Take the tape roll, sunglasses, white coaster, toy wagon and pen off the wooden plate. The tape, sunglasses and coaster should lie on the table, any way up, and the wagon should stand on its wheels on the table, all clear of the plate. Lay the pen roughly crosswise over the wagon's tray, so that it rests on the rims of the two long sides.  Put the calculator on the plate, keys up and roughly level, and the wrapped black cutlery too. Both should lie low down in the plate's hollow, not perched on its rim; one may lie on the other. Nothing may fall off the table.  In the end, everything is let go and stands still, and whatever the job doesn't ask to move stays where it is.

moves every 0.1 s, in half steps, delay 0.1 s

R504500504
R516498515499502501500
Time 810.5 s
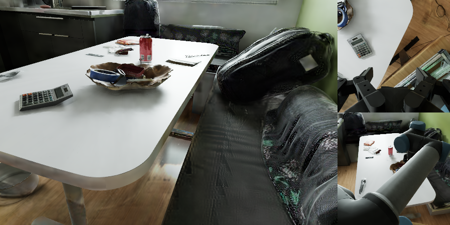C527 R419485345498600498514498401085

R536498532497504503500
R559500557496506507500
R582506582494510508500
R602516610493512510500
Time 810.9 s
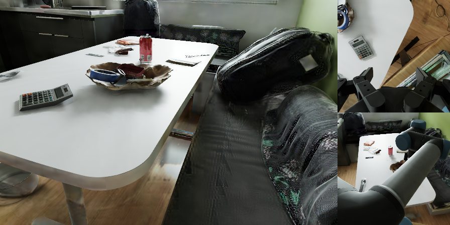C527 R422485348497600497512498401085

R619532636491514511500
R630554660487516512500
R634582681487516512500
R631610698484516512500
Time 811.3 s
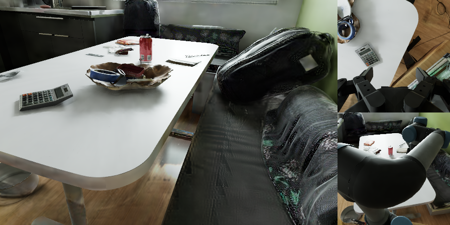C527 R436488363492600494507494400085

R597596656487512509500
R587616660486512508500
R577636664486512508500
R571658672484514507500
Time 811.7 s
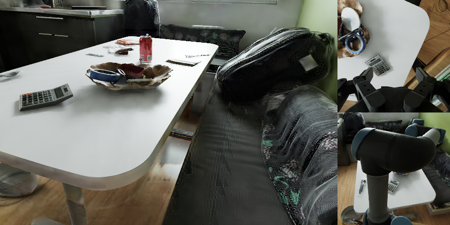C527 R450499384487599489501489401085

R561676676484514507500
R541642634486512505500
R530642623487510504500
R518634607487508504500
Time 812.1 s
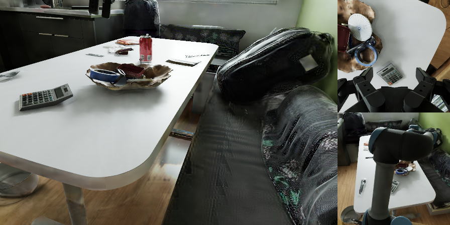C527 R458518404484597484496483402085

R512624592489508502500
R507602572491506503500
R503570550494504503500
R499544528
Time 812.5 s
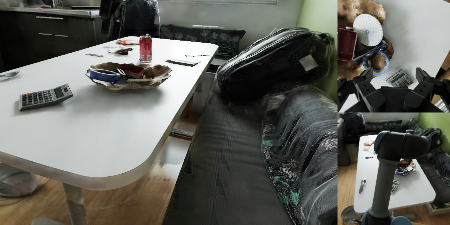C527 R460532415482596480493478403085

R500524514
R498514507
R497508503
R499506501
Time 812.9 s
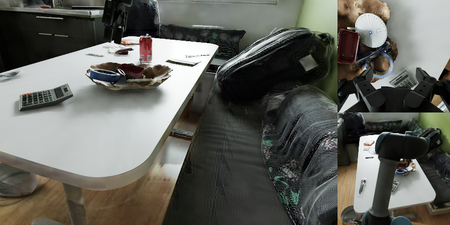C527 R460535418482596479492477403085

R497504500
hold
hold
hold
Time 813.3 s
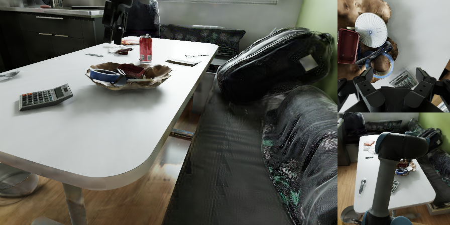C527 R460536418482596479492477403085

hold
R493512498500500500478
R487522498500500500478
R483532497500500500478
R479538498
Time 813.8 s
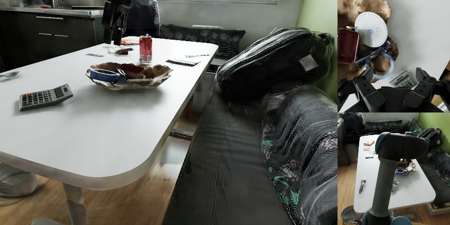C527 R459537418482596479492477403079

R477542496499502501489
R476544495
R477542496
R477542496497502500477
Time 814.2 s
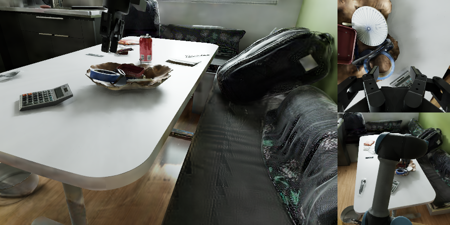C527 R457541418481596479492477403063

R477542496497502500477
R476544495497500500477
R476546495
R476546495500500500488
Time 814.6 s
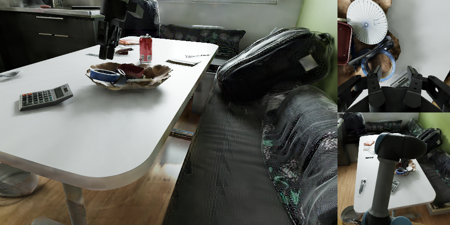C527 R454546417481596478491476403046

R476546495
R476542495
R480544494
R483546491
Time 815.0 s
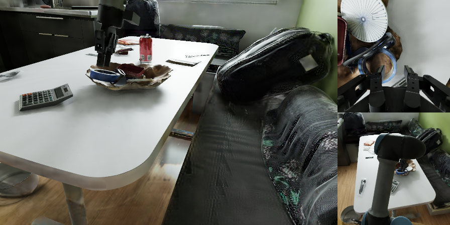C527 R451551417481596478491476403040

R486544491
R489538491
R492532491
R493522493
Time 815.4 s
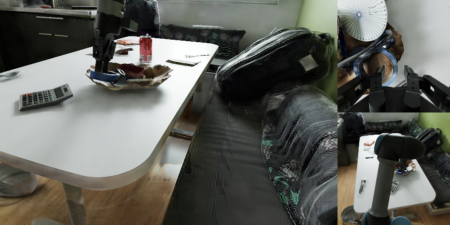C527 R450556416481596478491477403040

R495516494
R496510496499502501460
R497508497499502501460
R497506497499502501460
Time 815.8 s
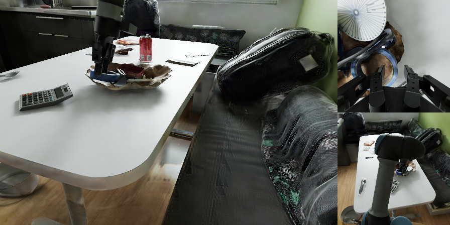C527 R449558416481596478491476403040

R499504499
R500502497500500500471
R501500499500500500487
R499496499500500500488
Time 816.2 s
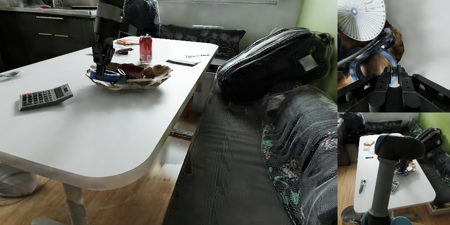C527 R449559416481596478491476403012

R499492499500500500488
R492486494500500500488
R482480489
R476466486
R474454486
R455428504506512492490
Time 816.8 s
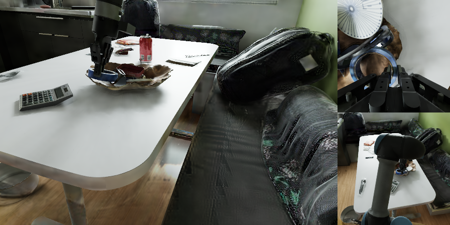C527 R447557414480595478491476403012

R438406522510526485490
R422388537516540476490
R413378548521548472490
R408372553522554471490
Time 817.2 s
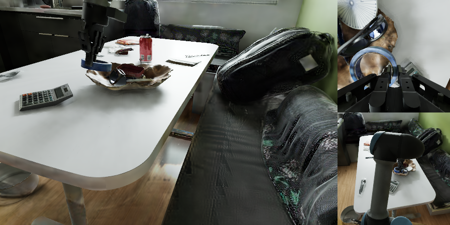C527 R441548416483597482481479404012

R405370556524556470490
R428398543519542477490
R449428531512530483490
R471456519507516490490
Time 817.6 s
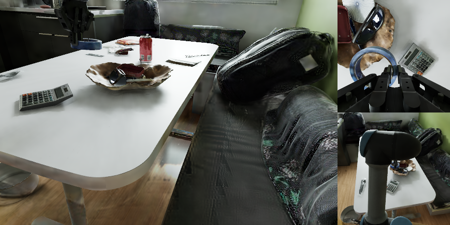C527 R430534422492599493459491409012

R485474511503508494490
R494484505
R497488503
R499490501
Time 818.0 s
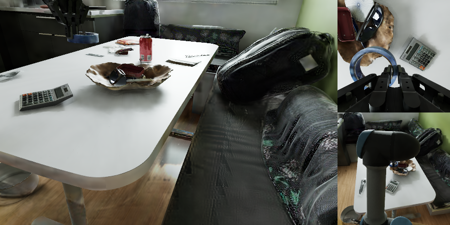C527 R428531424495600495454493412012

R500494500
hold
hold
hold
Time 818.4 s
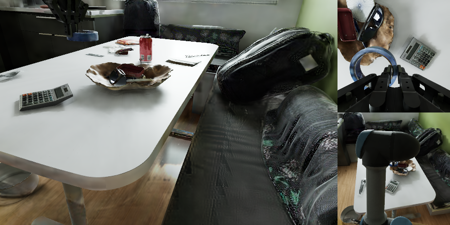C527 R428530424495600496454494412012

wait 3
R487522512501502499490
R449574545503506497490
R394640580503510494490
R341696602504514493490
R360670584504512493490
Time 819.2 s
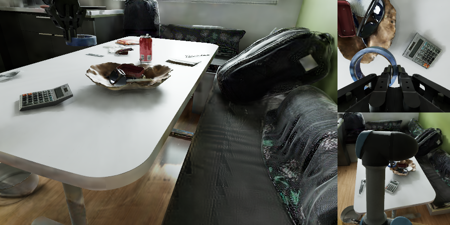C527 R422537429497600497452496412012

R346676575506514495490
R368646555504512496490
R401608538503508497490
R434572520
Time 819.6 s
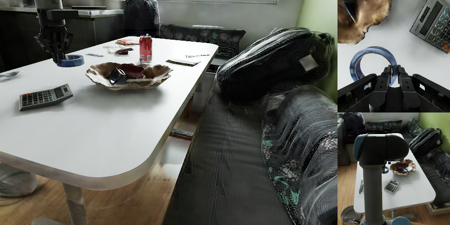C527 R405557438499600499447499415012

R463542510
R480524505
R490514501
R494508500
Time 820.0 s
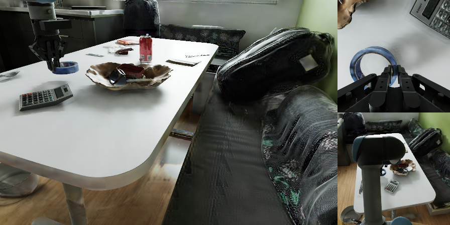C527 R399563440500600500446500416012

R497506500
hold
hold
hold
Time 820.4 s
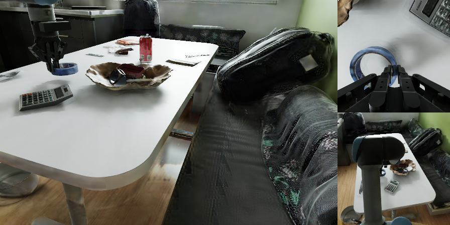C527 R398564440500600500446500416012

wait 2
R500510500
R500522500
R500532500
R500540500
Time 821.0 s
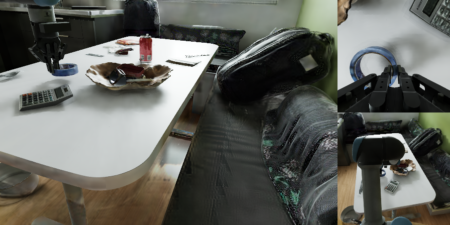C527 R398566440500600500446500416012

R500536500
R501532499
R501522499500500500523
R501516499500500500523
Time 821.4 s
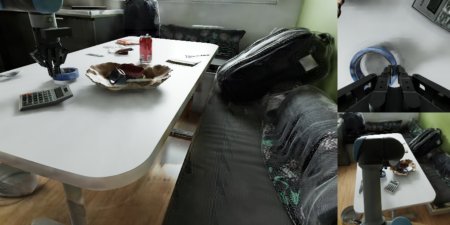C527 R399570441500600500446500416012

R500510497500500500523
R500506497500500500523
R500492497500500500517
R501480499
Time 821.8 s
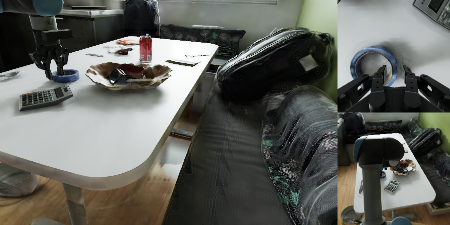C527 R398571441500600500446500416034

R500454500
R500430500
R501390501500518500505
R503358503501534499505
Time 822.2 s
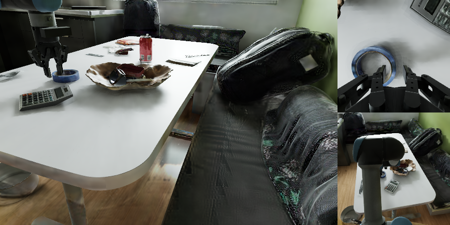C527 R398567440500600499446499416035

R503378503501532499505
R503408503501526499505
R503442503501516499500
R501464504501508499500
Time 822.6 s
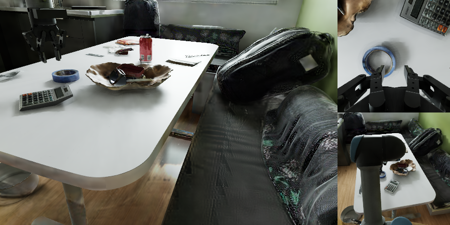C527 R398554440500600499436499423040

R501478504
R501484504
R501488504
R500492503
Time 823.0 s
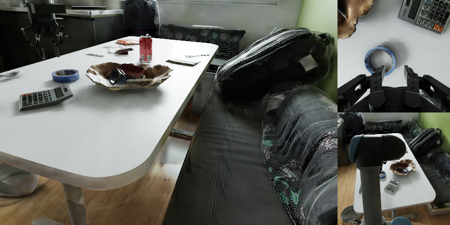C527 R399552440500600499434499425040

R500496503
hold
hold
hold
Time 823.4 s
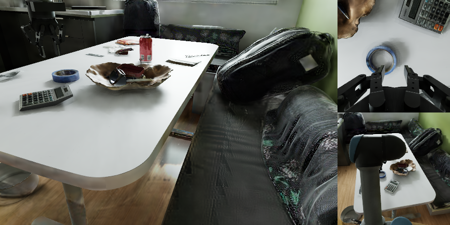C527 R399551441500600500434500425040

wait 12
R537498498500506500500
R630494496500522500500
R750490480500544500500
R731490481500540500500
R806486455500554500500
R735488458500540500500
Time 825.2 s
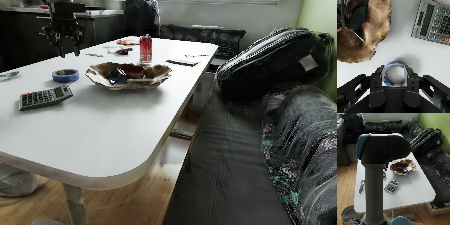C527 R420550439500600500425500433040

R764486437500546500500
R696490446500534500500
R676490445500530500500
R619494460500522500500
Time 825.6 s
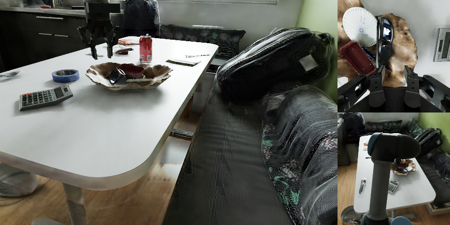C527 R449549433500600500415500448040

R576494473500514500500
R543496484500508500500
R523496492
R511498495
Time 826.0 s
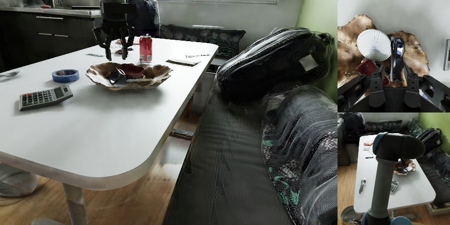C527 R460548430500600500411500454040

R507498499
R504498499
hold
hold
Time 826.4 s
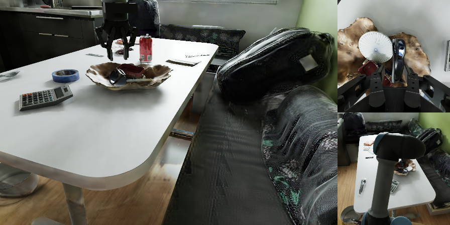C527 R461548429500600500411500454040

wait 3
R499512501
R496524501
R496536501
R496544501
R494546500
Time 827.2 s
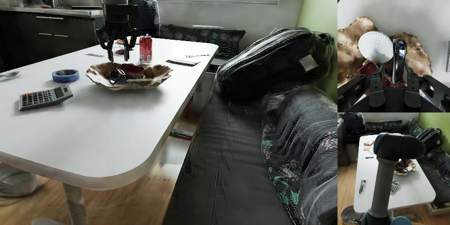C527 R461550429500600500411500454040

R494548500
R494550500
R496548498
R496542498
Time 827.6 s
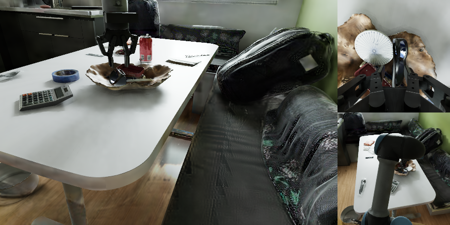C527 R461555430500600500411500454040

R496536498
R496526498
R496520498
R496514498500502500460
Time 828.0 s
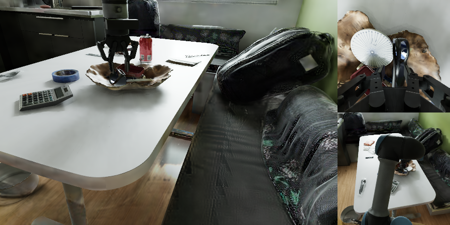C527 R461559430500600500411500454040

R496510498500502500460
R496508498500502500460
R494506497
R496504498499500501472
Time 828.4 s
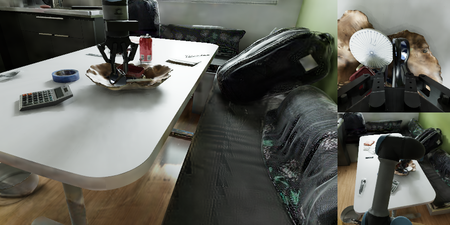C527 R461560430501600500411500455021

R496502498499500501487
R496498498499500501489
R496494498499500501489
R489486494500500500489
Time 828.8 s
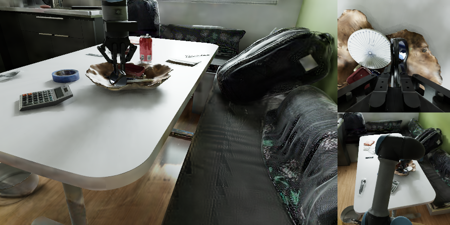C527 R461560430500600500411500455011

R483480491
R474456486
R468436483
R452410504500482500490
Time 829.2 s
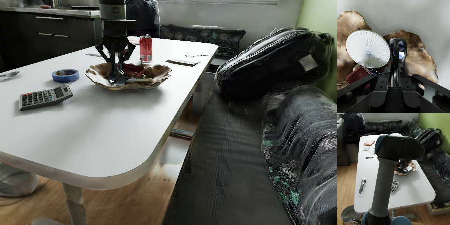C527 R459559429500600500411500455011

R438392525500466500490
R426380544500450500490
R419372557500440500490
R438396547503452500490
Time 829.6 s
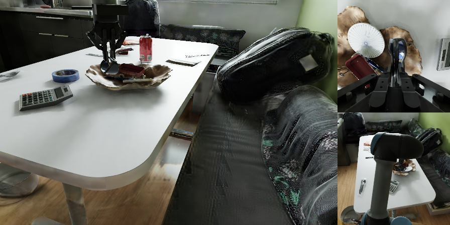C527 R452548430500600499416499446011

R458422534503466500490
R477450522503480500490
R490468512501490499490
R497478508
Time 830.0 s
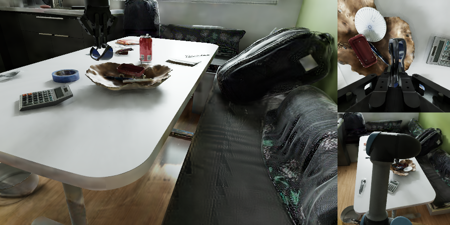C527 R446539435499600499426499433011

R500482506
R501484504
R503488503
R504494502
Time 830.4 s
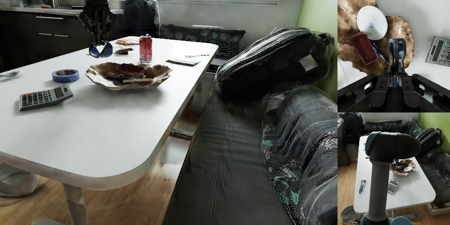C527 R445537435500600500427500431011

hold
hold
R501504499
R500504497
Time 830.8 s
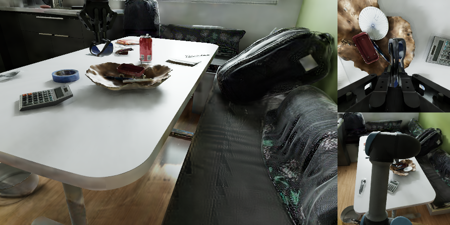C527 R446537436500600500427500431011

R500504497
R499504499
R499504499
R499504499
R499504499
R499504499
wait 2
R479510528
R423530599500496500490
R334558688500494500490
R344554676500494500490
R259580728500492500490
R305564672500494500490
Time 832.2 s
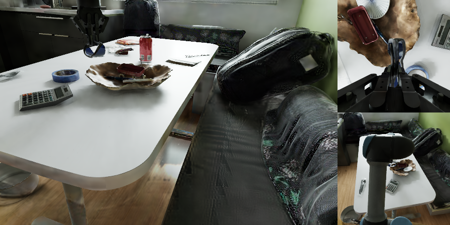C527 R432542451500600500428500430011

R350548627
R290566644500494500490
R334550609
R276570627
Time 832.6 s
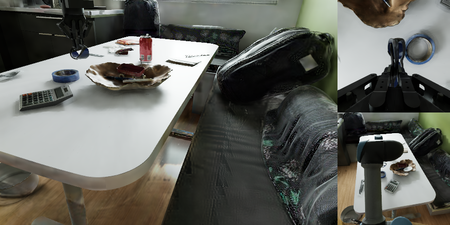C527 R410549470500600500430500429011

R324554593
R333552582500496500490
R384534554
R422522534
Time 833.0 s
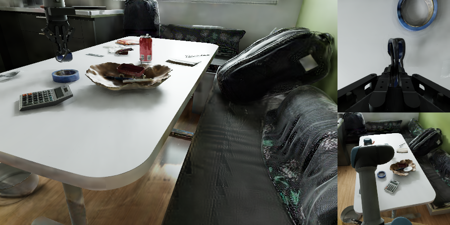C527 R390556482500600500431500428011

R455512520
R477506511
R487502507
R493500504
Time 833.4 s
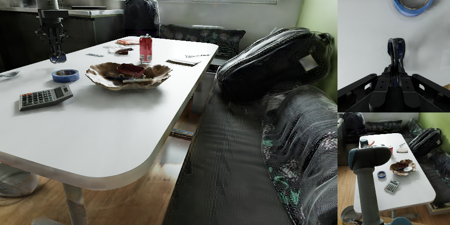C527 R381559486500600500431500427011

R496498504
hold
hold
hold
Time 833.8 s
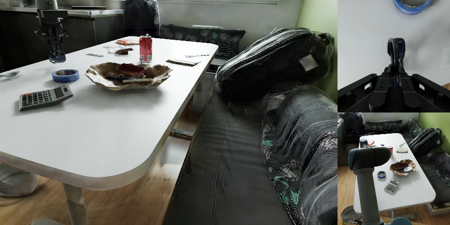C527 R380559486500600500432500427011

R501512499
R501524499
R501526499
R501526499
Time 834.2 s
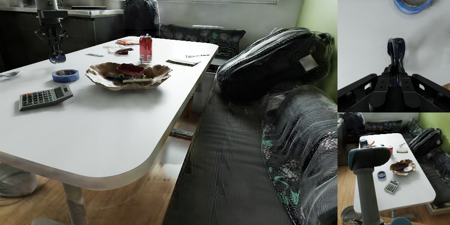C527 R380559486500600500432500427011

R502524496
R502520496500500500524
R502516496500500500524
R502512496500500500524
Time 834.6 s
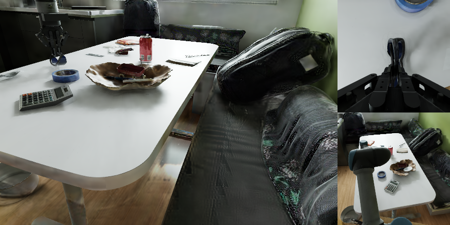C527 R380562486500600500432500427011

R502510496500500500524
R502496496500500500518
R502482496
R501456499
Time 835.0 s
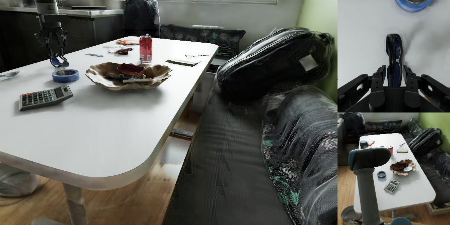C527 R380563486500600500432500427035

R501430499
R514418495507486499537
R527414491516470496537
R526430492516472496537
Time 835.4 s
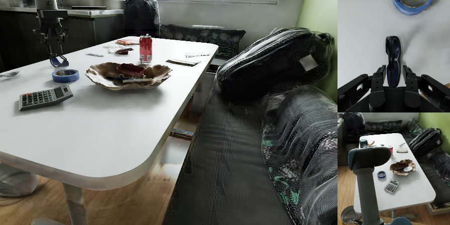C527 R380558486500600500433500426035

R521450494514476498537
R514468498509486497526
R507478499506492500511
R506484500
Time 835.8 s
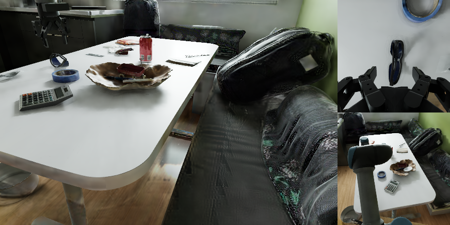C527 R383552485501600505441505419072

R503486500
R503488500
R501492501
R501496501
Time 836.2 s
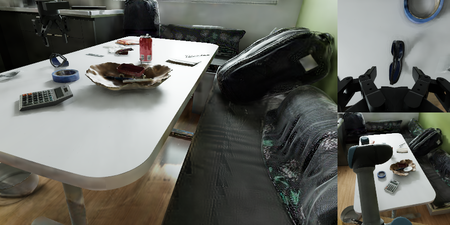C527 R383551485501600507442506419072

hold
hold
R514502498
R557502488500498500500
R617500473503494500500
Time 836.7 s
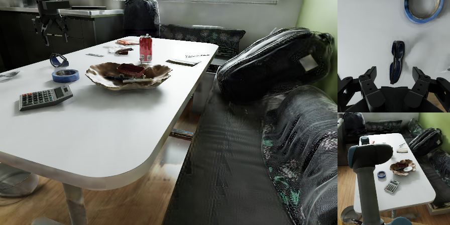C527 R383550485501600507442506419072

R686500450506488500500
R747500422508484500500
R709502431507486502500
R737502408508482500500
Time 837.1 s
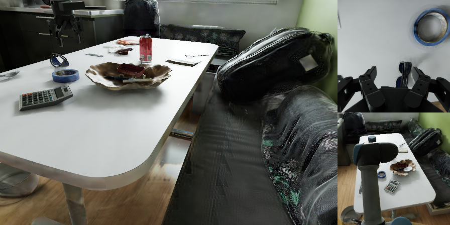C527 R403550480500600509445507417072

R756502384510480499500
R706502401507484499500
R723500379509482497500
R724500365510482496500
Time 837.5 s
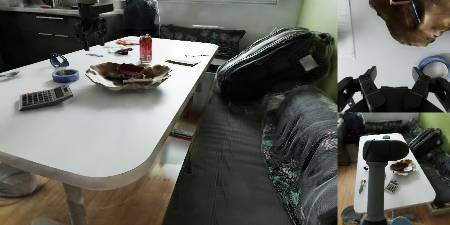C527 R432550468499599512451510413072

R674500390509486497500
R670500383507486496500
R647502390507488496500
R619502405507490496500
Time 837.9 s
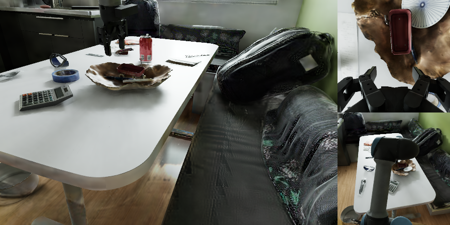C527 R455550454500599516457514411072

R582502432504492496500
R550502456
R525502477
R512502489
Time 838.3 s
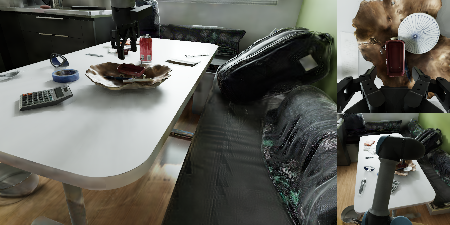C527 R466550445501598518461517410072

R504502496
hold
hold
hold
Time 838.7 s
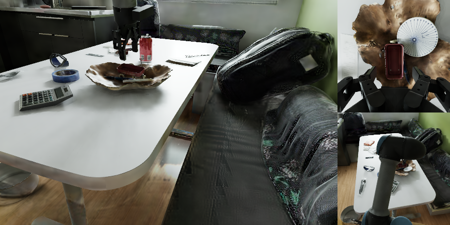C527 R468550444501598518461517409072

hold
R498512504
R497524506
R497536508500498500500
R498546510
R498552510500496500500
R498554510
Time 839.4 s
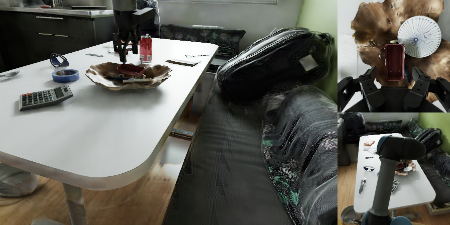C527 R468552445501598519462518409072

R498554510
R498554510
R498548510
R498540510
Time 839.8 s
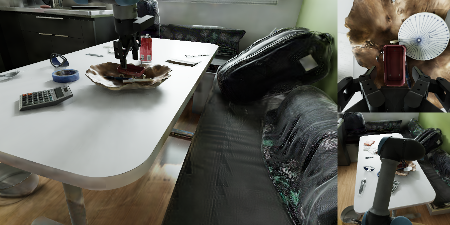C527 R468558446501598519463518409072

R498532507
R498524507
R500518506
R500512506499498501460
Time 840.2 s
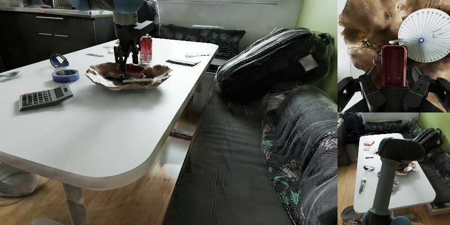C527 R467562446501598519463518409072

R501510504499498501460
R500506503499498501460
R500506503
R499504501500500500460
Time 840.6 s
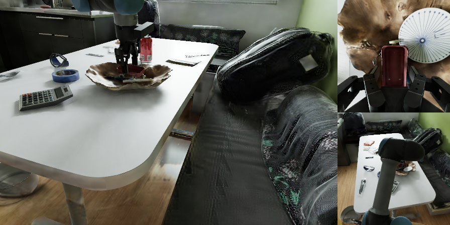C527 R468563446501598518463517409054

R499504501500500500460
R499492499500500500460
R499480496500500500460
R499454496
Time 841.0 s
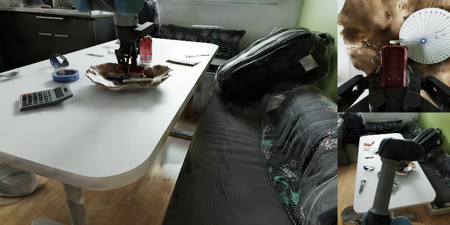C527 R468563447500598518464517408047

R499430496
R477402516496516501490
R455380537491532503490
R434366556487548504490
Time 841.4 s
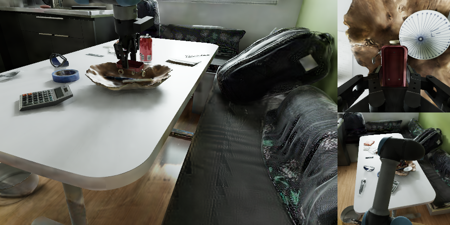C527 R467557447500599517462516409047

R418356568484558504490
R433384554489546502490
R430382557489548502490
R427380560487550504490
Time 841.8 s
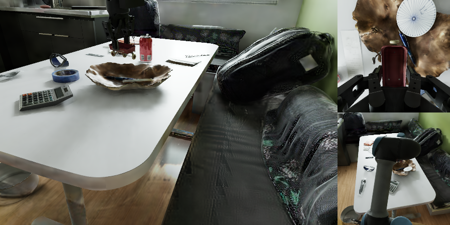C527 R458542454501599511444510418047

R420368567486556505490
R411358572484562504490
R430388554487548504490
R451424538490534501490
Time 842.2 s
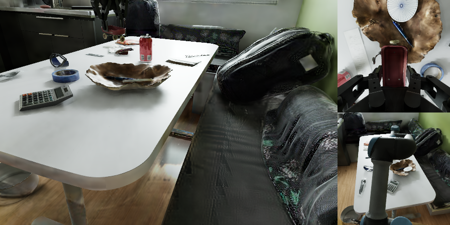C527 R449528462500600505427504431047

R471456519494520500490
R487478509497510500490
R494490503
R499494501
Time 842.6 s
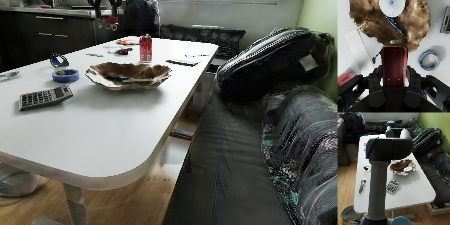C527 R444521465500600502420501440047

hold
hold
hold
R476552530500502500490
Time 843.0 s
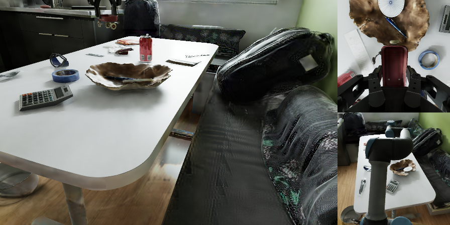C527 R444520465500600502420501441047

R416668589499508501490
R418664588499508501490
R359758624497512500490
R384708595497510500490
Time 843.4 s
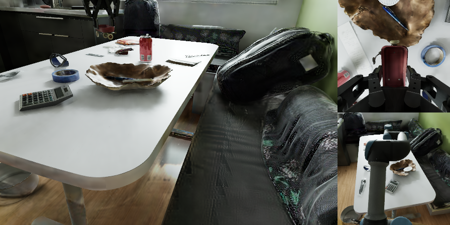C527 R438533473500600501418501442047

R375712586497510500490
R409650558499506501490
R438600536
R464556520
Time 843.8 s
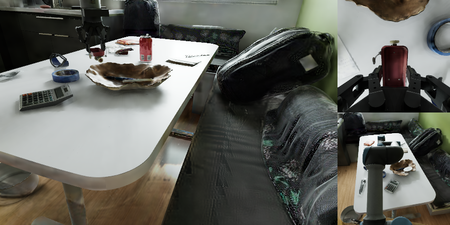C527 R424557483500600500416500446047

R483528511
R491512505
R497506503
hold
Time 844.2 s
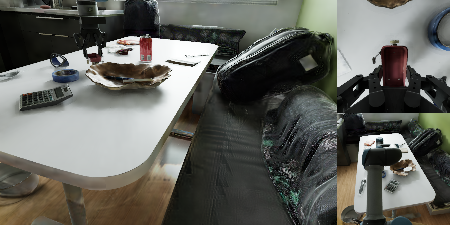C527 R421562485500600500416499446047

hold
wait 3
R501512499
R501524499
R501524499
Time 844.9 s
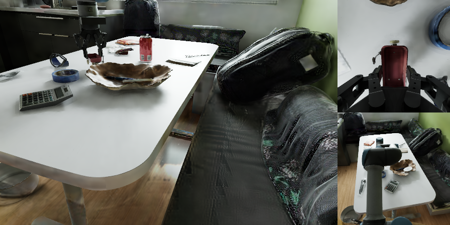C527 R420563485500600500416500446047

R500526497
R500524497
R500520497499500499525
R500516497499500499525
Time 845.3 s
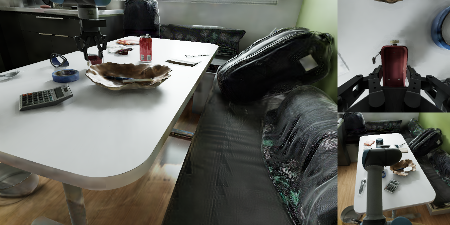C527 R421565485500600500416500446047

R500512497499500499525
R500508497500500500525
R499494496499502501523
R499480496499502501508
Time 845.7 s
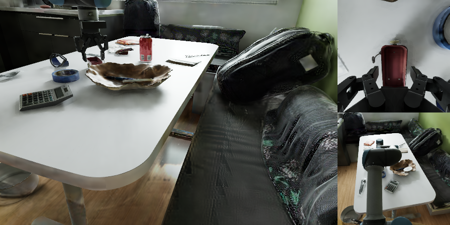C527 R421567485500600500416500446068

R499454499
R500430500
R506424497509486492492
R510428493517474486492
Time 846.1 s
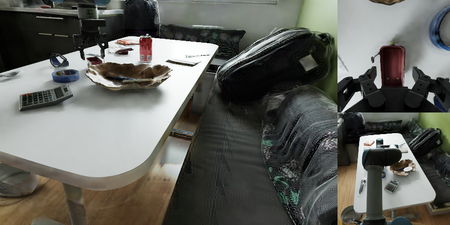C527 R420564485499600499416499446072

R515436489526460481484
R517446486530452477484
R519450482532448476482
R520452481533448474483
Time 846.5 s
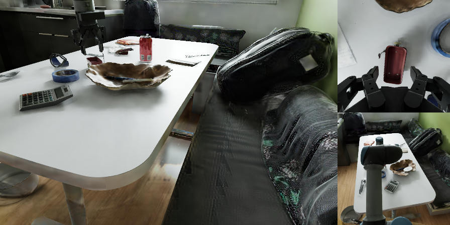C527 R421558484505600508424509435061

R522454480533446474481
R522454480533446474484
R520454481533446474481
R520454481535446473484
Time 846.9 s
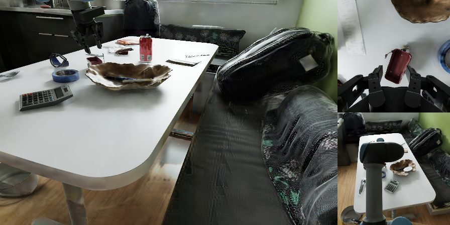C527 R424553481512596524442526423044

R520454481535446473481
R519454479535446473484
R516462485528460480489
R510470490517472486492
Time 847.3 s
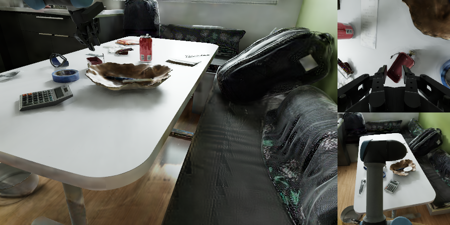C527 R426549479515591540464542417028

R506478495512484492500
R503484497506492495500
R504486499
R503488500
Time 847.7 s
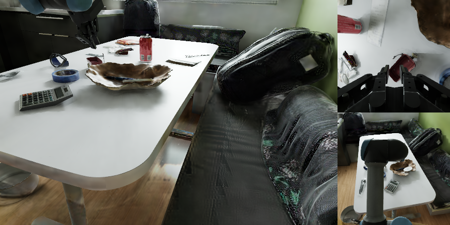C527 R427548478515587546474549416023

R503488500
R503492500
R501494501
R500498500
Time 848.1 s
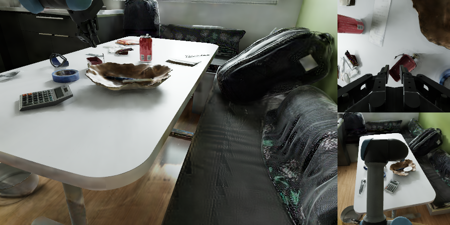C527 R427546478515587547475550417023

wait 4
R510504493
R536512472501494501500
R577520439501490501500
R621530398503482500500
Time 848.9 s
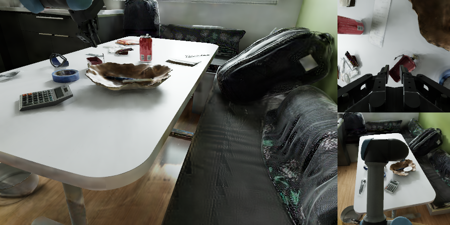C527 R429547477515587547475549417023

R656536357507476499500
R679538319511472495500
R641530349510478496500
R642526329514476492500
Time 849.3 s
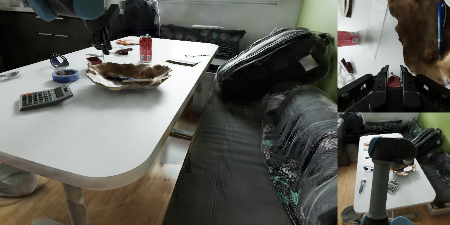C527 R446551462510586550482551416023

R637522312517476489500
R636518291520474487500
R626512284522474482500
R606506294523476481500
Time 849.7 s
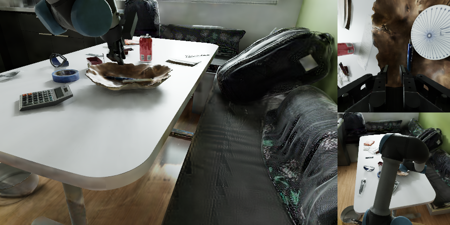C527 R463554440508582556493557418023

R582500322520480481500
R555498366516484485500
R534496411512490489500
R517496448507494493500
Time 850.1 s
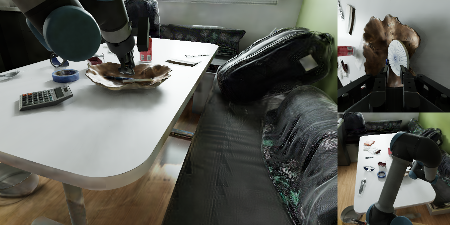C527 R474554418508576564504564423023

R508498473504498496500
R503498489
R502500496
hold
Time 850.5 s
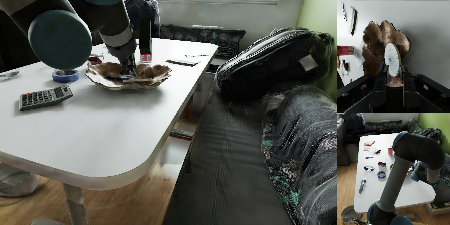C527 R475554413509575566506565425023

hold
hold
hold
hold
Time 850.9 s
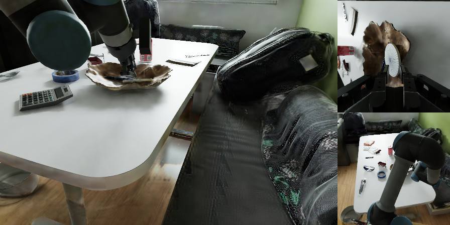C527 R476554413509574566507566425023

R500512503
R500524506
R501530507
R504534513
R504534519
R505532520
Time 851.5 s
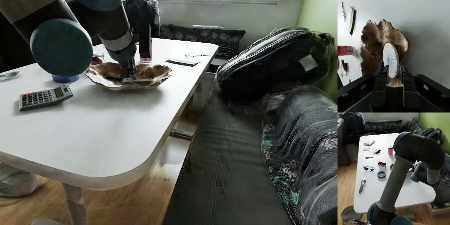C527 R475557414509575566507566425023

R505530523
R505524520
R504520519
R504516513
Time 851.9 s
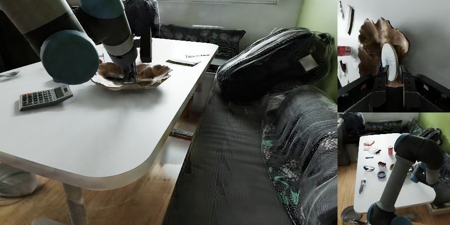C527 R476560416509575566507566425023

R504512510
R503508506
R501506504
R501504501499500501494
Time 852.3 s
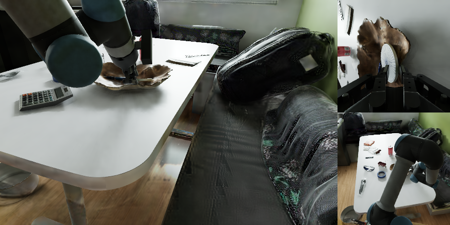C527 R476561417509575566507566425023

R500502497499500501494
R500502497499500501477
R500502497500500500477
R500500497500500500481
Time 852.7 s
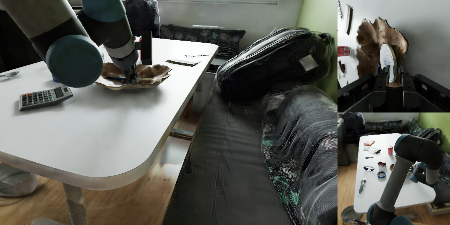C527 R476562417509575566506565425018

R501500499500500500483
R500492497500500500491
R500484497500500500490
R501470501500500500490
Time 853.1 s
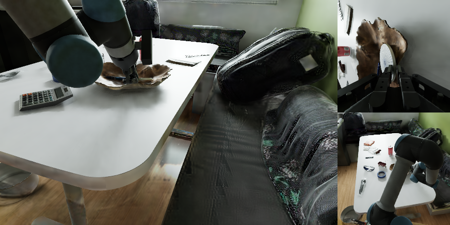C527 R476561417509575566507566425010

R500456506
R498434515
R498414524
R497400500510508502490
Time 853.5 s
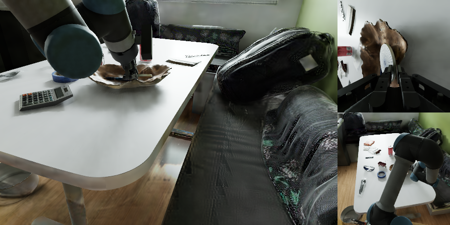C527 R476557418509575566506565425010

R497392473518518505490
R496390446528526509490
R497390426535532511490
R496390416538534511490
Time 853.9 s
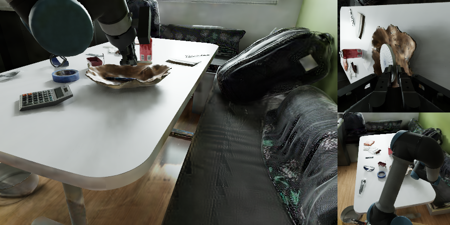C527 R476545416511571570501570429010

R497390412541536511490
R497414432529528508490
R497440453521518505490
R497464473511510503490
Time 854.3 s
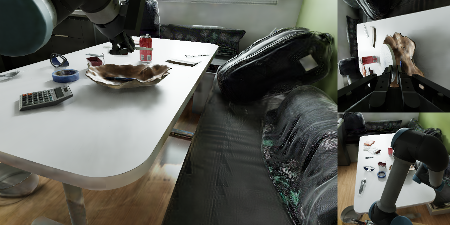C527 R475533406519560577488580441010

R498480486507504502490
R499488493
R500492497
R500496497
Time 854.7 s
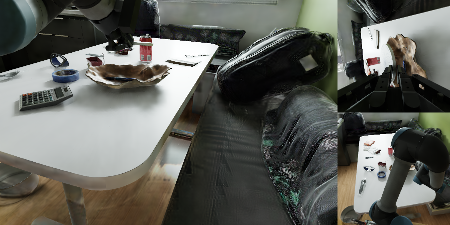C527 R475530404520558579485582444010

hold
hold
R505544465
R508630388497500500490
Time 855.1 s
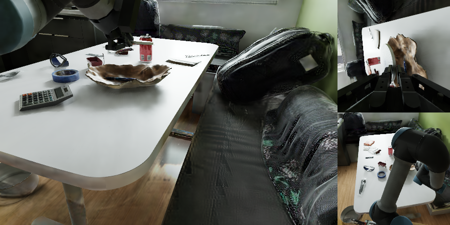C527 R475530403520557580485582445010

R498700319
R494682336
R481664345
R479608396
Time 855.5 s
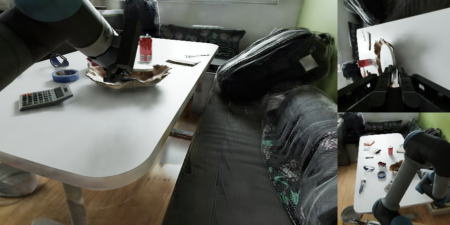C527 R476547387521558579486582444010

R484568436
R488540464
R493522484
R496514493
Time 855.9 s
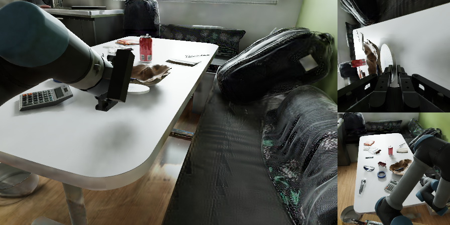C527 R474557377521558579486582444010

R497510497
R497506500
R499504501
hold
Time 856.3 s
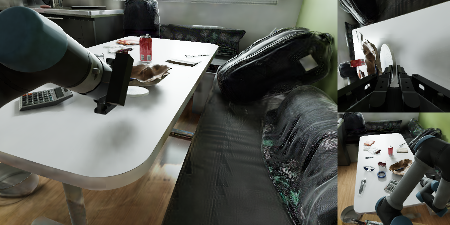C527 R474558377521558579485581444010

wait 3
R501510499
R500522497
R502532496
R500538492
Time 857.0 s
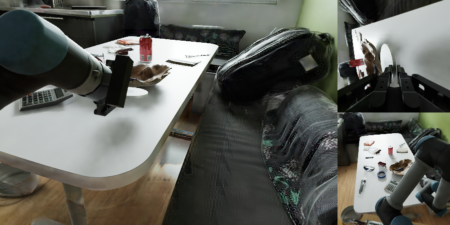C527 R473560377520558579485581444010

R500542489
R499544484
R499544482
R500536486
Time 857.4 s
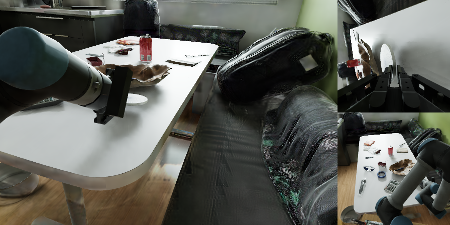C527 R473565376520558579485581444010

R500528489
R500522492
R502514493501500499514
R502510496501500499510
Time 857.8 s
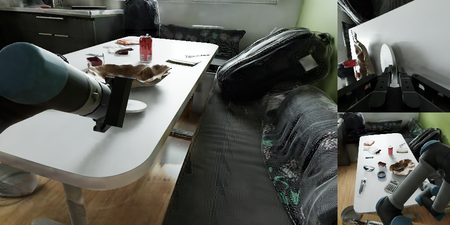C527 R473569374520558579485581444010

R503506497501500499510
R503502497501500499510
R500492486501500499505
R497484476
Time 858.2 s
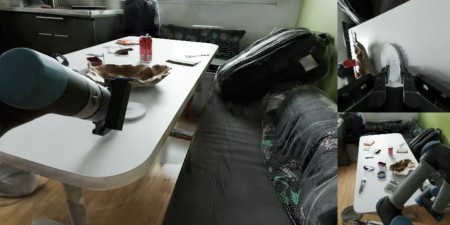C527 R473570374520558579485582444021

R495454469
R493424466
R490394490484498504500
R488372514467496506500
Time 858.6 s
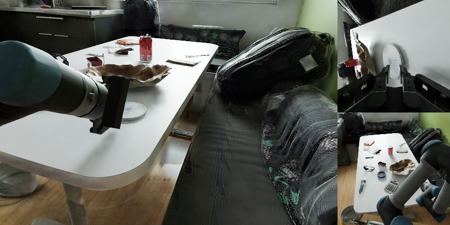C527 R472565371520558579486582444020

R486360535453492508506
R483352549443490509506
R484382542453492505506
R486414529467494503506
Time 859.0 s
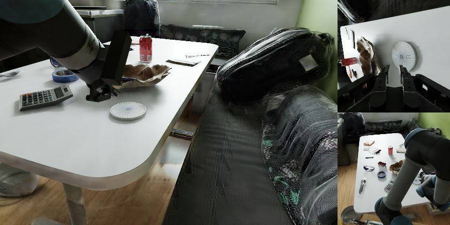C527 R471550374516571569485571431022

R491448517482496501500
R494472508490498501500
R498484504
R500490503
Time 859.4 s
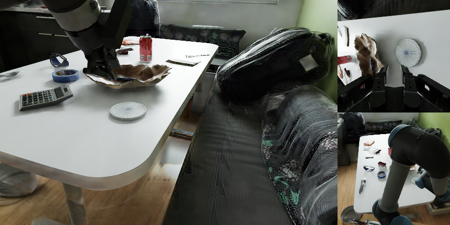C527 R470543377514578561485563424026

R501494501
hold
hold
hold
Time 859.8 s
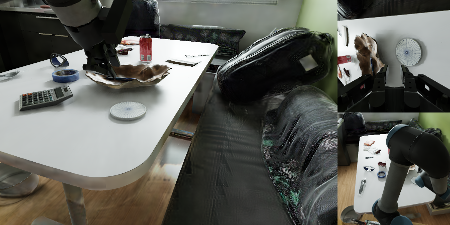C527 R470542377514579560485562423026

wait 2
R501504504
R508512520496498504500
R515524546487498509500
R523538577477496516500
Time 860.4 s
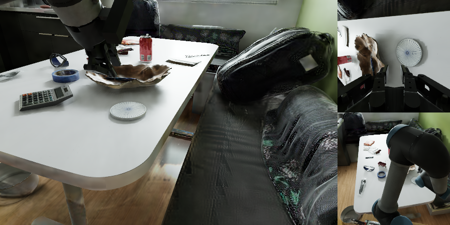C527 R471542378514579560485562423026

R525550611467494520500
R522560644457492521500
R510564672448490521500
R493566695441488519500
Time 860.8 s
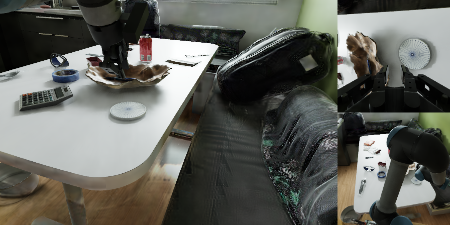C527 R474547390506586550483551416026

R472562710439486513500
R449558715437486509500
R431550710439484502500
R417542695442486497500
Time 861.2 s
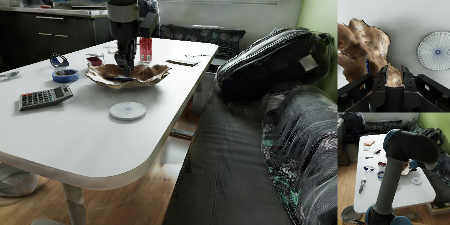C527 R472554414498596528485527405026

R412532673449486493500
R417524643458488493500
R433516604469490493500
R452512566479494495500
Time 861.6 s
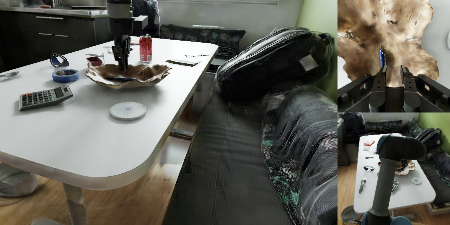C527 R463558436499600507491507401026

R470508536489496497500
R484508518493498498500
R491506508
R494506503
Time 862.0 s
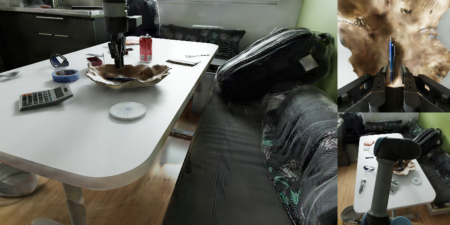C527 R459559442501600501493501400026

R496506501
R497504500
hold
hold
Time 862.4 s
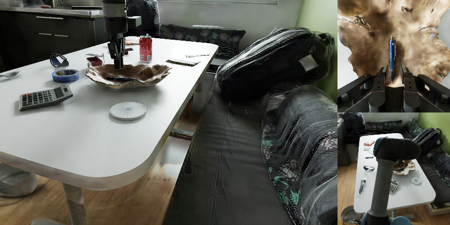C527 R458559442501600500493500400026

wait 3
R501512501
R501522504
R501534507
R503542509
R502546511
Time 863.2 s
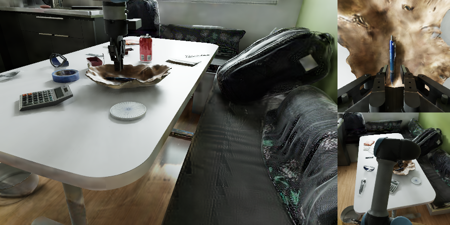C527 R458562442501600499493499400026

R503536509
R501534507
R501532504
R501528504
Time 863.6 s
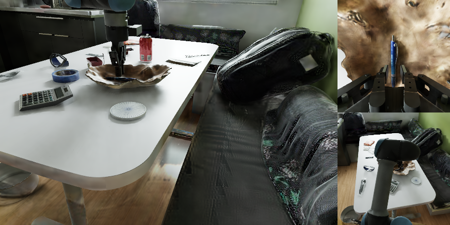C527 R458566443501600499493499400026

R500526503
R500520503
R500514503
R499508501
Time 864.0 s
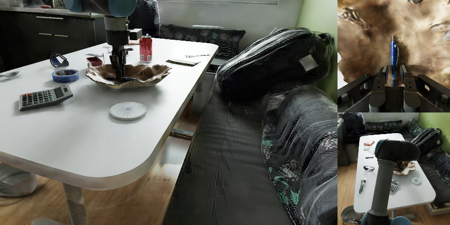C527 R458569443501600499493500400026

R499506501
R500504500500500500474
R500502500500500500474
R500502500500500500474
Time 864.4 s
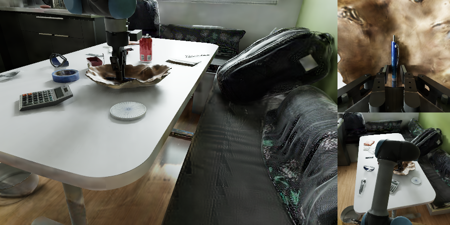C527 R458570444501600500493500400026

hold
R500500500500500500485
R500500500500500500491
R500492500500500500491
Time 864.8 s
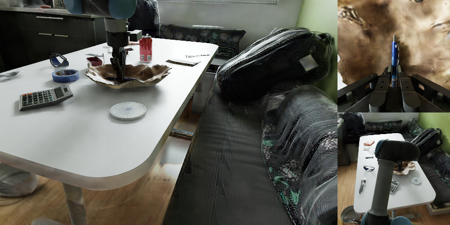C527 R458570444501600500493500400009

R500484500500500500491
R500464500
R500444500
R487420518500484500491
R470404536501468501491
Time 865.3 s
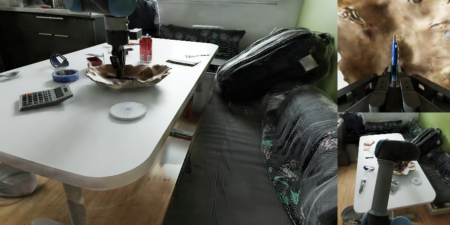C527 R458568443500600499493499400009

R457394551501452501491
R448388562501442501491
R443386567501436499491
R441384572501432499491
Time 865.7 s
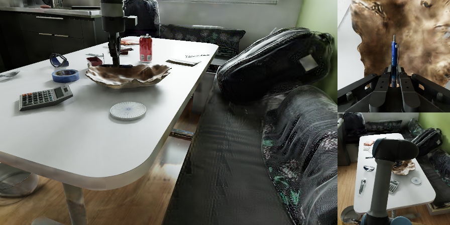C527 R454558448500600499510499401009

R456408555501448499491
R470432539501464499491
R484454521501480499491
R494470511501490499491
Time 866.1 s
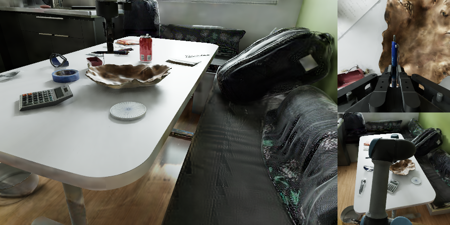C527 R448548455500600499532499405009

R497478506
R500484503
R501490501
R503496500
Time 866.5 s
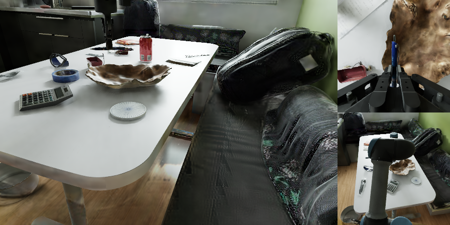C527 R447545456500600500536500407009

hold
R501504499
R501504499
R501504499
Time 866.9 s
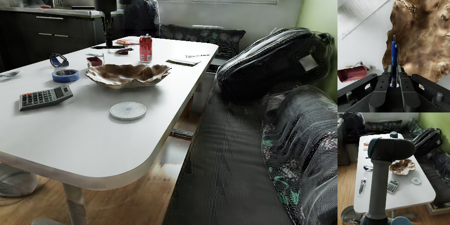C527 R447544456500600500536500407009

R501504499
R501504499
R500504497
R499504499
R499504499
R499504499
R499504499
R499504499
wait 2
R488506519500496500491
R454516568500486500491
R407528628500476500491
R357540675500464500491
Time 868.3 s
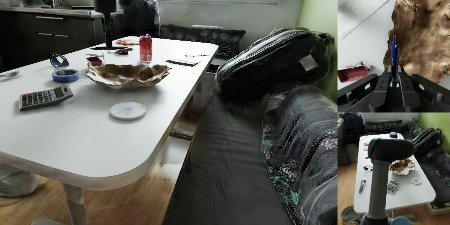C527 R445545459500600500537500407009

R373534651500470500491
R356538651500468500491
R376532622500474500491
R408524586500482500491
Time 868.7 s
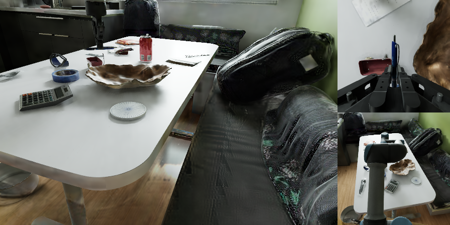C527 R430550477500600500549500413009

R439514555500488500491
R465506530500494500491
R482502516
R490500510
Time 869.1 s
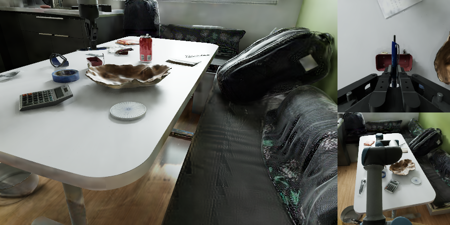C527 R421553485500600499554499416009

R494498505
R496498504
hold
hold
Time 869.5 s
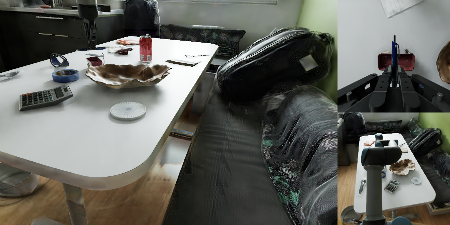C527 R420553486500600500554499416009

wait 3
R501512499
R501524499
R501536499
R501544499
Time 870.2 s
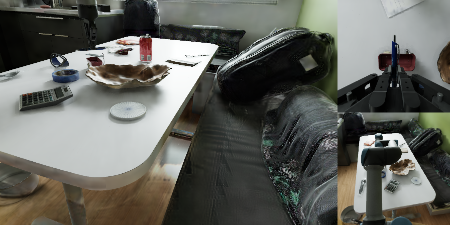C527 R420553486500600500554500416009

R500550497
R500550497500502500491
R500544497
R500536497
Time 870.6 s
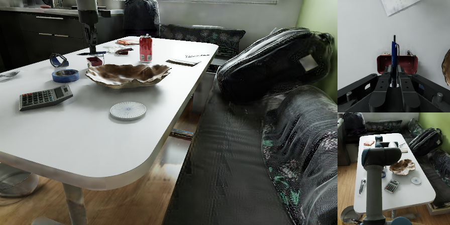C527 R420558487500600500554500416009

R500526497499502501519
R502520496499502501519
R502514496499500501519
R500510497500500500519
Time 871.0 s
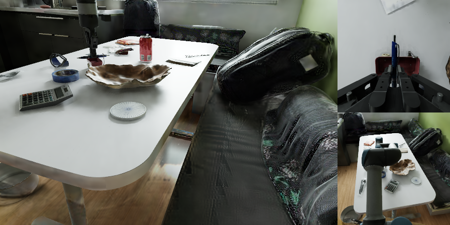C527 R420561486500600500554500416013

R500494497500500500512
R501480499
R501456499
R501430499
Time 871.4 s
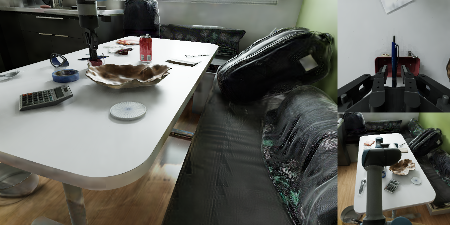C527 R420562486500600499554499416028

R500418486500484500500
R498416474501466501500
R498432474503468500500
R498452480503474500500
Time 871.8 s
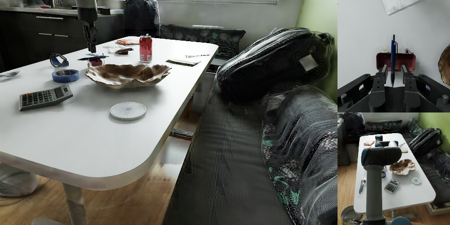C527 R420554485500600499558499419028

R499470487501484499500
R502480493501492499500
R502486496
R501488499
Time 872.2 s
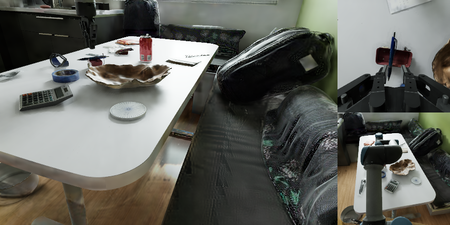C527 R420551483500600500565500424028

R501490499
R501494499
hold
hold
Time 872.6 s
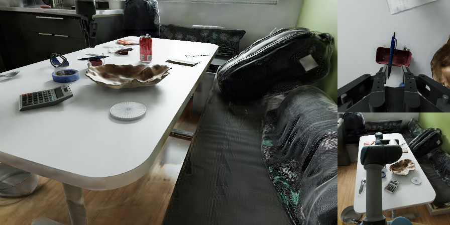C527 R420549483500600500565500424028

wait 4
R500504494499494501500
R502508485499486501500
R502510473499476501500
R501514460500466500500
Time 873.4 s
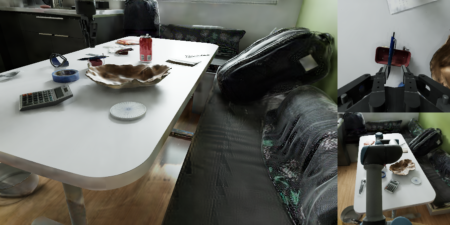C527 R420550482500600500567500426028

R500516448500458500500
R499518435500448500500
R498520422500442500500
R496524411500434500500
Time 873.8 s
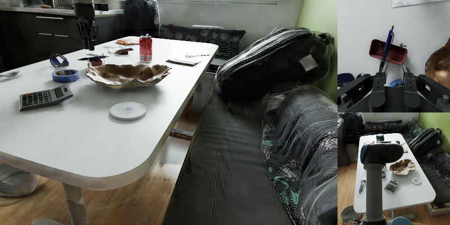C527 R420552476500600500578500438028

R493526399500428500500
R490528389500424500500
R484528381500420500500
R480528373500418500500
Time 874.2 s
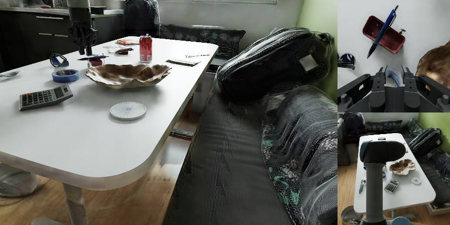C527 R419555465500600499593500463028

R478528368500418500500
R472528365500418500500
R471528363500420500500
R466526364500422500500
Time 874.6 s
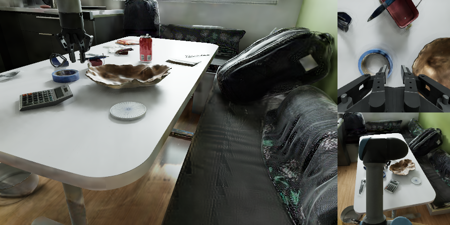C527 R417558449500600500600500496028

R465524369500426500500
R463522376500430500500
R464520386500436500500
R467518397500444500500
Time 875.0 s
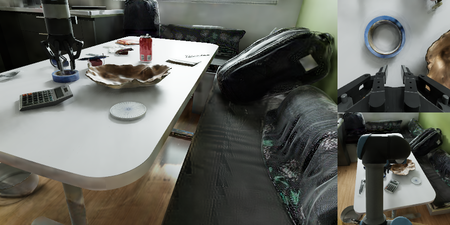C527 R413562433500600500596500527028

R470514410500452500500
R476512427500462500500
R481508447500472500500
R487504466500482500500
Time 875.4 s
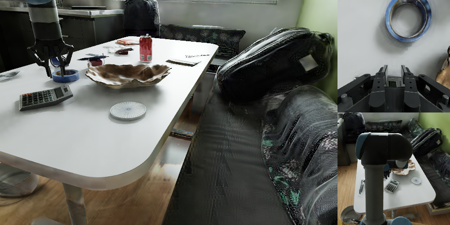C527 R409563422500600500589500546028

R492502480500490500500
R496502490
R499500496
hold
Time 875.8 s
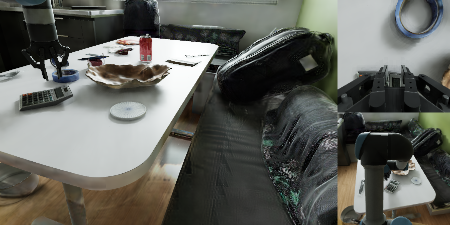C527 R408564419500600500586500551028

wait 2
R501512499
R501524499
R501536499
R500546497
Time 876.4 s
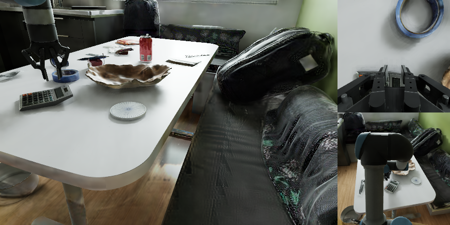C527 R408564419500600500586500552028

R502550496
R505546487
R511542479
R519530474499512501500
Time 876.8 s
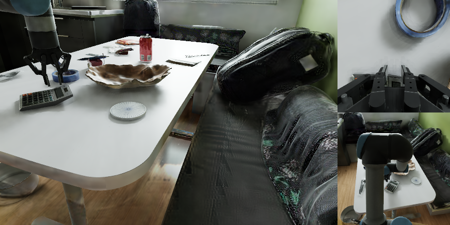C527 R409569418501600500586499552028

R528522471499522501500
R529516473499530501500
R532512470499536501500
R532508470500540500500
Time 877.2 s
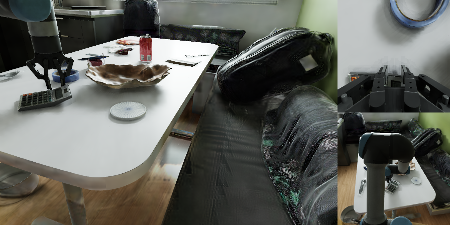C527 R412572415500600500589500545028

R532506470500540500500
R531504468500542500500
R532502467500542500500
R531502468500540500500
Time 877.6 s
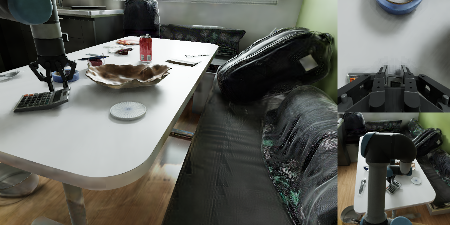C527 R415572412500600500595500530028

R528502466500542500500
R528500463500542500500
R527500464500542500500
R521494478500532500500
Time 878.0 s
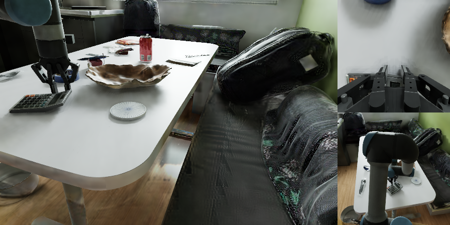C527 R419573407500600500599500513028

R513486493500522500500
R506458500500512500500
R503430503500506500500
R516412491499502517500
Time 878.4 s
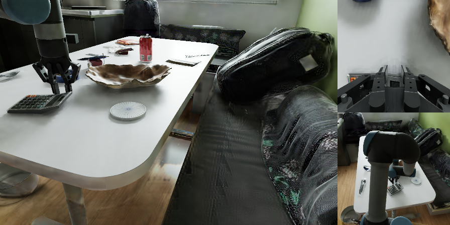C527 R421571405500600500600500503028

R529404476499502534500
R542402463500500550500
R550400456501500559500
R541422465501502548500
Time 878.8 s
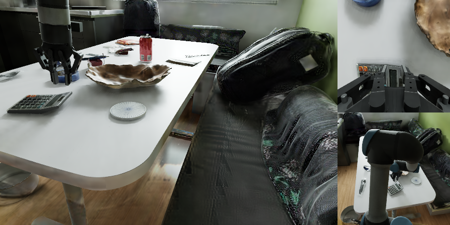C527 R424560403489599499599511502028

R528446477502502534500
R516466488501502518500
R510482496501500510500
R506490500
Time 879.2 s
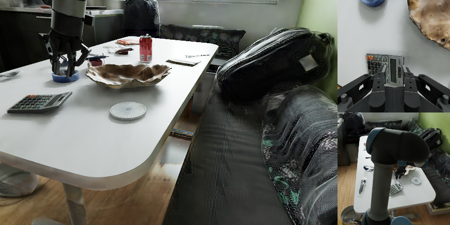C527 R427553399473596499596527502028

R504494502
R503496503
hold
hold
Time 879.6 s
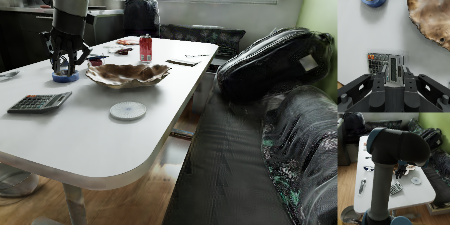C527 R428552399471596499596529502028

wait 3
R501506499499500501500
R503514494497498511500
R509526486493496525500
R515536478492496541500
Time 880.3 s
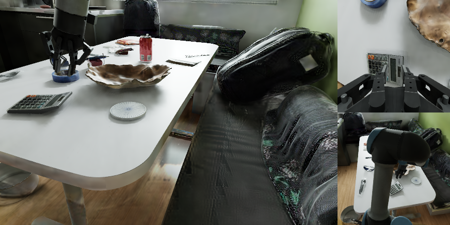C527 R428552399470595499595530502028

R519544471490494556500
R525546465491496569500
R528544463493498578500
R530538461496502581500
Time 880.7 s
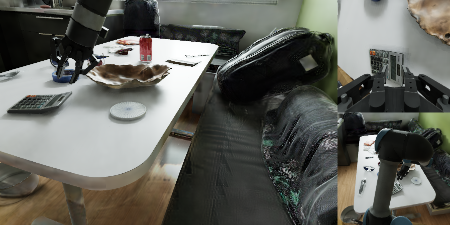C527 R430557396451587494587549503028

R532530464500506579500
R532522467503508574500
R529514473505510564500
R525510480504508548500
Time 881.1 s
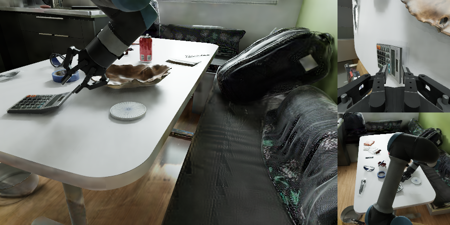C527 R434560392426567495567574501028

R516506488503506533500
R509504492502504520500
R504504496501502510500
R502504496
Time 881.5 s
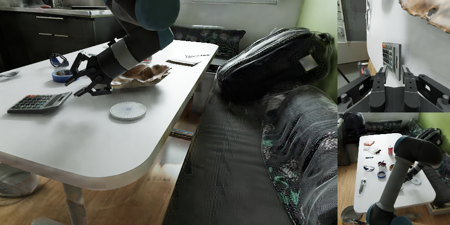C527 R436561390416554498554584501028

R500504497
hold
hold
hold
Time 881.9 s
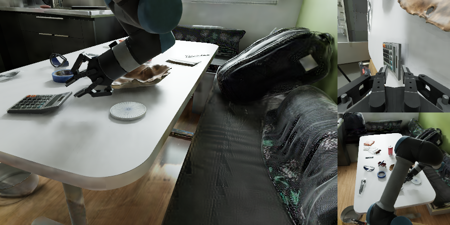C527 R437561390415553498553585501028

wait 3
R491508503
R484516504500498500500
R477526505
R473530506500496500500
R467530503
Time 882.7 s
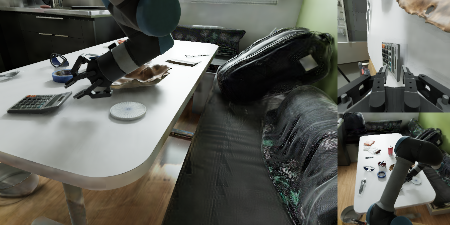C527 R436563390415553498553585501028

R463530502
R459528500
R456528500
R460524499
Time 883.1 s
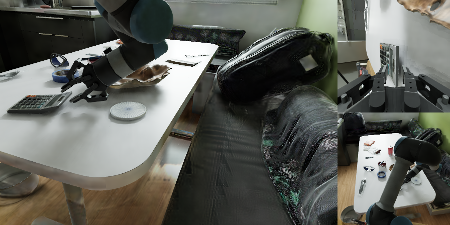C527 R432566391415553497553585502028

R468518497
R476512498
R483508499
R489504500500500500472
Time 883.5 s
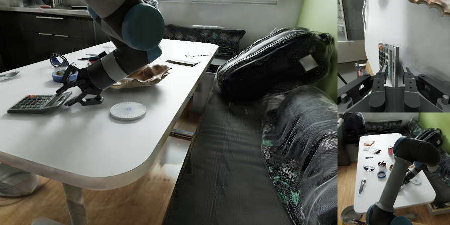C527 R428569390415553497553585502028

R493502501500500500472
R494500500500500500472
R496498501
R497498500500500500484
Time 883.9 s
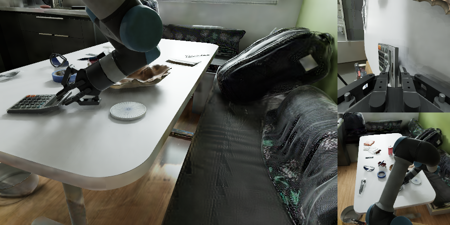C527 R427570390415553497553585502015

R497498500500500500486
R500488500500500500486
R500478500500500500486
R496456501
R492438500
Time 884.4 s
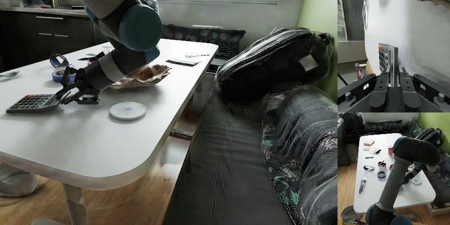C527 R427569390415553497553585502014

R494438505500516500490
R500444511501532499490
R505452517500548497488
R509460522500558497488
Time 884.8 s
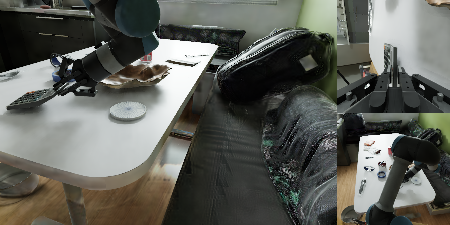C527 R426562391415553502553585499012

R511464523500564497488
R513466523500568497490
R515466525501568499490
R515466525501570499490
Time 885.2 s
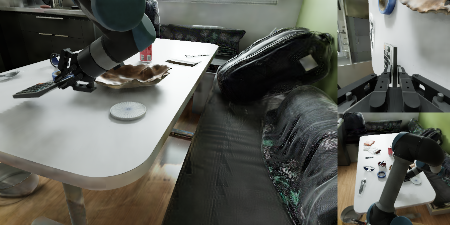C527 R427558394419554523552584485012

R516466523501568499490
R516466523501568499490
R516466523500568497490
R516466523502570496490
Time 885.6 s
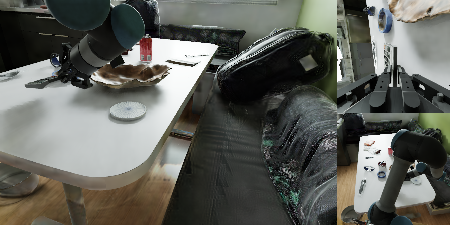C527 R429555397429555545546584471012

R516466523502570496490
R515464522503570497490
R516464520503568497490
R516464520501568499490
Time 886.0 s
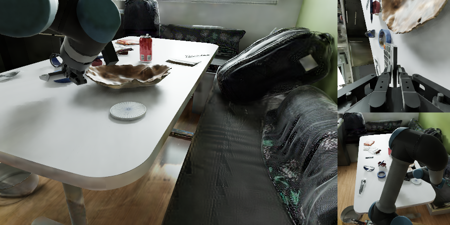C527 R430551400446556563537583459012

R516464520501568499490
R516464520501568499490
R516464520503568497490
R513464520503570497490
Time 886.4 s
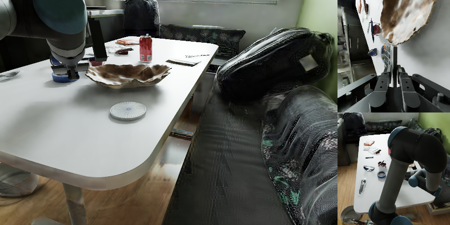C527 R433548402467556576525583450012

R513464520503570497490
R512466519503570497490
R512466519503570497490
R514468517503568497490
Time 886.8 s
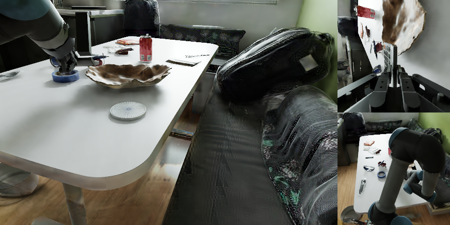C527 R435544405491556582511583445012

R515468519503568497490
R515468519503568497490
R516468518503570497490
R516468518503570497490
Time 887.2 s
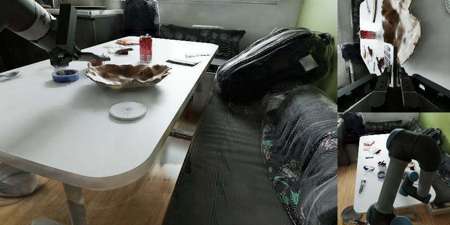C527 R436540407515556582496583444011

R516468518503570497490
R516468518503570497490
R512474513503554497490
R510480510503536497490
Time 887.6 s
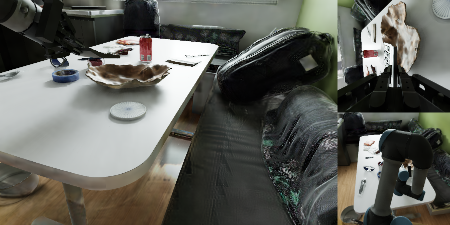C527 R438537409538556574481583447011

R507484504501520499490
R506488503501510499490
R506490503
R506492503
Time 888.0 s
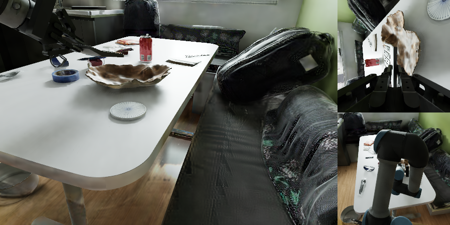C527 R438536410547555569475583450011

R504494502
R503496503
hold
hold
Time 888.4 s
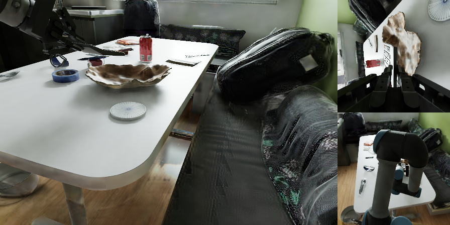C527 R439535410548555569475584451011

hold
R508512509500504500490
R528536536499514501490
R549566570499526501490
R562594598500538500490
R560608611501544499490
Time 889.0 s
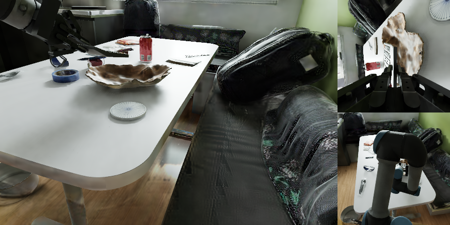C527 R442538414551555566473583452011

R545600598501538499490
R529574569501528499490
R514550542500518500490
R505530520500510500490
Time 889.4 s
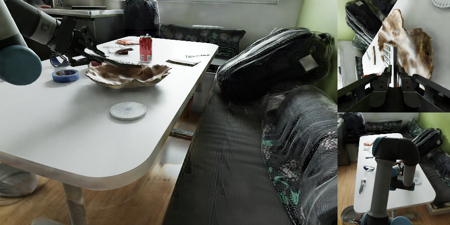C527 R448549426561554558466584458011

R503518509
R500514503
R500510500
R499508499
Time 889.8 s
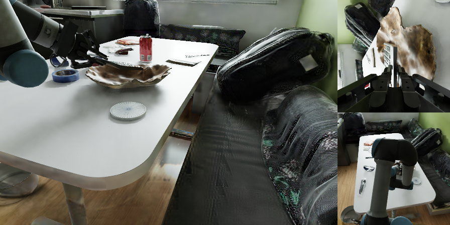C527 R449551428563554556465584459011

R499506499
hold
hold
hold
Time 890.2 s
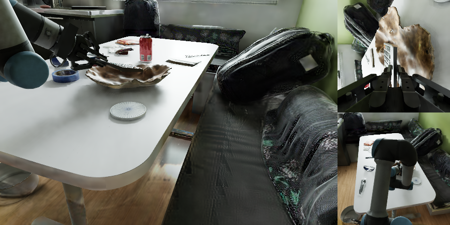C527 R449552428563554556465584459011

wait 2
R500510500
R499522501497500497490
R499534501
R500536503496502496490
R500532503
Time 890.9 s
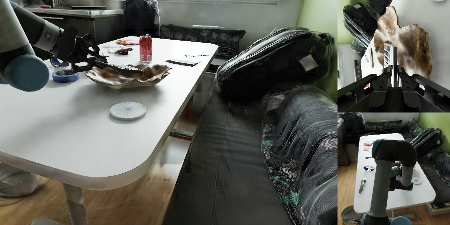C527 R449554428563554555465584458011

R500526503
R501518501499502499514
R501512501500500500510
R501506501500500500510
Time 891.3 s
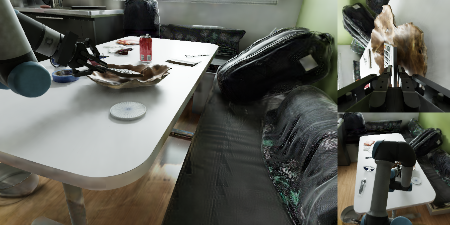C527 R448557428564554554466584458011

R501504501500500500510
R493496496500500500506
R486488488
R478482482
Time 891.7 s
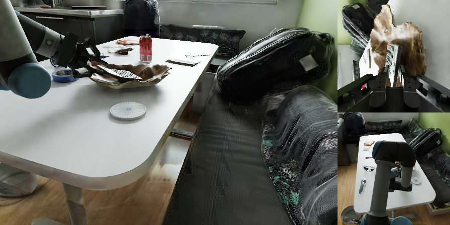C527 R448558428564554554466584457021

R472476476
R472448476
R472424476
R467416485500514511540
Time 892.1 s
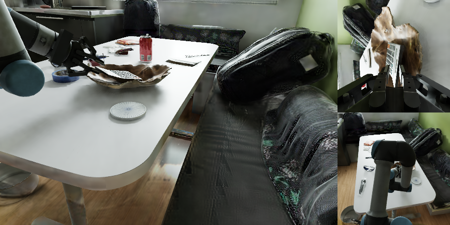C527 R446555426564554554466584457021

R461418493499526523540
R465440497498524521540
R475460499499520517540
R483476499498512510533
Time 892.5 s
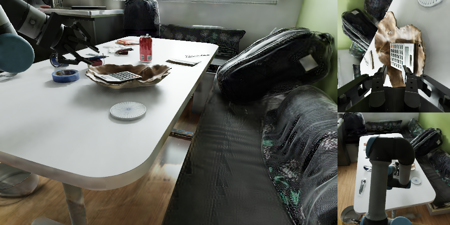C527 R442546425564558550457581460040

R490486498500506506518
R496492498500502503505
R499494499500502500505
R499496499
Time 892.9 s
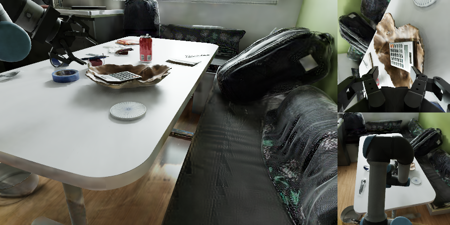C527 R440544425564560547453580462065

hold
hold
hold
hold
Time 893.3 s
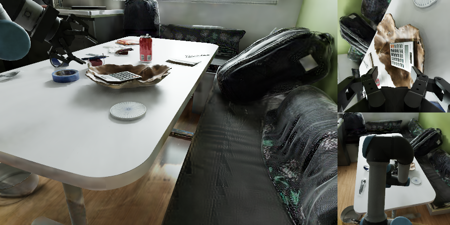C527 R440544425565560547453580462066

hold
R499502501501500501500
R493506510503500506500
R482514519504502513500
R469522532505504520500
R457528545508508529500
R443534556510512537500
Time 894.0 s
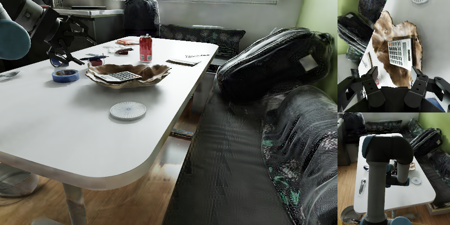C527 R438545426563562547450578463066

R428538567511516544500
R414542572511520550500
R400544577509524554500
R387546578508530558500
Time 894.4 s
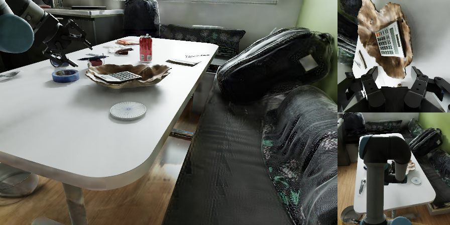C527 R430550433554571546435569470066

R373544578506534562500
R362544572502540564500
R351540566499544564500
R342536557496548564500
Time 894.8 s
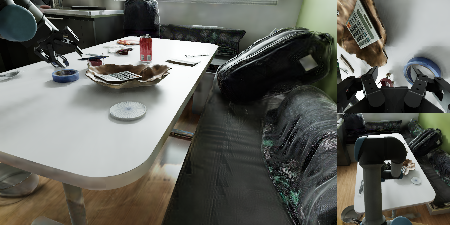C527 R415556442540582541416551482066

R336530550492552562500
R332524540487554559500
R331518530484556556500
R331512518480556552500
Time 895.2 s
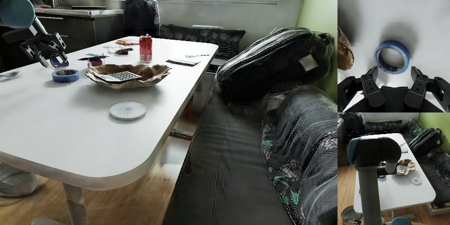C527 R396561448525591532404526500066

R336506509477556546500
R342500500475556540500
R350494492475554535500
R362490487475552529500
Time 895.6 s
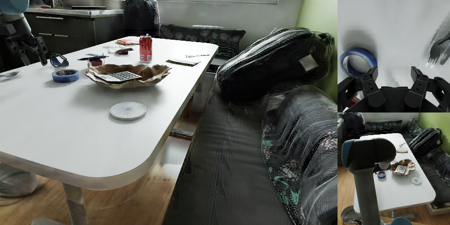C527 R376563449512598519403508521066

R375486483475548523500
R390484482477542519500
R407482483478536515500
R426484485483528511500
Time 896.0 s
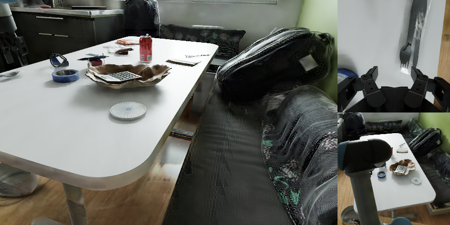C527 R360563447504600507408501540066

R447486490488522508500
R466488496493514504500
R480490499497508503500
R489492502
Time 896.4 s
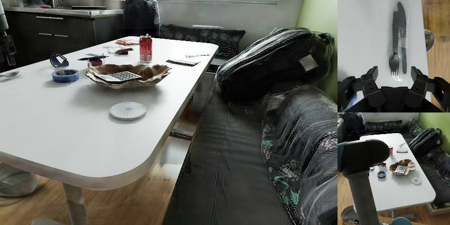C527 R353562445500600500413500549066

R496492504
R498492504
R498492504
R498494504
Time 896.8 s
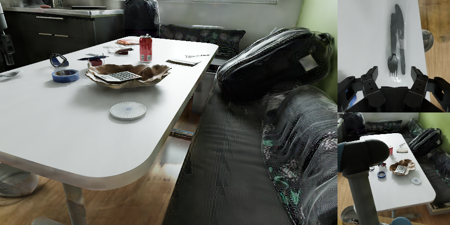C527 R352561445500600500413500550066

R500496503
hold
hold
hold
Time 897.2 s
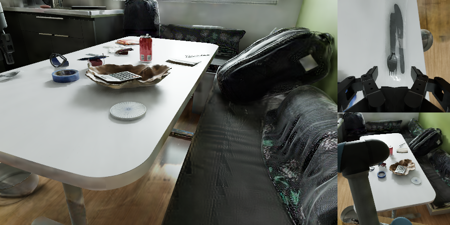C527 R352561445500600500413500550066

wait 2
R501512504
R501524507
R502534511500498500500
R502544514
R502550514
R501552516499496499500
R502550514
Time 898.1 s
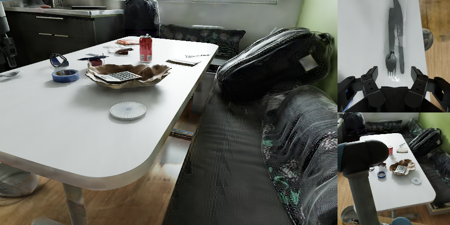C527 R352564447500600500413500549066

R501550510
R501548507
R500542503
R500538500
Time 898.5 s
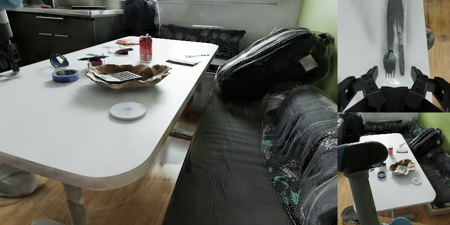C527 R353570449500600500412500548066

R500528500
R500522500
R500518497499500501488
R500514497499500501488
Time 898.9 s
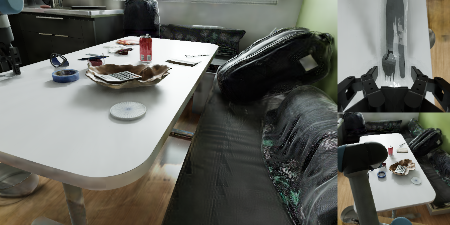C527 R353572449500600500412500548066

R500512497499500501488
R500510497
R501508499500500500460
R501508499500500500460
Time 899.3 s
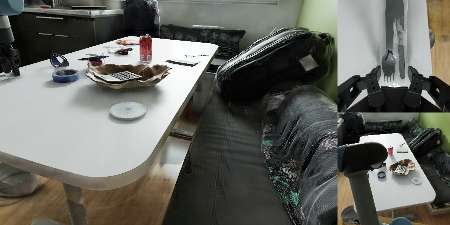C527 R353573449500600500412500548054

R501506499500500500460
R501504499500500500460
R500502497500500500460
R500502497499500499463
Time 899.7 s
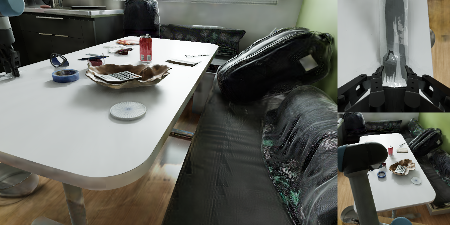C527 R353574449500600500412500548038

R499492496499500499463
R499482496497500500463
R499466496
R499452499
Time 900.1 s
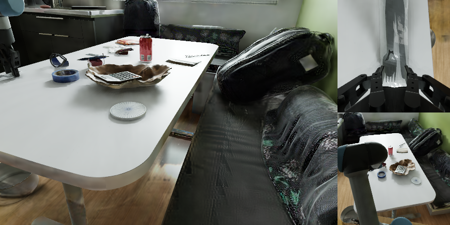C527 R353573449500600500412500548038

R520432501500516500490
R540418501501532499490
R559408502503548500490
R572400501503558500490
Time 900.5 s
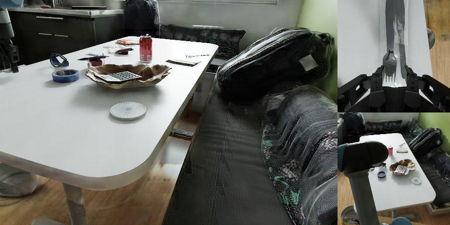C527 R355568448500600499415500553038

R558420501503548500490
R542440501501534499490
R524460502501520499490
R513474502501510499490
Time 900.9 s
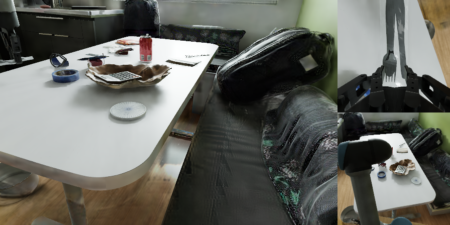C527 R362559448500600499427500569038

R506480503
R503484503
R503488503
R500492503
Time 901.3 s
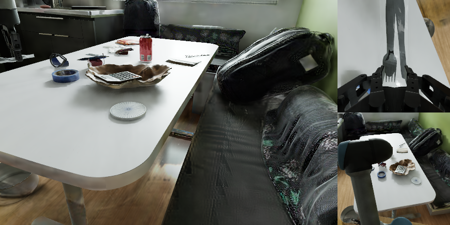C527 R363557448500600500429500571038

R500496503
hold
hold
hold
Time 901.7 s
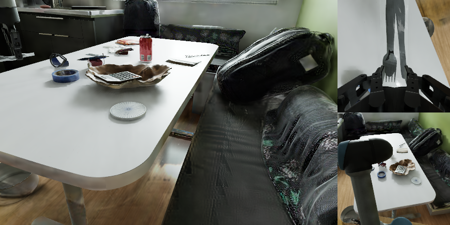C527 R363556448500600500430500571038

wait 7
R524502508499508501490
R595502532499526501490
R702502558500552500490
R823504573500582500490
R788504559500574500490
R722502539500556500490
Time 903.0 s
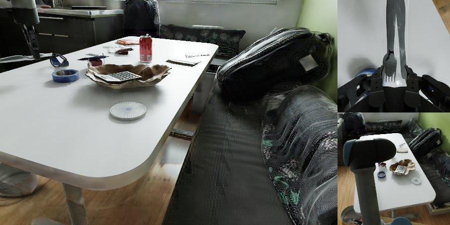C527 R383557455500600500443500582037

R784504522500570500490
R720504510500554500490
R826506491500578500490
R762506488500564500490
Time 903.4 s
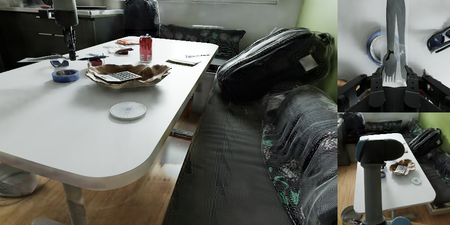C527 R414557459500600500467500595037

R700504486500548500490
R762506458500562500490
R705506462500548500490
R775508431499566501490
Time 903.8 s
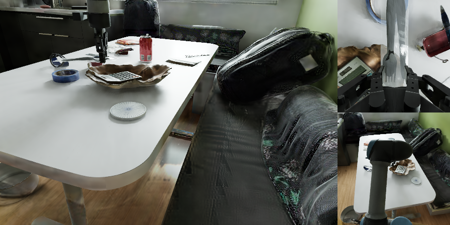C527 R444558457500600500492500600037

R716508441499552501490
R735508423499558501490
R699508426500550500490
R648506441500536500490
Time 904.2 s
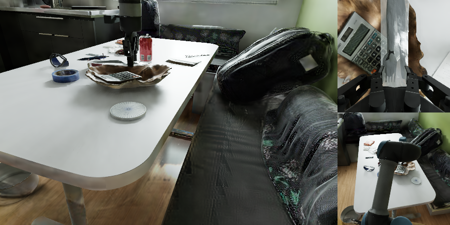C527 R472559450500600500515500599037

R596504459500524500490
R553502475500514500490
R527500485500508500490
R514500492
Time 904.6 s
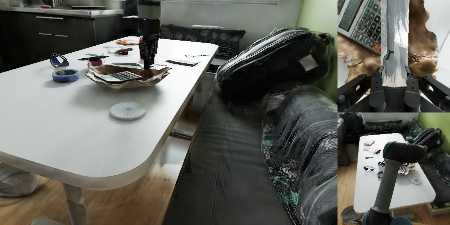C527 R486559445500600500527500596037

R507500496
R503500497
hold
hold
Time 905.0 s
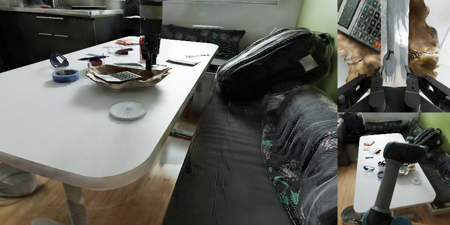C527 R487559444500600500529500596037

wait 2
R499512501
R499524501
R499534501
R497534500
R497532500
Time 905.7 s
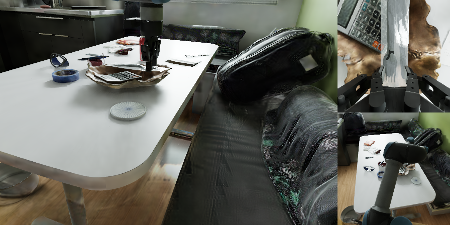C527 R488561444500600500529500596037

R497524500500498500519
R497518500500498500519
R497512500500498500519
R497510500499500501519
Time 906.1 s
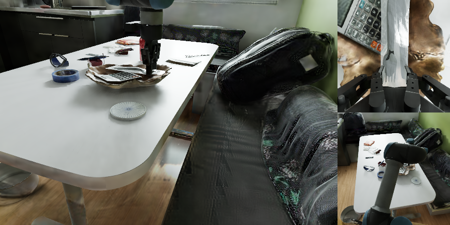C527 R488564444500600500529500596038

R496496498499500501517
R496482498
R497456500
R500430500
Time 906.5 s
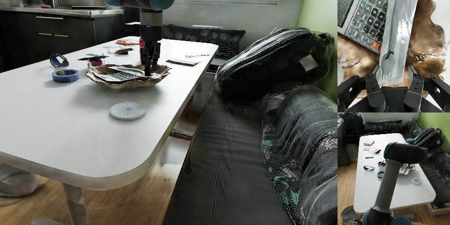C527 R487564444500600499529501596056

R490404490501500499514
R480384475501500499514
R470374462501500499529
R463368452501500499529
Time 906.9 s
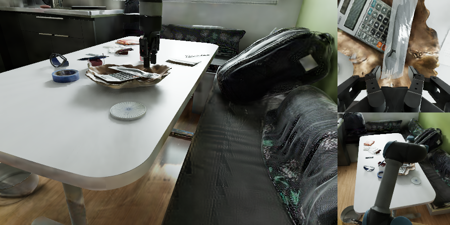C527 R486555442499600499529501596061

R470398459501500499519
R478428471501500499515
R486456483501500499505
R493474490
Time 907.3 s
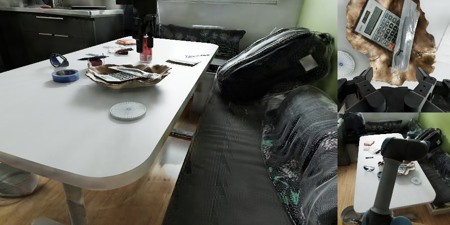C527 R482543438500600500529501596085

R497484494
R500488497
R499490499
R500494500
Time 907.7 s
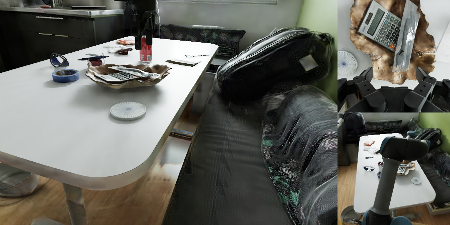C527 R482541437500600500529500596085

hold
hold
hold
hold
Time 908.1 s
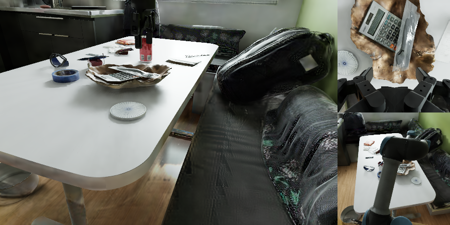C527 R482540437500600500529500596085

hold
hold
hold
hold
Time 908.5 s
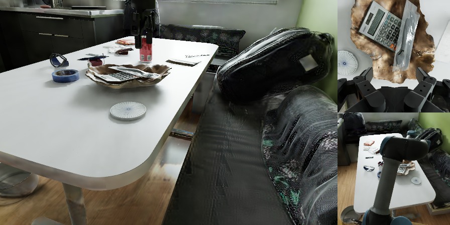C527 R482540437500600500529500596085

hold
hold
hold
hold
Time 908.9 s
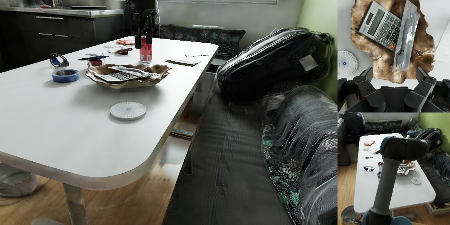C527 R482540437500600500529500596085

hold
hold
hold
hold
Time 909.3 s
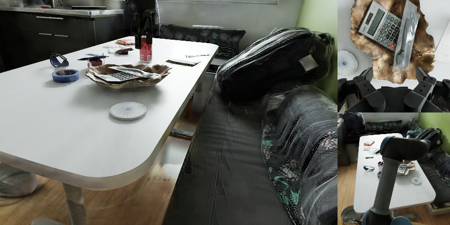C527 R482540437500600500529500596085

done
